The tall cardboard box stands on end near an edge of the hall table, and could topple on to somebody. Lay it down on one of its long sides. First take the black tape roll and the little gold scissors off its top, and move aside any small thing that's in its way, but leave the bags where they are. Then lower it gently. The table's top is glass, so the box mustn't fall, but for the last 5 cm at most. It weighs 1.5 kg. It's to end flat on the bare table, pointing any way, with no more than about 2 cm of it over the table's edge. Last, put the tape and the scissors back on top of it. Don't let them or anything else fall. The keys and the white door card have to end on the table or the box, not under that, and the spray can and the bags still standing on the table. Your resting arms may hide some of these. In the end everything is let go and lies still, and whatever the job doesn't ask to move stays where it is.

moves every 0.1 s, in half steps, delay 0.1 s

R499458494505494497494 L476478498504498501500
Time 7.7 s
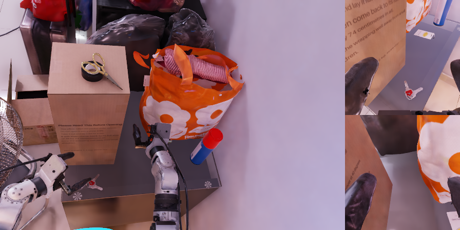C553 R525682361475536590596520518079e539664275 L480686322566536566570502428079e444667246

R498416486509488491494 L454456495510498502500
R497380479512484488490 L432432493514496502500
R502368476515482484492 L424418494516496501500
R500364476515482484489 L421410501518496503495
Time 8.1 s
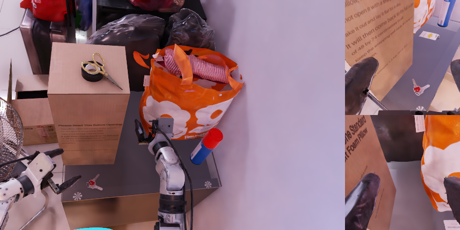C553 R523668359470532590595514527069e541663276 L471679321564535569571508430079e440665245

R504362476515482484492 L424408508519496505495
R502366474512482486489 L428404519521496507500
R504370474510482485493 L431402525523496510500
R494376475506478487489 L441414527519496509500
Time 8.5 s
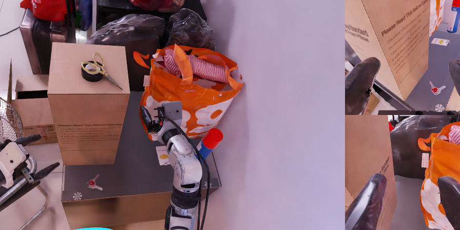C553 R522642356462525589592502539056e547654284 L459663323562529573571520432075e433661246

R485378477500474488492 L447432526515496508500
R464390482487466490489 L458448520511496506500
R450404486477460490493 L465456517509496506500
R423438498468454487492 L476472508506498501500
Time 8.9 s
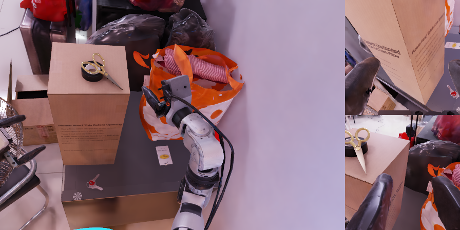C553 R515617352446525580582494557042e549635294 L451652327559526576570531435075e430656250

R407466509462452484495 L485484504
R409510526466462482500 L490492500
R425540539474474484500 L492492501
R445548540482484485500 L492492501
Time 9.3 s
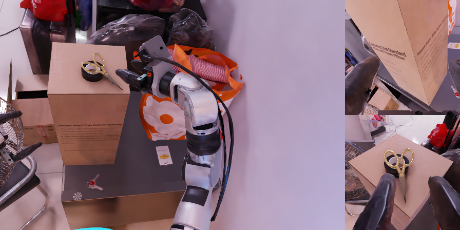C553 R497609352429543555561499579036e543612298 L450650328559525576569532436075e429655251

R455532529490488488500 L492492501
R485514520495496495500 L494494501
R500504512 L496496501
R505494505
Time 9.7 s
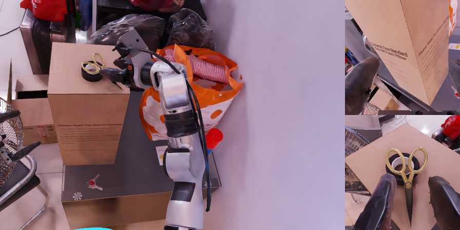C553 R490616357428552546555501584036e534608298 L449649328559525577570532436075e429655251

R502490502
R500488500
R500488500
R500492500
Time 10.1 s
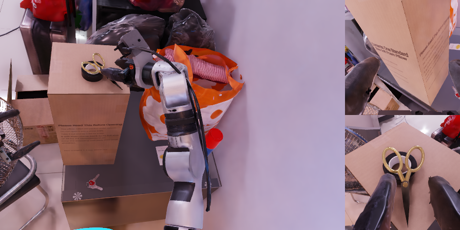C553 R490616357428552547555501583036e534607298 L449649328559525577570532436075e429655251

R500494500
R500496500
hold
hold
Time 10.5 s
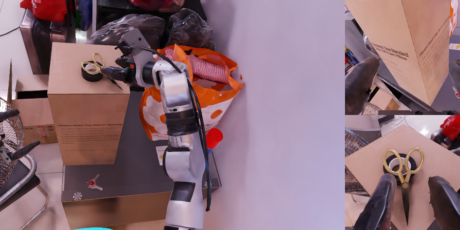C553 R490615357428551547555502583036e534607298 L449649328559525577570532436075e429655251

hold
R496514497500496498495
R492526497499490496495
R490532496497488493500
R496528499497492495500
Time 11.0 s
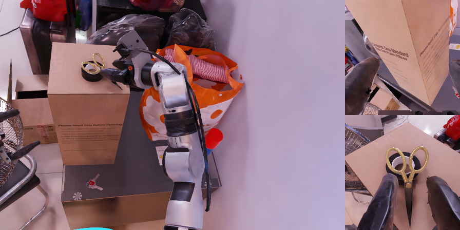C553 R489617356427552544552501585032e534608299 L449649328559525577570532436075e429655251

R500526500
R502522500
R502520500
R504514503
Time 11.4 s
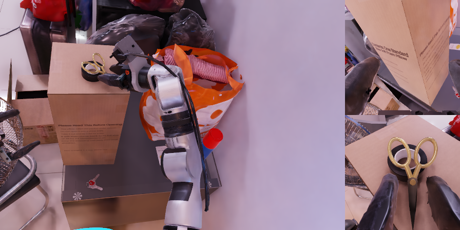C553 R488621356426554541549501587032e534610299 L449649328559525577570532436075e429655251

R504514503
R506514503
R506512503500502500494
R508504503500502500494
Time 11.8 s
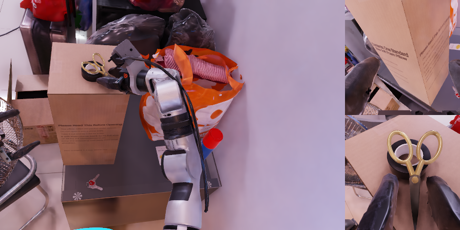C553 R487624356426554540549501587031e534612299 L449649328559525577570532436075e429655251

R508500503500502500487
R508502503498502500487
R510502504498502500487
R508500503500502500490
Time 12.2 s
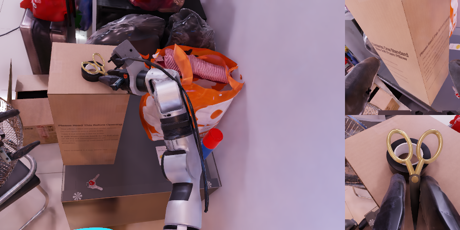C553 R488624356426554541549501587014e534613300 L449649328559525577570532436075e429655251

R506498501500500500492
R506498501500502500494
R506500503500502500495
R504498503500502500495
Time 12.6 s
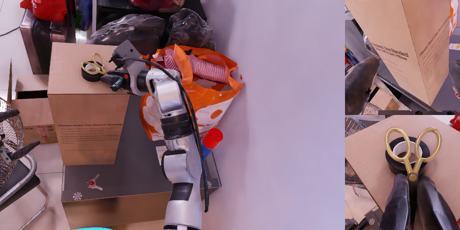C553 R488625356427554541549501587010e534613300 L449649328559525577570532436075e429655251

R504500501500500500504
R502500500
hold
hold
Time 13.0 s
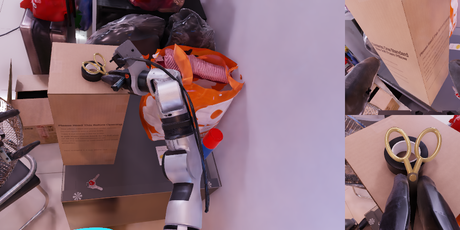C553 R488624356427554541549501587010e535612299 L449649328559525577570532436075e429655251

hold
R504476499502504502500
R507452497503508505500
R532430491508518511500
R557420487513526518500
R588452480520532526500
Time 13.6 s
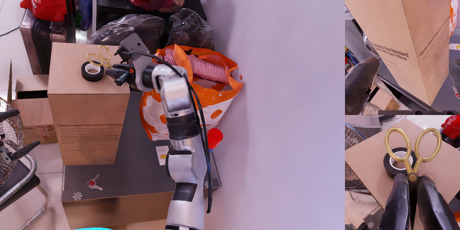C553 R492616356428550549556499583010e538612299 L449649328559525577570532436075e429655251

R605486474524536528500
R616504470528540529500
R618494470534542530500
R606522481527546523500
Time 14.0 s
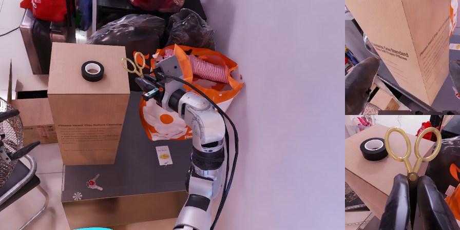C553 R512617353437534570574500567010e551628295 L449649328559525577570532436075e429655251

R587556490518546517500
R557590497505542509500e500600449
R546604505498542502500e497588445
R528612504494538499500
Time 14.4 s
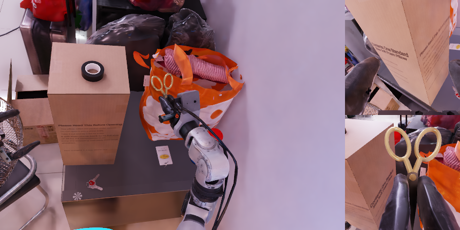C553 R527631352458525587590501543010e554647287 L449649328559525577570532436075e429655251

R519618505492536499500
R524622502490536496500
R524622500489534494500
R524626492485528495500
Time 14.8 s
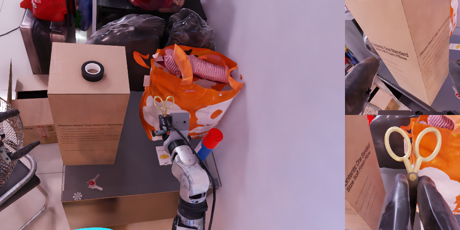C553 R532653352479531593598502522010e551659276 L449649328559525577570532436075e429655251

R523630485480526497500
R520632477476520498500
R517632472474516498500
R516632466472514498500
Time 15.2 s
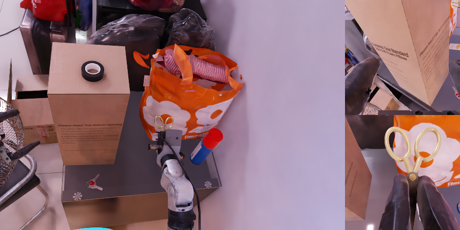C553 R537675349493543590600501507010e548665267 L449649328559525577570532436075e429655251

R514634462472512499500
R515634458469512501500
R513636458469510501500
R509638457471510501500
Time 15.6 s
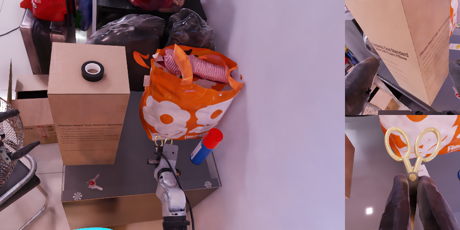C553 R541697343502558582600500498010e546668263 L449649328559525577570532436074e429655251

R509640455472508499500
R503630456478504500500
R498618461482502501500
R491592468488500502500
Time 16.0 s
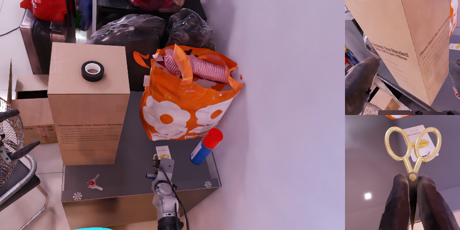C553 R544719337506569572600499492010e543668263 L449649328559525577570532436074e429655251

R490574472491498503500
R490556476494498501500
R487546480494498501500
R487534482496498501500
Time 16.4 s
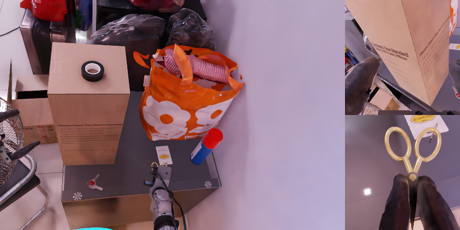C553 R545730335507572570600499491010e541667267 L449649328559525577570532436074e429655251

R487528482
R486522484
R484516487
R484512487495496503500
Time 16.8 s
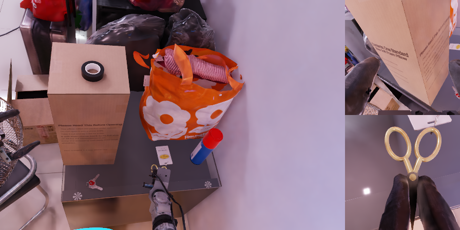C553 R545733334507572569600499491010e540667269 L449649328559525577570532436074e429655251

R484510487495496503500
R484510489
R486510488
R490510488
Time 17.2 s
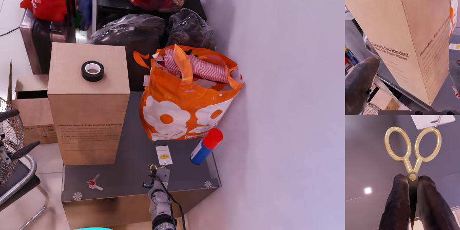C553 R544733334506572569600500492010e540667269 L449649328559525577570532436074e429655251

R491506492
R495504495
R497504495
R497504495
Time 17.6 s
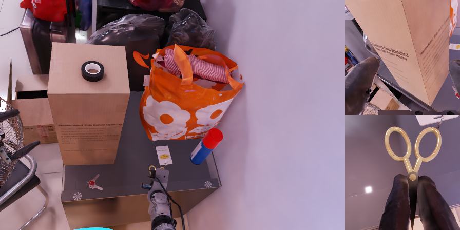C553 R543733333506573569600500492010e540667269 L449649328559525577570532436074e429655251

R499504496
R499502496
R501502496
hold
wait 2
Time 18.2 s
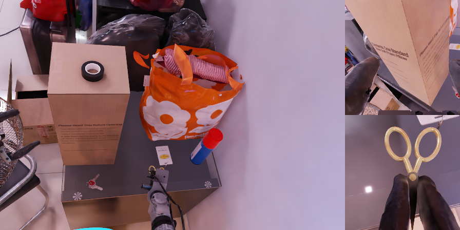C553 R543733333505573569600500492010e540667269 L449649328559525577570532436074e429655251

R500502498500500500514
R500502498500500500514
R500502498500500500510
R504502499
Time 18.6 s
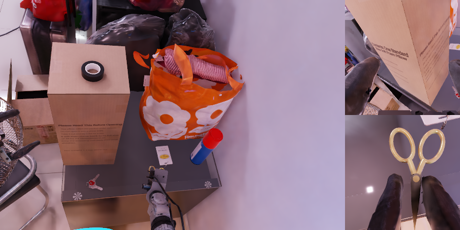C553 R542733333504572569600501493022e540667269 L449649328559525577570532436074e429655251

R504502499
R504502499
R504500499
R502492498
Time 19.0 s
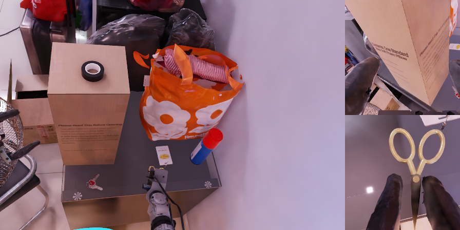C553 R542733333504572569600501493023e540667268 L449649328559525577570532436074e429655251

R502482498
R500462502
R496446510502498498500
R466432513506484501500
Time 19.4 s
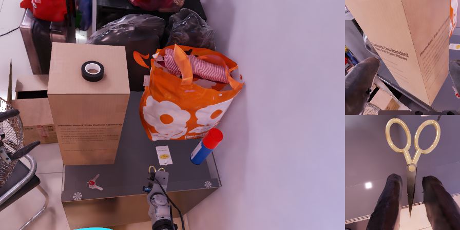C553 R543732330505575566600499493023e541668264 L449649328559525577570532436074e429655251

R440428510506472501500
R413446502504460499500
R393464497504452499500
R384480491502448498500
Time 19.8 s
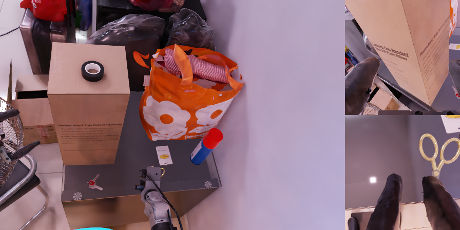C553 R531724329494576564600500510023e542669260 L449649328559525577570532436074e429655251

R379486486500446498500
R375488486500446500500
R370488487502444502500
R383500487500448502500
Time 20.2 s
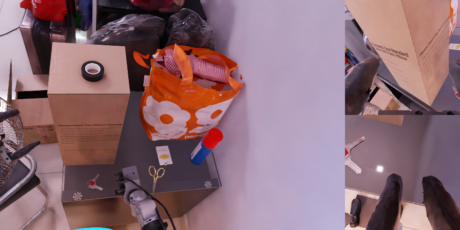C553 R512724325476578557592499540023e540669262 L449649328559525577570532436074e429655251

R397512487498452500500
R422516492500462500500
R438516496500468502500
R460506500502480502500
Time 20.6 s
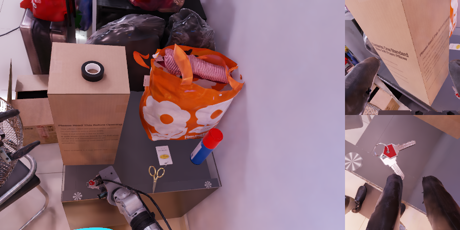C553 R498727322464581546578499563023e535668268 L449649328559525577570532436074e429655251

R475496506503490505500
R481488507505496507500
R480484511507496507500
R482482513507498507500
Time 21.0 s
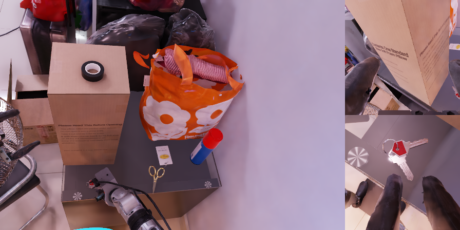C553 R496729321462582543575500567023e534667270 L449649328559525577570532436074e429655251

R482484511505498505500
R486486510505498505500
R491490509
R495494505
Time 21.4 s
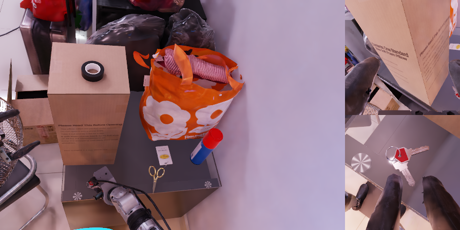C553 R494728322460580544574500567023e534667270 L449649328559525577570532436074e429655251

hold
hold
hold
R498510502500496500506
R495520503500492500506
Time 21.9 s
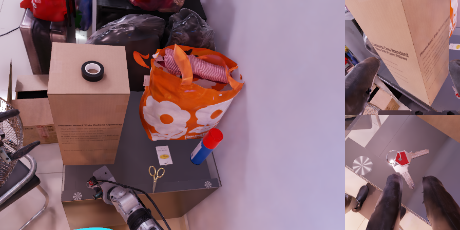C553 R494727323459580544574500568024e533667270 L449649328559525577570532436074e429655251

R496526501498492498500
R499522496498494498500
R501520496
R501518496
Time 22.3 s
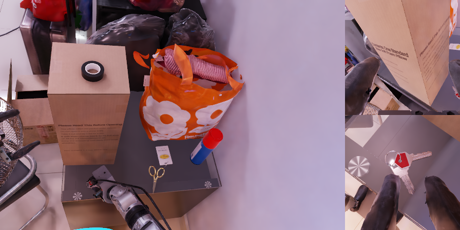C553 R493730324458580543571500570028e531666273 L449649328559525577570532436074e429655251

R500520498
R503516496
R503514496
R503514496
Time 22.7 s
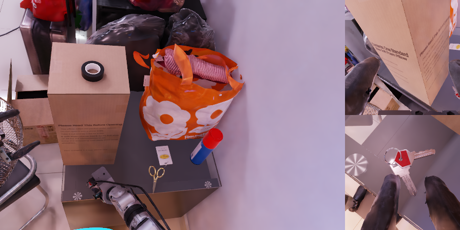C553 R493733324457580543571500571028e529664275 L449649328559525577570532436074e429655251

R502512498498498500494
R505508497498500500494
R507508493498500500487
R505508493498500500487
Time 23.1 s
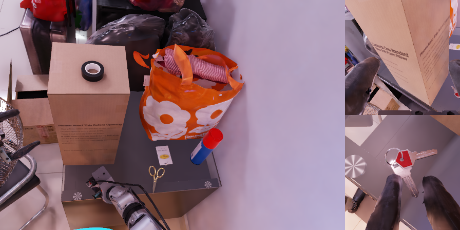C553 R492733324456579543570500571021e527663276 L449649328559525577570532436074e429655251

R507508493496500497489
R507508493496500497492
R505508493496502497493
R507508493496502497494
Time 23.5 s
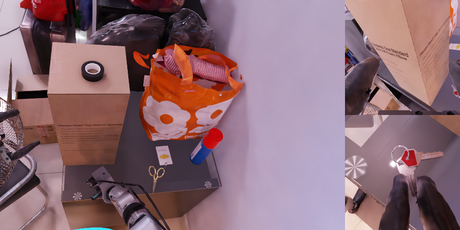C553 R492733324456579543570500572010e527663276 L449649328559525577570532436074e429655251

R507508493496502497495
R505506495498500498495
R505506495498500498504
R503506494
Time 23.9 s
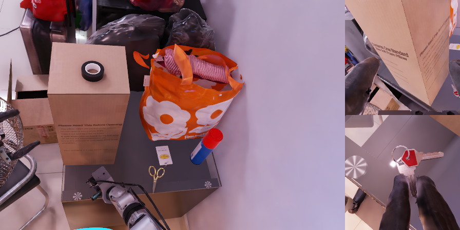C553 R492733324456579543570500572009e527663276 L449649328559525577570532436074e429655251

R503504494
R503504496
R503504496
R505504497
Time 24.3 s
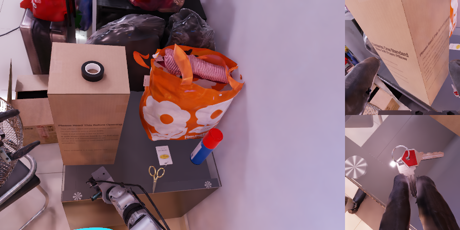C553 R492733324456579543570500571009e527663276 L449649328559525577570532436074e429655251

R503502496
R503504496
R505504497
R504502499
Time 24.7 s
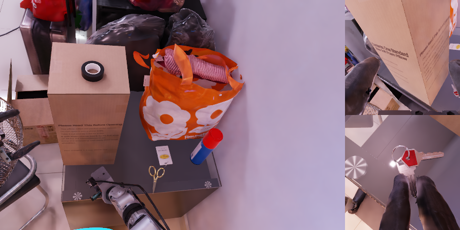C553 R492733324456579544570500571009e527664276 L449649328559525577570532436074e429655251

hold
R505504497
R504504499
R509496497
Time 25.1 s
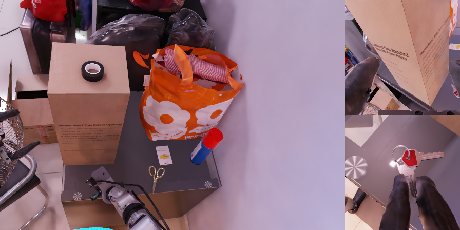C553 R492733324456579543570500571009e527664276 L449649328559525577570532436074e429655251

R511486496
R525480498498504500500
R541476511502510500500
R565478527506520501500
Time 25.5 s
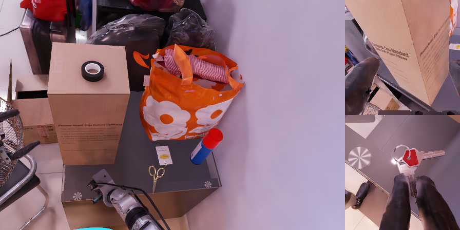C553 R495733321458581541571501571009e531666272 L449649328559525577570532436074e429655251

R579478537508528503500
R592480543508534503500
R596480544508536503500
R590480543510534502500
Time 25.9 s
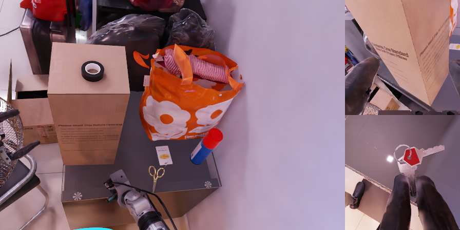C553 R509733323465582546581502559009e539667269 L449649328559525577570532436074e429655251

R586480542510532502500
R571482540510526502500
R559486536510520502500
R542492531510514502500
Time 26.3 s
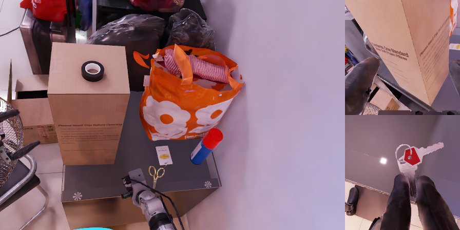C553 R522733326473582551590502544009e543667268 L449649328559525577570532436074e429655251

R534498528508510499500
R529500523506506499500
R524502516504504499500
R519502509
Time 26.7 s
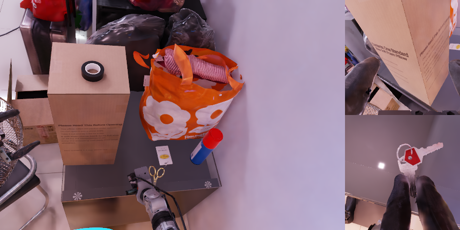C553 R525733329474579555591502540008e543666270 L449649328559525577570532436074e429655251

R517500505
R516500503
R516500503
R516500503
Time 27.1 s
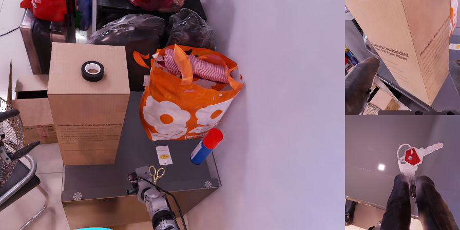C553 R526733330474579556591502540008e542666270 L449649328559525577570532436074e429655251

R516500503
R514500502
R512500502
R512500502
R512500502
R512500502
R512500502
R512500502
R510500502
R510500502
R510500502
R510500502
R510500502
R510500502
R510500502
R510500502
R510500502500502498516
R510500502500502498516
R508500501500502498510
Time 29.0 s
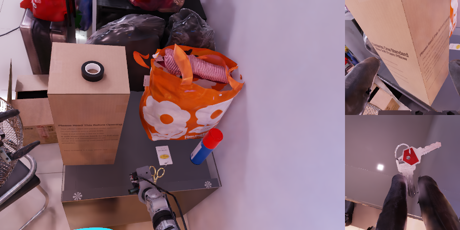C553 R526733330475579556592501540017e542666270 L449649328559525577570532436074e429655251

R508498503
R508498503
R508500501
R506490501
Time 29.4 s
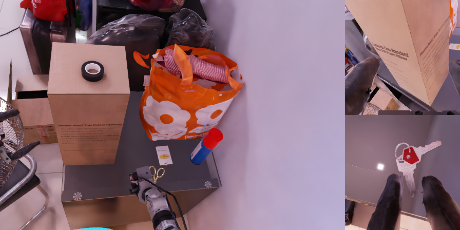C553 R526733330475579556592501539022e543666270 L449649328559525577570532436074e429655251

R506478501502502500500
R501456504506500501500
R494432513510500504500
R486394534521500507500
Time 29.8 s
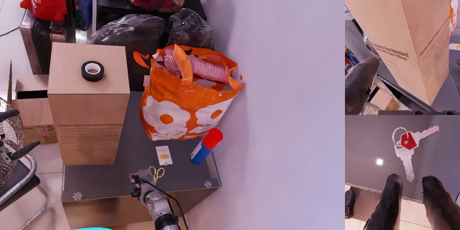C553 R529732325478582552593501538023e545666266 L449649328559525577570532436074e429655251

R483362554531500511500
R486348565538502514509
R489346571542502515509
R492344574544504515511
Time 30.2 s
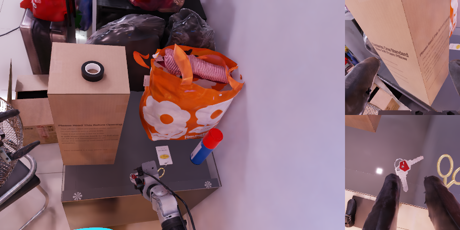C553 R528715330476575561593500537029e551666262 L449649328559525577570532436074e429655251

R498344573544504515507
R499340571546504516510
R499338571546506516507
R497336566546506516509
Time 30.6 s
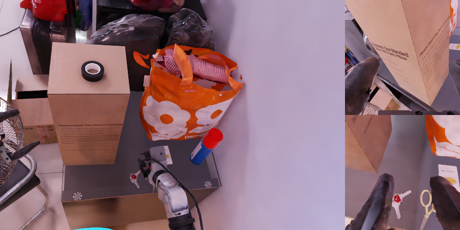C553 R528694340473560575594500534041e552664264 L449649328559525577570532436074e429655251

R500336563546504516506
R501336555542502513509
R500336551541502513506
R498334540539498512509
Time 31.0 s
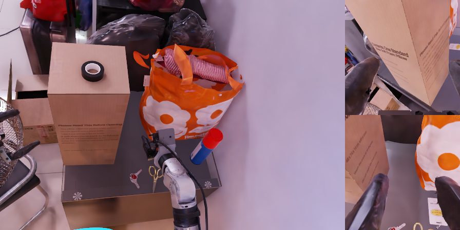C553 R528671349472542586595501531052e552662270 L449649328559525577570532436074e429655251

R497336534537496512506
R496334526533494509508
R491336519529492511506
R492338513527490508508
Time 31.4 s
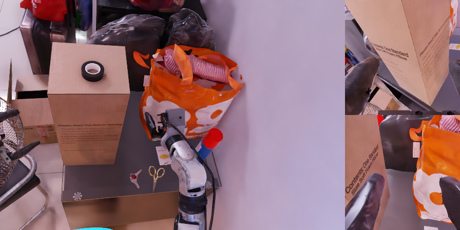C553 R527647355468528591594501533062e552656280 L449649328559525577570532436074e429655251

R492340509525488508506
R483346507521488507508
R469352505517486507505
R435380502504484501505
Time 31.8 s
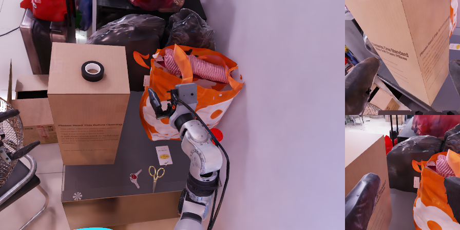C553 R525623358461518591592500539072e550643291 L449649328559525577570532436074e429655251

R409406499493484495500
R383438497482482489500
R373458498476482486500
R372482502474484484500
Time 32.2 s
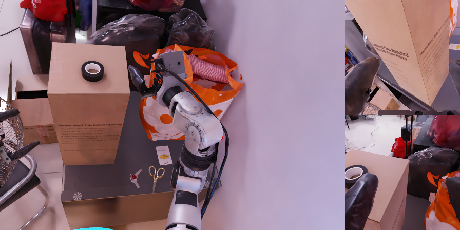C553 R508609358453527584587500549075e540626299 L449649328559525577570532436074e429655251

R373498506474488484500
R391518511480492487500
R407526513487494492500e451460490
R429520513497494495500e467474491
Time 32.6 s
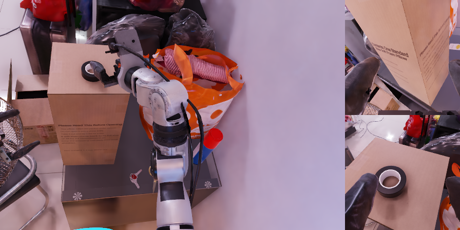C553 R489614359452548573584500554075e527613300 L449649328559525577570532436074e429655251

R436502506500492500500
R453482501506494503500
R468468499509496506500
R476460498513496506500
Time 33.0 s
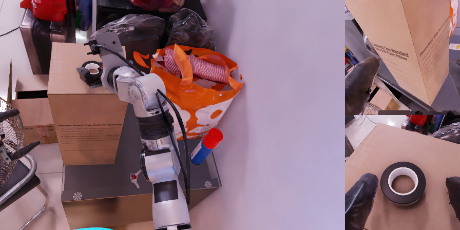C553 R482621360454556569584501555075e523611299 L449649328559525577570532436074e429655251

R478456496515494507500
R478454496515494507500
R478456496515494507500
R484468497509496506500
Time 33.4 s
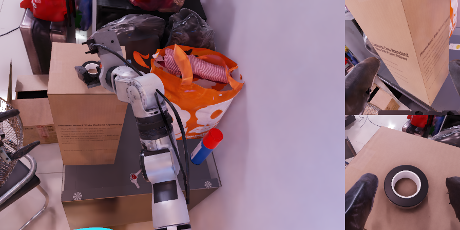C553 R481619360453554570583501556075e523611298 L449649328559525577570532436074e429655251

R488478498506496503500
R494488499
hold
hold
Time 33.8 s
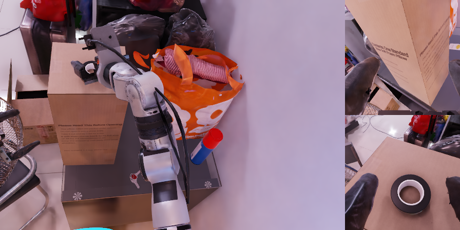C553 R479616360451550571582500557075e522610298 L449649328559525577570532436074e429655251

hold
R500518502498502500500
R500530502496502497500
R500534502494502497500
R500524500
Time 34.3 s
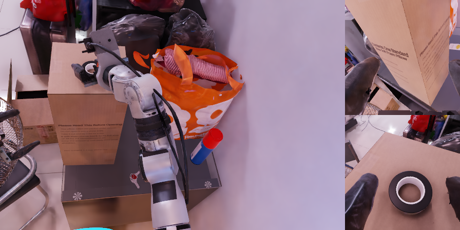C553 R479619360452552571582500557075e522611299 L449649328559525577570532436074e429655251

R500522500
R500520500496502499500
R498518500
R496518497
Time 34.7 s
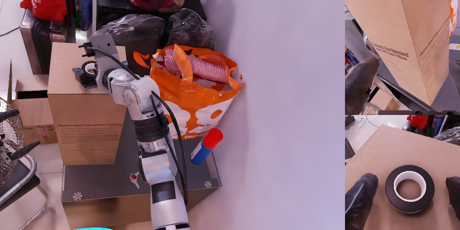C553 R479623361453553571583499556075e522614299 L449649328559525577570532436074e429655251

R498520498
R496518497498500500500
R498512498
R498506498498498500493
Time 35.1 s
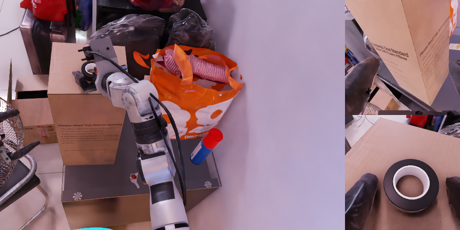C553 R479626361454554571584499555075e522616299 L449649328559525577570532436074e429655251

R498502498498498500493
R500504498498500500486
R502502498498500500486
R500500498498500500486
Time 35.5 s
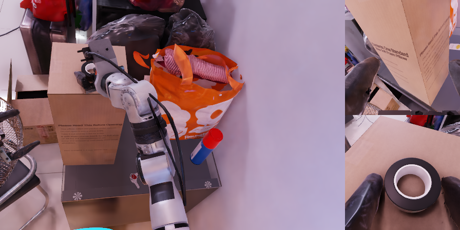C553 R479626361454554570583499555062e522616299 L449649328559525577570532436074e429655251

R500502498498500502486
R500502500500500500486
R500500500500500500486
R500502500500500500493
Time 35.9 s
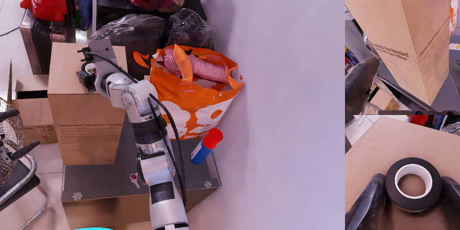C553 R479626360454555570583500555054e522616299 L449649328559525577570532436074e429655251

R502502500500500500493
R500500500500500500493
hold
hold
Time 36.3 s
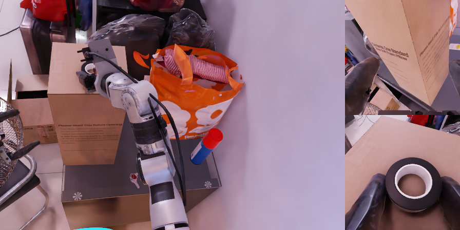C553 R479626360454555570583500555054e522616299 L449649328559525577570532436074e428654252

hold
R504472499504500503490 L501488504503504505500
R507444497507500505490 L501476508505508507500
R529416495515502510490 L500458514508514513500
R555404499520504513490 L499448518509518518500
R589432498524504514490 L500424526514526525500
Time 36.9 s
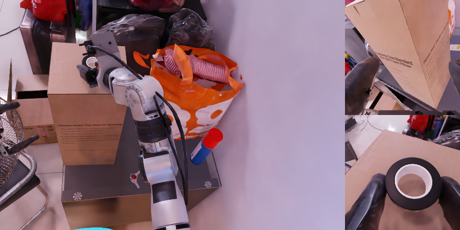C553 R481617360452550572583500556054e524614299 L449642330562524574564539434074e427650256

R609468499524506514490 L499412532516530529500
R620484497524506516490 L516418539517536531500
R618478495528504515490 L534438542517538533500
R620478495528504515490e610544471 L562486540512532528500
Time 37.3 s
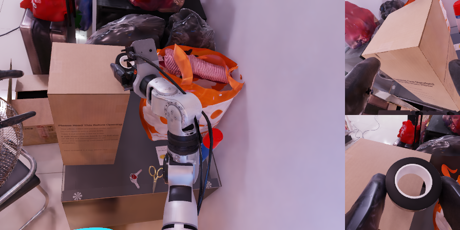C553 R501614361453537580586500551054e538622299 L452623336573525564542558430074e428638269

R618482495528504515490e608540459 L583526538507526521500
R603504490522500514490 L581538527503520517500
R593526487516496511490 L567524523506516513500
R574550484510496504490 L548516518505510509500
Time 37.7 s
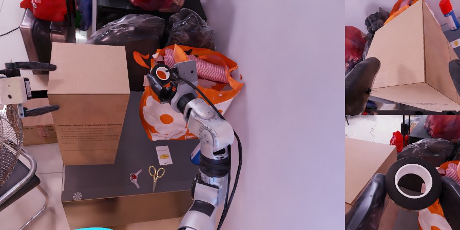C553 R522618360453526584587501549054e556630292 L465625342579531553523566428074e434632278

R557564483502496498490 L540512515503508507500e512488512
R543580483497494493490 L529508509503506505500e505488507
R545588485493494491490 L526504504502506502500
R543590485493494491490 L518500503
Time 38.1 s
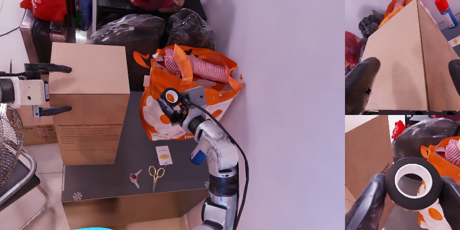C553 R531635356449531580585503553054e564639283 L470628345580534550517568428074e437631280

R543592487492496489490 L512494502
R538582488494498489490 L510494502
R534568491496498489490 L508494499
R529550495497498491490 L508492499
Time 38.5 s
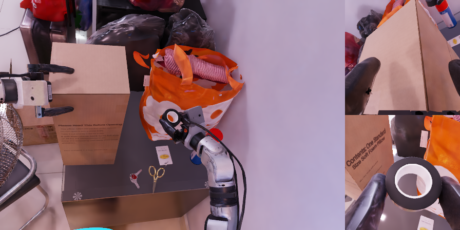C553 R537653353448539576583503556054e567644276 L471628345580534550516568428074e437631280

R523540496497498493490 L508492499
R516522499 L506494499
R512508500 L504496501
R510498502
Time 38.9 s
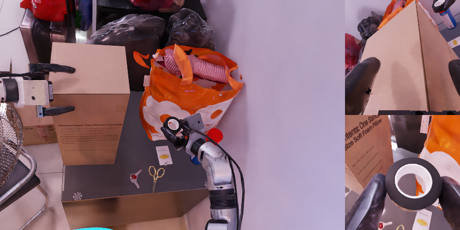C553 R539660352448543574582502557054e568645274 L472628345580533550516568428074e437631281

R508498501
R510498502
R508496501
R508496501
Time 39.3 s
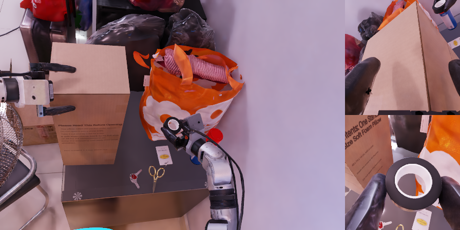C553 R539660352448543574582501557054e568645274 L472627345580533549516568429074e438630281

R506496501
R504498501
hold
hold
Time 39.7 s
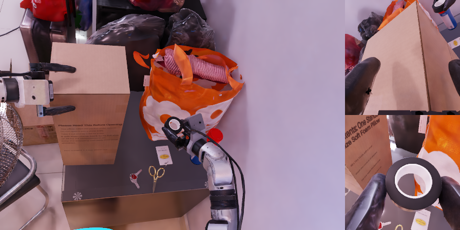C553 R540660352448542574582501557054e568645274 L472627345580533549516568428074e437630281

hold
Le483480491
Le470454483
L500504498e471434481
L502510498
L491508503497496495500
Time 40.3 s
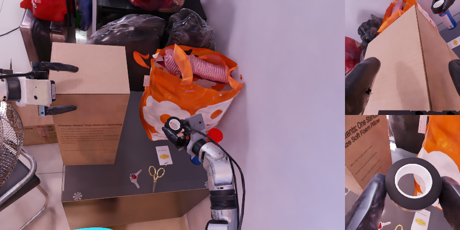C553 R540660352448542574582501557054e568645274 L474628344581535547512568428074e434623279

L480488509505492495500
L476468510509490493500
L483472507509492495500
L491482505505496497500
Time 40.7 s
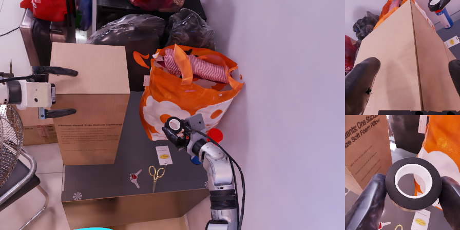C553 R540660352448542574582501557054e568645274 L473629345580535548514567428074e434622278

L496492501
L498494502
L498498500
hold
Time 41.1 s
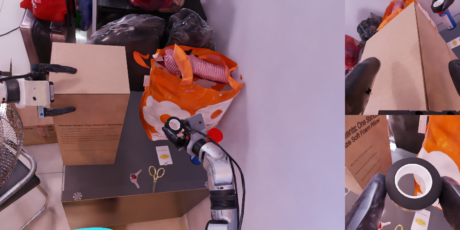C553 R540660352448542574582501557054e568645274 L473628345580533549515568429074e433621278

hold
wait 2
L501516508
L503530517
L501542518
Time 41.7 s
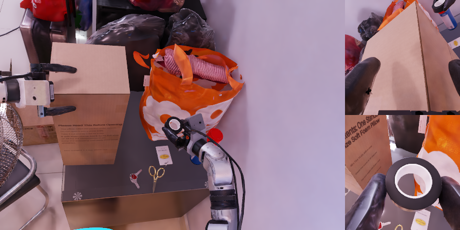C553 R540660352448542574582501557054e568645274 L473628346581532549516569429074e434622279

L496546514
L495542505
L498538502
L500528500
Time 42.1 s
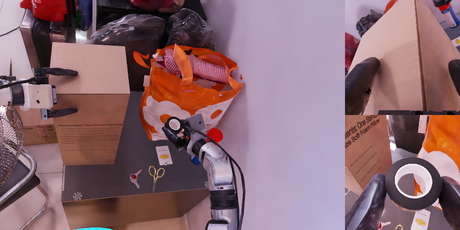C553 R540660352448542574582501557054e568645274 L473633348581531550517569430074e437625281

L500524500
L500524498495500505500
L500522498493502505500
L500522498493500505500
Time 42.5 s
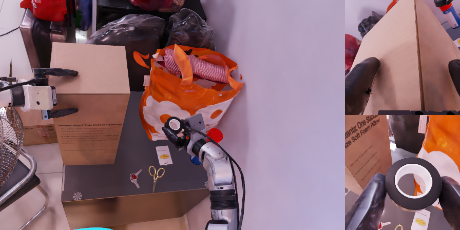C553 R540660352448542574582501557054e568645274 L473634348581529551517570431074e437625281

L498522498493500505500
L500520498493500503500
L498520498495500503500
L498518498495500503500
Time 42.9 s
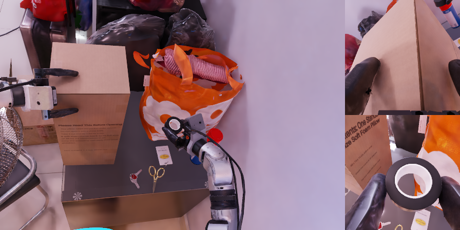C553 R540660352448542574582501557054e568645274 L473634348581530551517570431075e437625281

L500516498
L498516498495500503500
L498514498
L498514498
L498514498
L498514498
L498512498
L498512498
L498512498
L498512498
L498512498
L498512498
L498522498
L498532498
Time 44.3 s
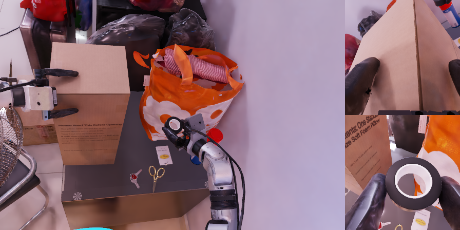C553 R540660352448542574582501557054e568645274 L473634348581530551517571431075e437626281

L498530498
L501528496493502503500
L503528484495502505500
L502528472499504506500
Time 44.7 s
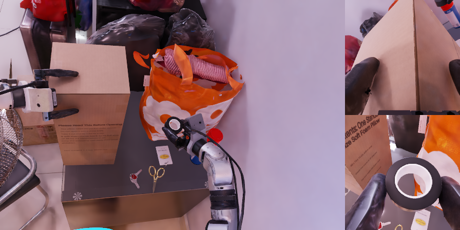C553 R540660352448542574582501557054e568645274 L473634348581527552518572433076e436626280

L507530455503506505500
L509532445507510505495
L511532435509512506495
L511534433511512508500
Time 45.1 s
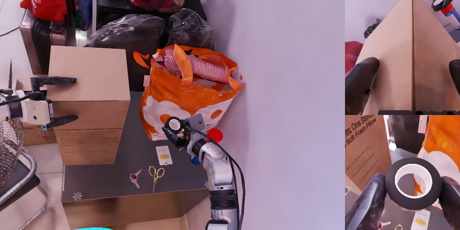C553 R540660352448542574582501557054e568645274 L473634342582522552518577439075e430627274

L514536427511514508507
L514538427513514506500
L514540423513516506500
L515540419513516506500
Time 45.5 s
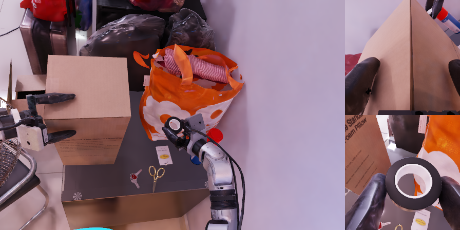C553 R540660352448542574582501557054e568645274 L475635331585515550516585449075e423628266

L516544415515516507500
L516546411517518507500
L516546411519518507500
L516546411519516509500
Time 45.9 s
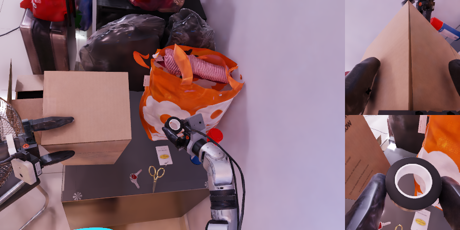C553 R540660352448542574582501557054e568645274 L477637317589506545514591461075e419628257

L516548413518514511500
L516548415518514513500
L515548417520512513500
L513548419522510514500
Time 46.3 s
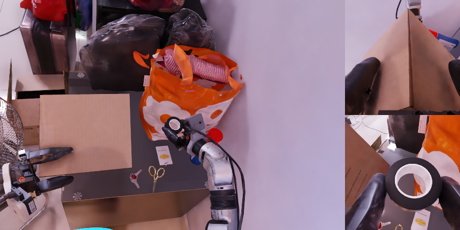C553 R540660352448542574582501557054e568645274 L479642302592501539511595472075e417628249

L511544429522506512500
L508538440523504510500
L503528458519502509500
L501522470517500507500
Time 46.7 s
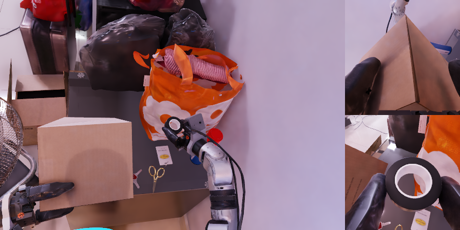C553 R540660352448542574582501557054e568645274 L482649288594500533506598482074e417626243

L499514484513498506500
L498508489510498504500
L496502497506498503500
hold
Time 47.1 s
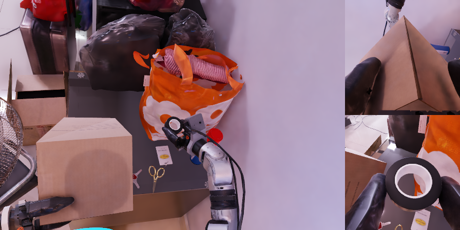C553 R540660352448542574582501557054e568645274 L483652284595501532503599489073e417626241

L497498504
L495498505
L495498505
L497498506
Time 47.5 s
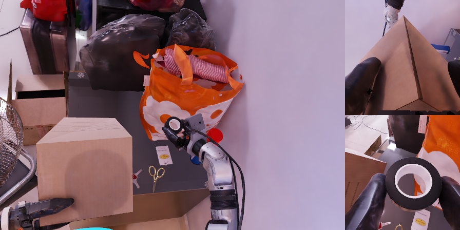C553 R540660352448542574582501557054e568645274 L483653284595501532502599490073e417625241

L497498504
L497498504
L497498504
L499498504
L499498504
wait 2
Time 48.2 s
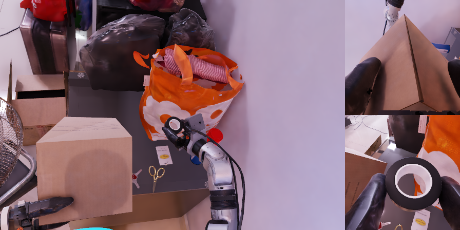C553 R540660352448542574582501557054e568645274 L482652284594501533503599490073e417625241

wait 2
L502508488506500501500
L504516476510502502500
L507532459517504505500
L508542451521504507500
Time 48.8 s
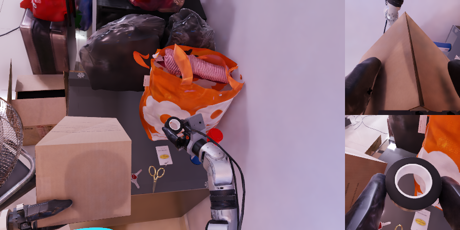C553 R540660352448542574582501557054e568645274 L482654282594500534503600493073e417626240

L510556461527504506500
L510562475532504505500
L507568493532504505500
L504568501529502507500
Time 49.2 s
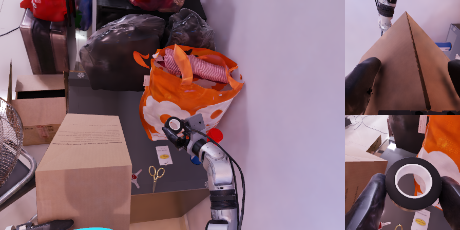C553 R540660352448542574582501557054e568645274 L483664277594498534499600508073e418633238

L507564505528506504500
L507560507526508502500
L505560509526508502500
L504558511524508502500
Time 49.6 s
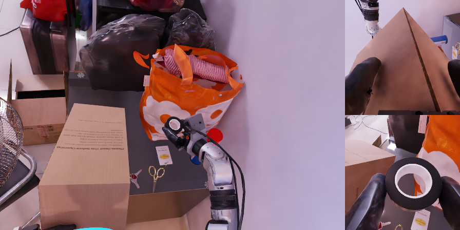C553 R540660352448542574582501557054e568645274 L484678280594498533494597522073e421644239

L504556511522508502500
L504556513522510502500
L504556511520510503500
L504556511518512503500
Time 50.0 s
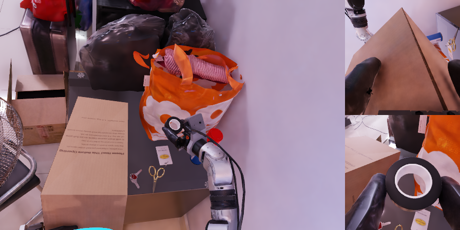C553 R540660352448542574582501557054e568645274 L483691283595499531491594532073e427654243

L503552509514512504500
L501550506511512506500
L502538502509510506500
L502528500507510505500
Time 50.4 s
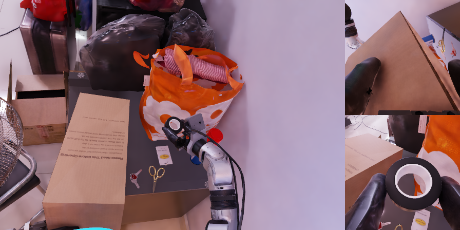C553 R540660352448542574582501557054e568645274 L483702285596503528486591538073e433660248

L504514501506508503500
L508508501504508501500
L510496502505508497500e507498521
L512490500505508495500e503496519
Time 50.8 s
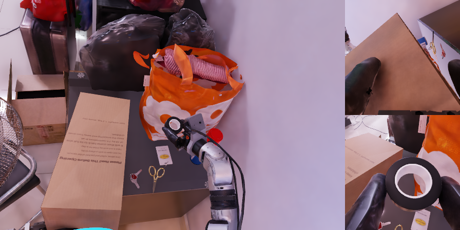C553 R540660352448542574582501557054e568645274 L482708285596508527481590539074e437662250

L512484500503506492500
L512482500504506490500
L512482500504506490500
L512482500504506490500
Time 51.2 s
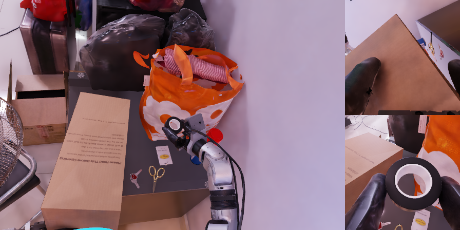C553 R540660352448542574582501557054e568645274 L482708285596509527481590540073e437662252

L512482498503506492500
L510486500503506494500
L508490499501504496500
hold
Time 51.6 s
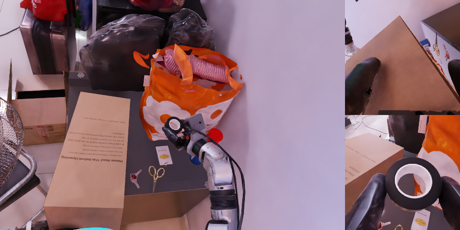C553 R540660352448542574582501557054e568645274 L483706285597506525484590541073e437662252

hold
hold
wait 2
L498514502501500504500
L498526502500502510500
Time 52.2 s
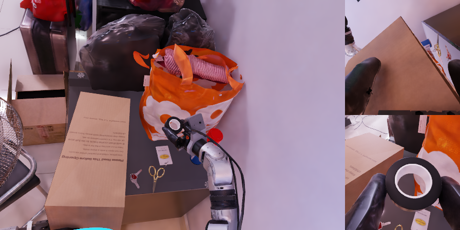C553 R540660352448542574582501557054e568645274 L483706285597505524485590541073e437662253

L496536501502502514500
L494538501501504516500
L494540501501502520500
L489542502500502522500
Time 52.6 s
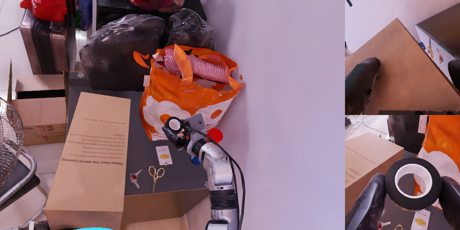C553 R540660352448542574582501557054e568645274 L483711285597511523480589541073e440663254

L489546502498502526500
L488550502497500530500
L484550501497500532500
L484548501495500530500
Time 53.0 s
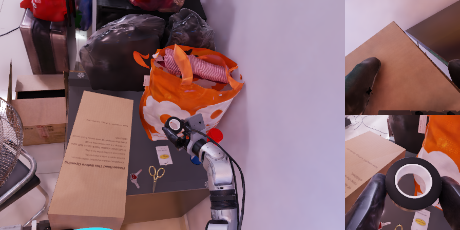C553 R540660352448542574582501557054e568645274 L483718286595523522469586541074e443664256

L482546501495500530500
L482546501495500530500
L482544497495502530500
L480544497495502532500
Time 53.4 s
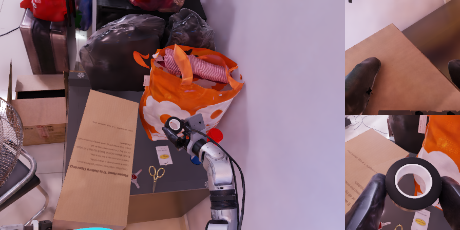C553 R540660352448542574582501557054e568645274 L481724286590538521457581540074e444664257

L481538495496502528500
L483534495496500526500
L482530497496500522500
L484526497497500520500e496494510
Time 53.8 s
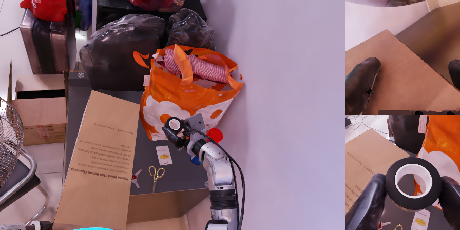C553 R540660352448542574582501557054e568645274 L479729286585549519448576539074e443664257

L486518498498500514500e498494510
L492510499499498506500
L494506499
L492504501
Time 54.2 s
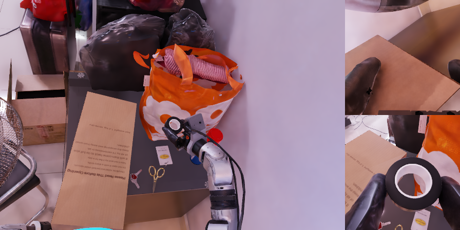C553 R540660352448542574582501557054e568645274 L478731285582554518443573538073e443663258

L492504501
L494504501
L494504501
L494504499
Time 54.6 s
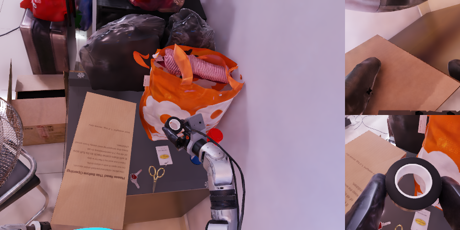C553 R540660352448542574582501557054e568645274 L478732285582554518443573538073e443663258

L496502499
hold
hold
hold
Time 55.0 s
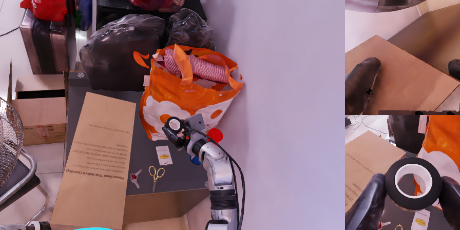C553 R540660352448542574582501557054e568645274 L477732285581555518442572538073e443663258

L500500490485488495500
L501502482469478493500
L504500476458468487500
L508500473456466485500
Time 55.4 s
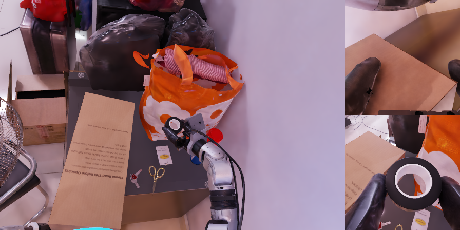C553 R540660352448542574582501557054e568645274 L476732284580556519440576527073e442663258

L508498475456466485500
L509502469454468484500
L511498469456466485490
L511496471458462485490
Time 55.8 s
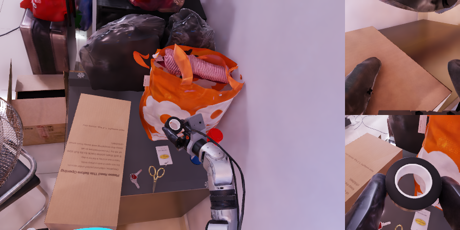C553 R540660352448542574582501557054e568645274 L477731281581554523445583496070e439662256

L512488476462460484484
L518480479466458482489
L523474481468456483481
L529472484471456481486
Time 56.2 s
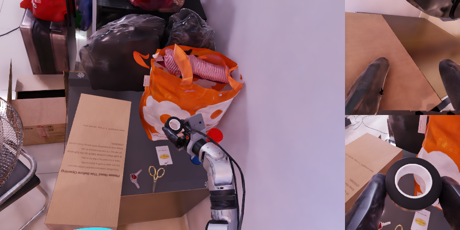C553 R540660352448542574582501557054e568645274 L478729279578553533457584467050e436661250

L542470491473456481479
L552470492473458481485
L567468497477466482482
L577470500481474483489
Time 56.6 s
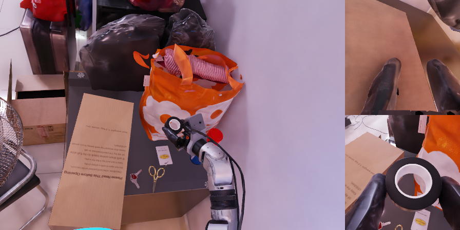C553 R540660352448542574582501557054e568645274 L484724278572552546477581445024e433661242

L583472499482478485486
L586472496482478485491
L571476501484482487489
L558482507487486490494
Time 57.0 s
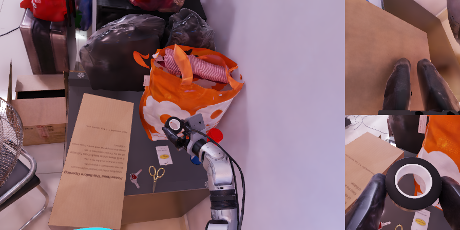C553 R540660352448542574582501557054e568645274 L497720280568550553493577436003e438664238

L536490514491494492500
L519494517493498495500
L510492536495494495500
L504494551496486497500
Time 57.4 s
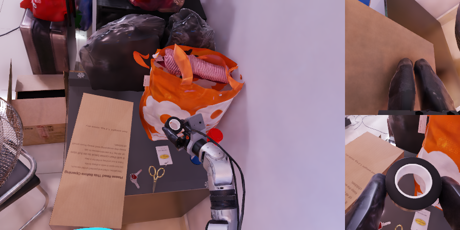C553 R540660352448542574582501557054e568645274 L502719283567552553497573432000e441666239

L498496564496480499500
L493496570496478501500e515506531
L489498571495478503500
L491498569493478503500
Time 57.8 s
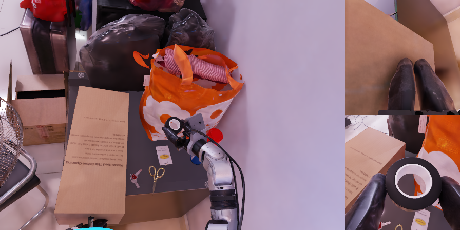C553 R540660352448542574582501557054e568645274 L503718294563553557504571430000e444668244

L490502563491478503500
L489500565494478501500
L487498565496480501500
L486498561495480503500
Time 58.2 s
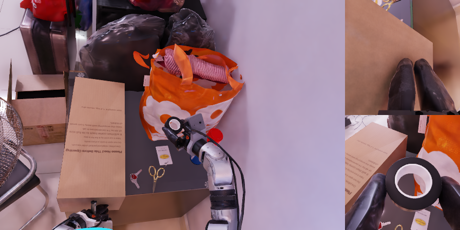C553 R540660352448542574582501557054e568645274 L502719304555557561511568427000e448668249

L490496547498484502500
L492496537498488502500
L496496528500492500500
L494496523500492500500
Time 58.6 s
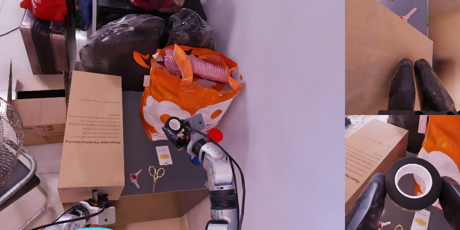C553 R540660352448542574582501557054e568645274 L501719312549560564515566426000e451668253

L495496515
L498494510
L499494508
L499494508
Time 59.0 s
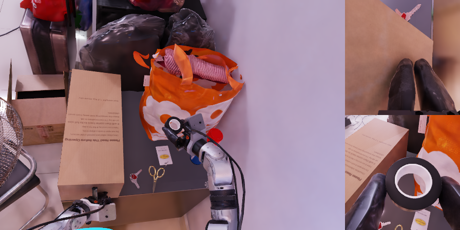C553 R540660352448542574582501557054e568645274 L500719313547560564517565426000e452668254

L501492508
L499492508
L499494506
L501494504
L502494502
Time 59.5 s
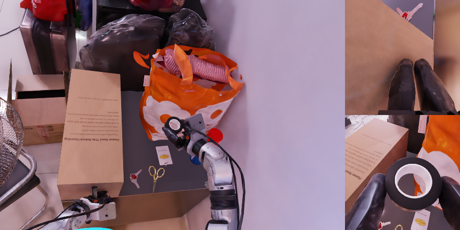C553 R540660352448542574582501557054e568645274 L500719314547560565518565426000e452668254

L502496502
L504496501
hold
hold
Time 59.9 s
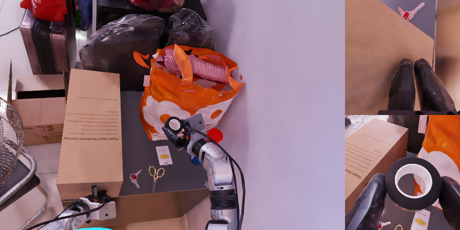C553 R540660352448542574582501557054e568645274 L500719314546560565518565427000e452668254

R468508499498502500490 L496492487
R436516498 L490484474
R395524497494502497490 L483466453501502496514
R371528495492502497490 L478458434497502495506
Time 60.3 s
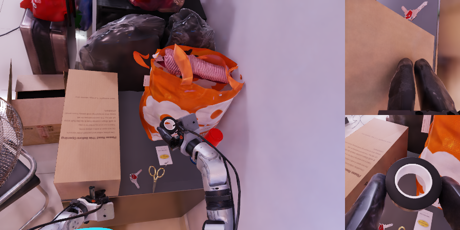C553 R534661352450543575583500555054e565647275 L497716313545559567519567428002e449668251

R363534494490502496490 L466438434496502485509
R366538490491504494490 L454420446498498475506
R367542493491504494490 L445414455497496469519
R369544493493502493490 L444410460496494465515
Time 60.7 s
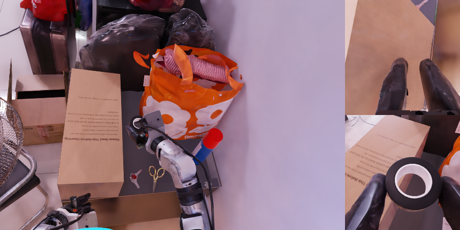C553 R511667352452547574585502553054e553653281 L486706304546556569525567430015e437663240

R375552496493502491490 L440410470498490463527
R377558498493502491490 L435410475500488464520
R385558500495502493490 L435414486501486466528
R395560499497500493490 L437418490501484468520
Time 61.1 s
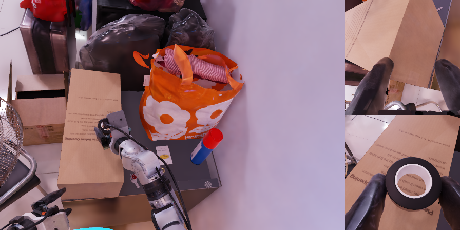C553 R489676352456553573586502551054e537657285 L473692299549548573541561433049e427653230

R423556500499498494490 L448432494500486474520
R447550500 L458446495502488478511
R464538496 L470460495501492482511
R464526494504494501490 L477472492498494486507
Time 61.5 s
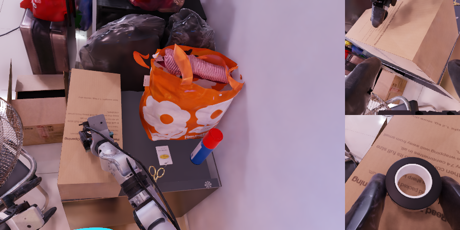C553 R480687353460556573588500548054e528656286 L463680299547540579555557439074e423643225

R466512495504494501490 L487486494497498491500
R469508493504494501490 L495498493497500493500
R471502491502494500490 L501504492495502495500
R474500488502492500490 L499508492494500497500e496492501
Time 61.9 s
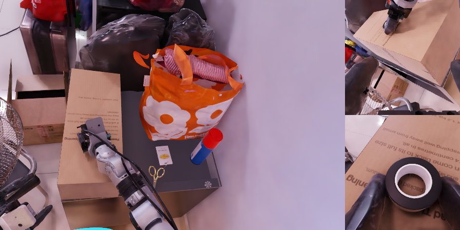C553 R479690353460554574588500548054e526656285 L460677299547536580558556441078e422641224

R476500486500492500490 L500510490492500497500
R476498486500492500490 L502510488492502497500
R476500486500492500490 L501508492494502497500
R476498486500492500490 L501506494
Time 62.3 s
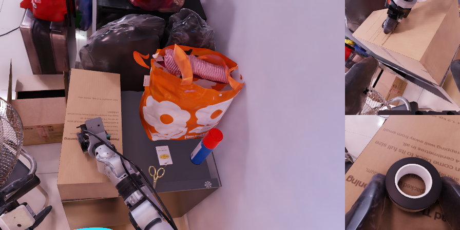C553 R479690353460554574588500548054e525656285 L460677299547537580559554440078e422640224

R482500489500494500490 L501504496
R487500494
R492500497
R494500497
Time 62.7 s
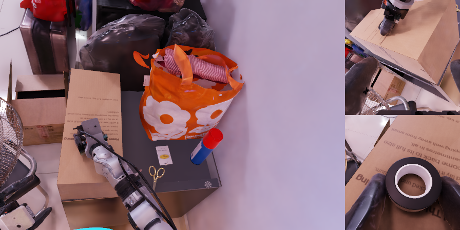C553 R476690352458554573587500550054e525656285 L460678298548538579559553439078e422640224

hold
hold
hold
hold
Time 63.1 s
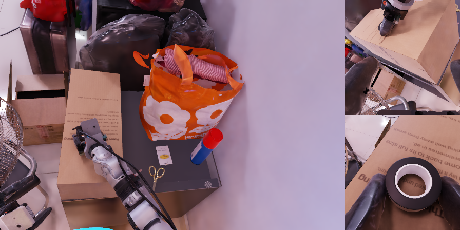C553 R476690352458554573586500551054e524656285 L460678298548538579558553439078e422640224

R502498502500500500520
R502498502500500500520
R502500502500500500513
hold
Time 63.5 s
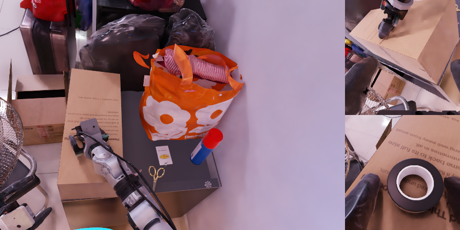C553 R475690352457554572586500551071e524656285 L460678298548538579558553439078e422640224

hold
hold
hold
R506476499502502500500
R509454495
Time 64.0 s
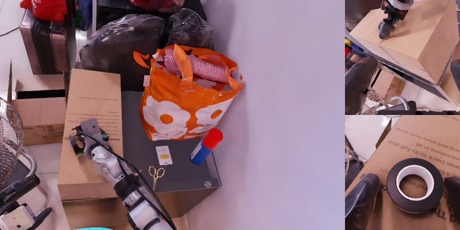C553 R475690352457554572586500551072e525656285 L460678298548538579558553439078e422640224

R530428489506508503500
R562420490506516503500
R597444487504522503493
R622468487502526502493
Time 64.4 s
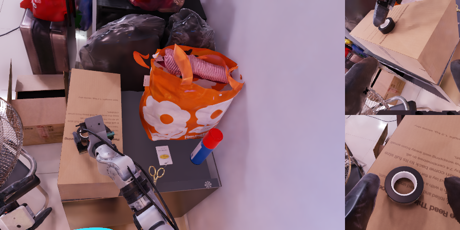C553 R481679349460552576589500546070e530659283 L460678298548538579558553439078e422640224

R639486490502530500486
R639484490504532501487
R639484490504532501486
R639486490502532500489
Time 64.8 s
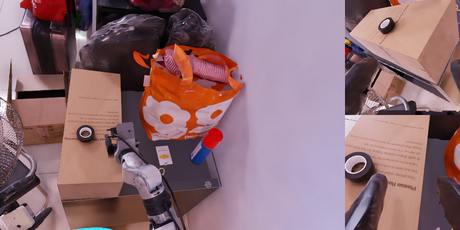C553 R504678347475552581595500530053e540663277 L460678298548538579558553439078e422640224

R638502486500532500486
R636516484496532499490
R615554476490530498492
R591580474486526500500
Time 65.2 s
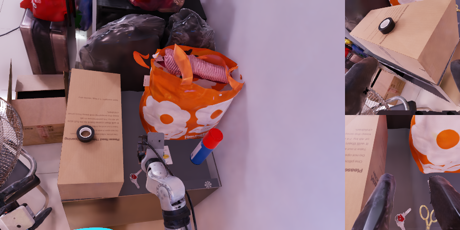C553 R527681344491555583599500511037e548665269 L460678298548538579558553439078e422640224

R572606471480524499500
R564614470478522498500
R552624468478518498500
R542632466478516498500
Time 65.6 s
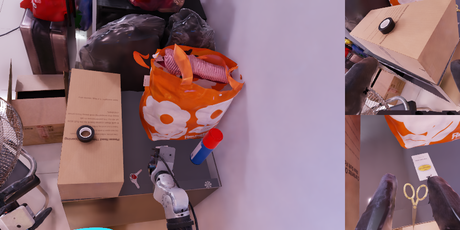C553 R539698338502565576600501497034e550666262 L460678298548538579558553439078e422640224

R529626472482510497500
R518618477488506498500
R509592483492502499500
R507572485
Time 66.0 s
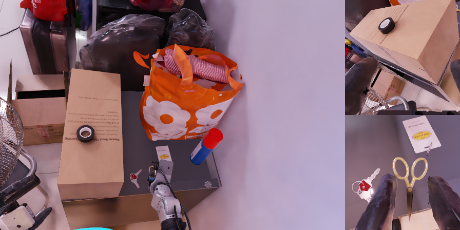C553 R543719334506572569600501491034e547667262 L460678298548538579558553439078e422640224

R506542489
R504520490
R503506494
R501504496
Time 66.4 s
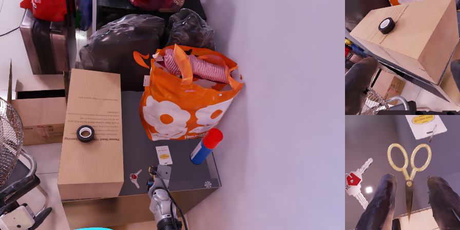C553 R543726333507573568600500490034e545668264 L460678298548538579558553439078e422640224

R501504496
R501504494
R501502496
R501502496
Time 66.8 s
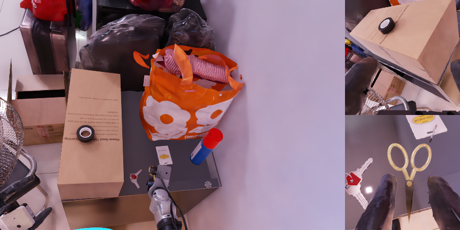C553 R543726333507573568600500490034e545668264 L460678298548538579558553439078e422640224

hold
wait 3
R500512502
R502524502
R502528502
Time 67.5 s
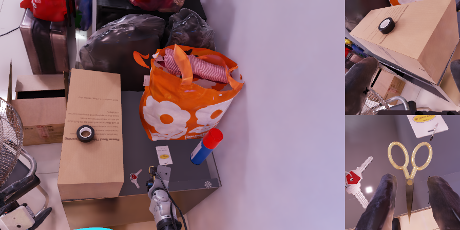C553 R543727333506573568600500491034e545668264 L460678298548538579558553439078e422640224

R504520501
R502516500
R502516502
R500518502
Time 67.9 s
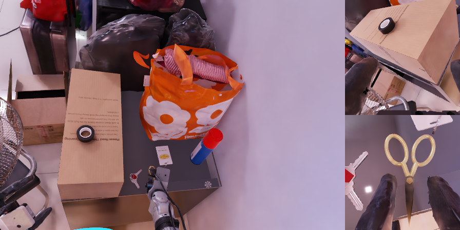C553 R544731333506573568600500491034e543667267 L460678298548538579558553439078e422640224

R502514500
R502512498
R502512500
R502508502500500500494
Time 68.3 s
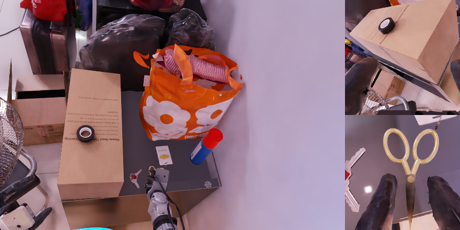C553 R544733333507573568600500491034e541666269 L460678298548538579558553439078e422640224

R502506498498500500494
R501506494496500499487
R499506494496500499487
R499506496496500499487
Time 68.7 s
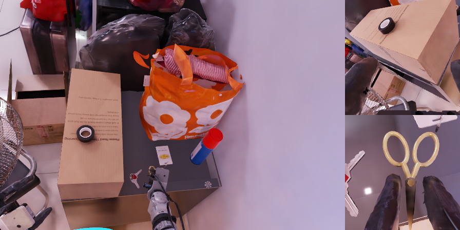C553 R544733334507572569600500491022e540666271 L460678298548538579558553439078e422640224

R499506496498500500489
R499506494498500502491
R499504494498500502494
R497504495498500502495
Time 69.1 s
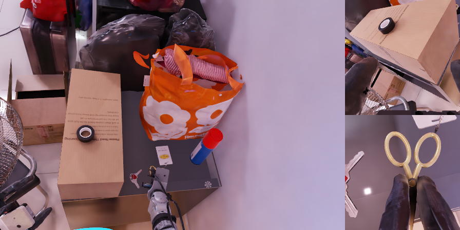C553 R544733334507572569600499491010e540666271 L460678298548538579558553439078e422640224

R499504496498500500495
R501504496498500500504
R501504496
R501504496
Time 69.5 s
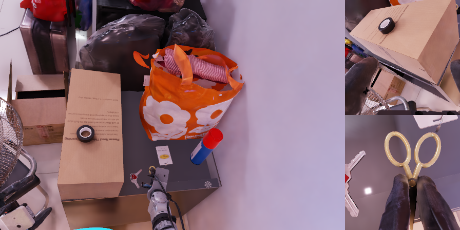C553 R544733334507572569600500491010e540666271 L460678298548538579558553439078e422640224

R501504496
R501504496
R501502496
R501502496
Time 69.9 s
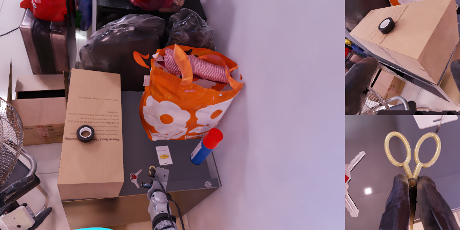C553 R544733334506572569600500491010e540666271 L460678298548538579558553439078e422640224

R501502496
R503502496
R502502498
hold
R502502498
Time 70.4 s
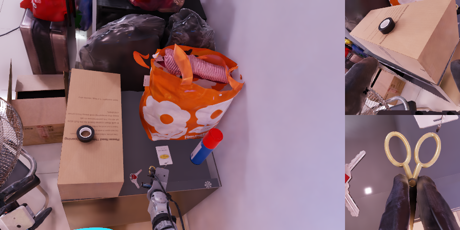C553 R543733334506572569600500491010e540666271 L460678298548538579558553439078e422640224

hold
R500488498
R500476498
R497446504
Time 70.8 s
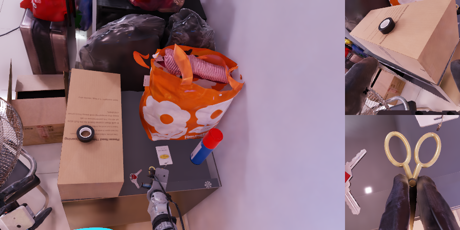C553 R543733333506573568600500491010e541666269 L460678298548538579558553439078e422640224

R504420515
R501380529511500498500
R499354534512500500500
R490346535516496501500
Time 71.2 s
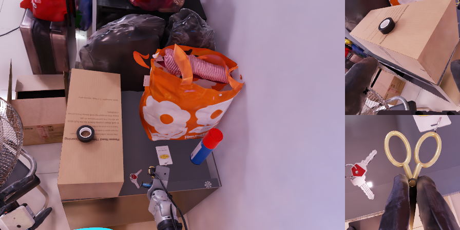C553 R542723331506576565600500491010e546668262 L460678298548538579558553439078e422640224

R486346536520492499500
R478350535527488498500
R476348537531486499500
R472346538533484499500
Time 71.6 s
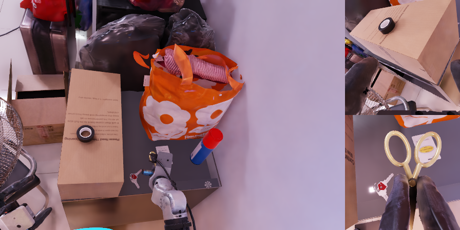C553 R537700335501571571600501497010e549667262 L460678298548538579558553439078e422640224

R472350538533484499500
R448374524525480498500
R423398510517476497500
R398442492504474499500
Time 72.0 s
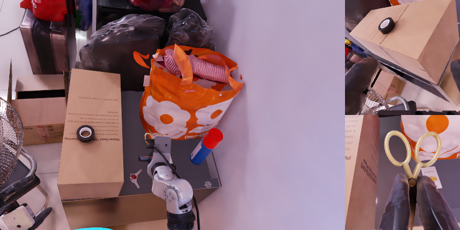C553 R529679340492561579599499510010e547665269 L460678298548538579558553439078e422640224

R384478479494472499500
R381502475488472496500
R379508474486472496500
R402528480488478496500e475492514
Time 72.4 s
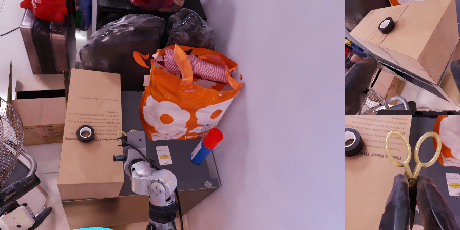C553 R508676335480565573596499527010e536665275 L460678298548538579558553439078e422640224

R425546486490484496500e503494509
R452548494494492499500
R471542501496498499500
R492526509
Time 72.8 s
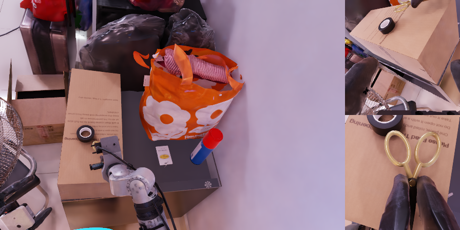C553 R495686330474573563593500538010e533664275 L460678298548538579558553439078e422640224

R498516512502502500500
R500506514
R501500516506502501500
R504494515506502501500
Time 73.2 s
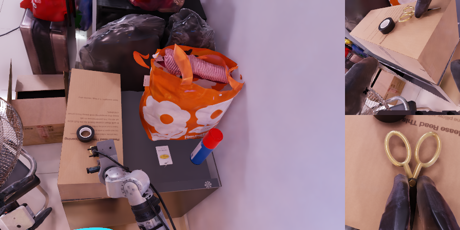C553 R493691330474574561592501538010e534665275 L460678298548538579558553439078e422640224

R506492513
R506492511
R506490511
R506490513
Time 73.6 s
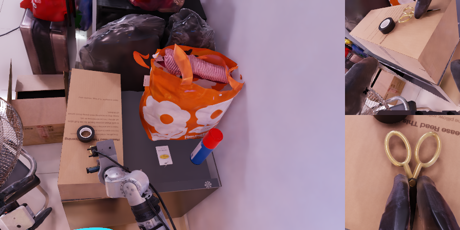C553 R493691330474574562592501538010e534665275 L460678298548538579558553439078e422640224

R504492511
R503492509
R503494507
R501494504
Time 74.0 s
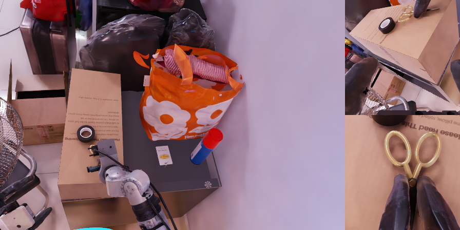C553 R493691331474574562592501538010e534665275 L460678298548538579558553439078e422640224

R499494504
R500496502
R498496502
hold
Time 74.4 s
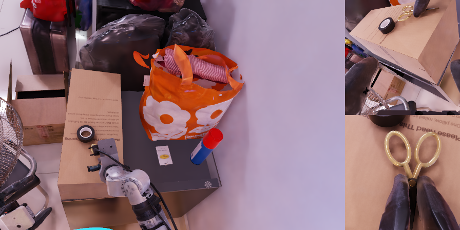C553 R494691331474573563593500538010e534664275 L460678298548538579558553439078e422640224

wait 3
R500500500500500500518
R500500500500500500518
R500500500500500500512
hold
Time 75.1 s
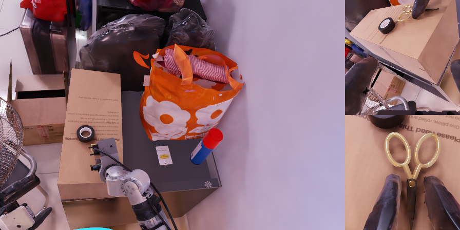C553 R494690332474573563593500538026e534664275 L460678298548538579558553439078e422640224

hold
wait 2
R500484498504500501500
R500466498506500503500
R506440499511500506506
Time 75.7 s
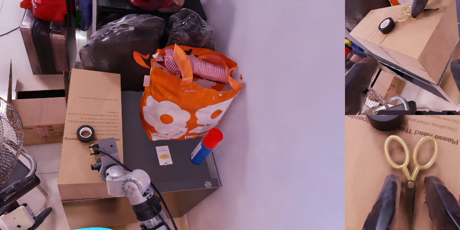C553 R494689332475572565593499537027e534664276 L460678298548538579558553439078e422640224

R510422500515496508506
R533414509528492515525
R558414517537488520523
R568426521537486520528e615480480
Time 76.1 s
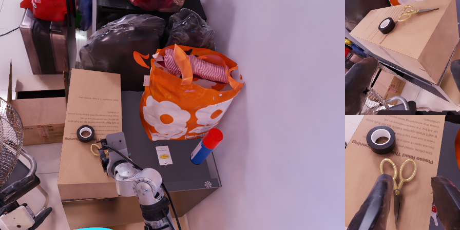C553 R500676334471561573592499538048e538663276 L460678298548538579558553439078e422640224

R557430521535488520517e597476475
R540446517528490517517
R534456516522494514510
R522474512513498508505
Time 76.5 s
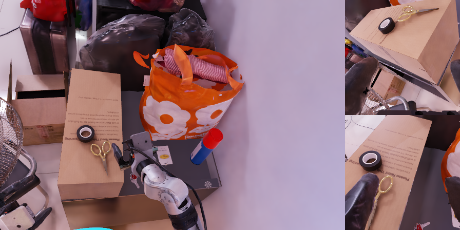C553 R509666337460543580589500545076e554660272 L460678298548538579558553439078e422640224

R515488508506502503500
R510498504
R510502502
R510502502
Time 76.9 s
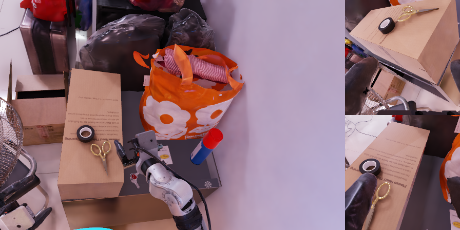C553 R510663338457539582589501546078e556659271 L460678298548538579558553439078e422640224

R510502502
R508504501
R506504501
R504504501
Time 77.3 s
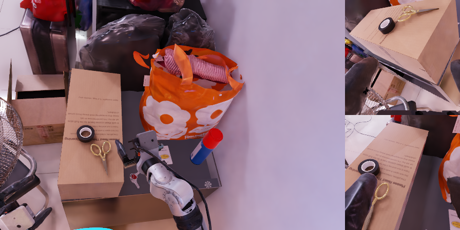C553 R511663338458539582589501545078e556659271 L460678298548538579558553439078e422640224

hold
hold
hold
hold
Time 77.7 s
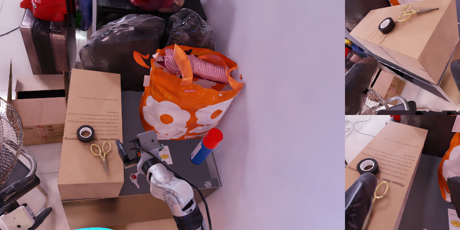C553 R512663338459539582589500545078e557659271 L460678298548538579558553439078e422640224

hold
hold
hold
hold
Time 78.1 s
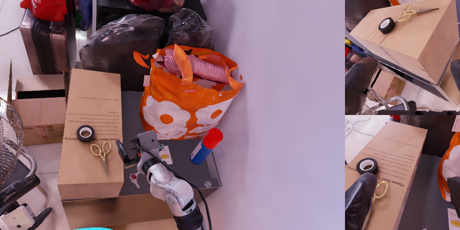C553 R512663339459539582589500545078e557659271 L460678298548538579558553439078e422640224

hold
hold
hold
hold
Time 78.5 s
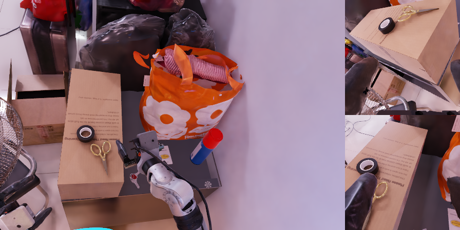C553 R512663339459539582589500545078e557659271 L460678298548538579558553439078e422640224

done
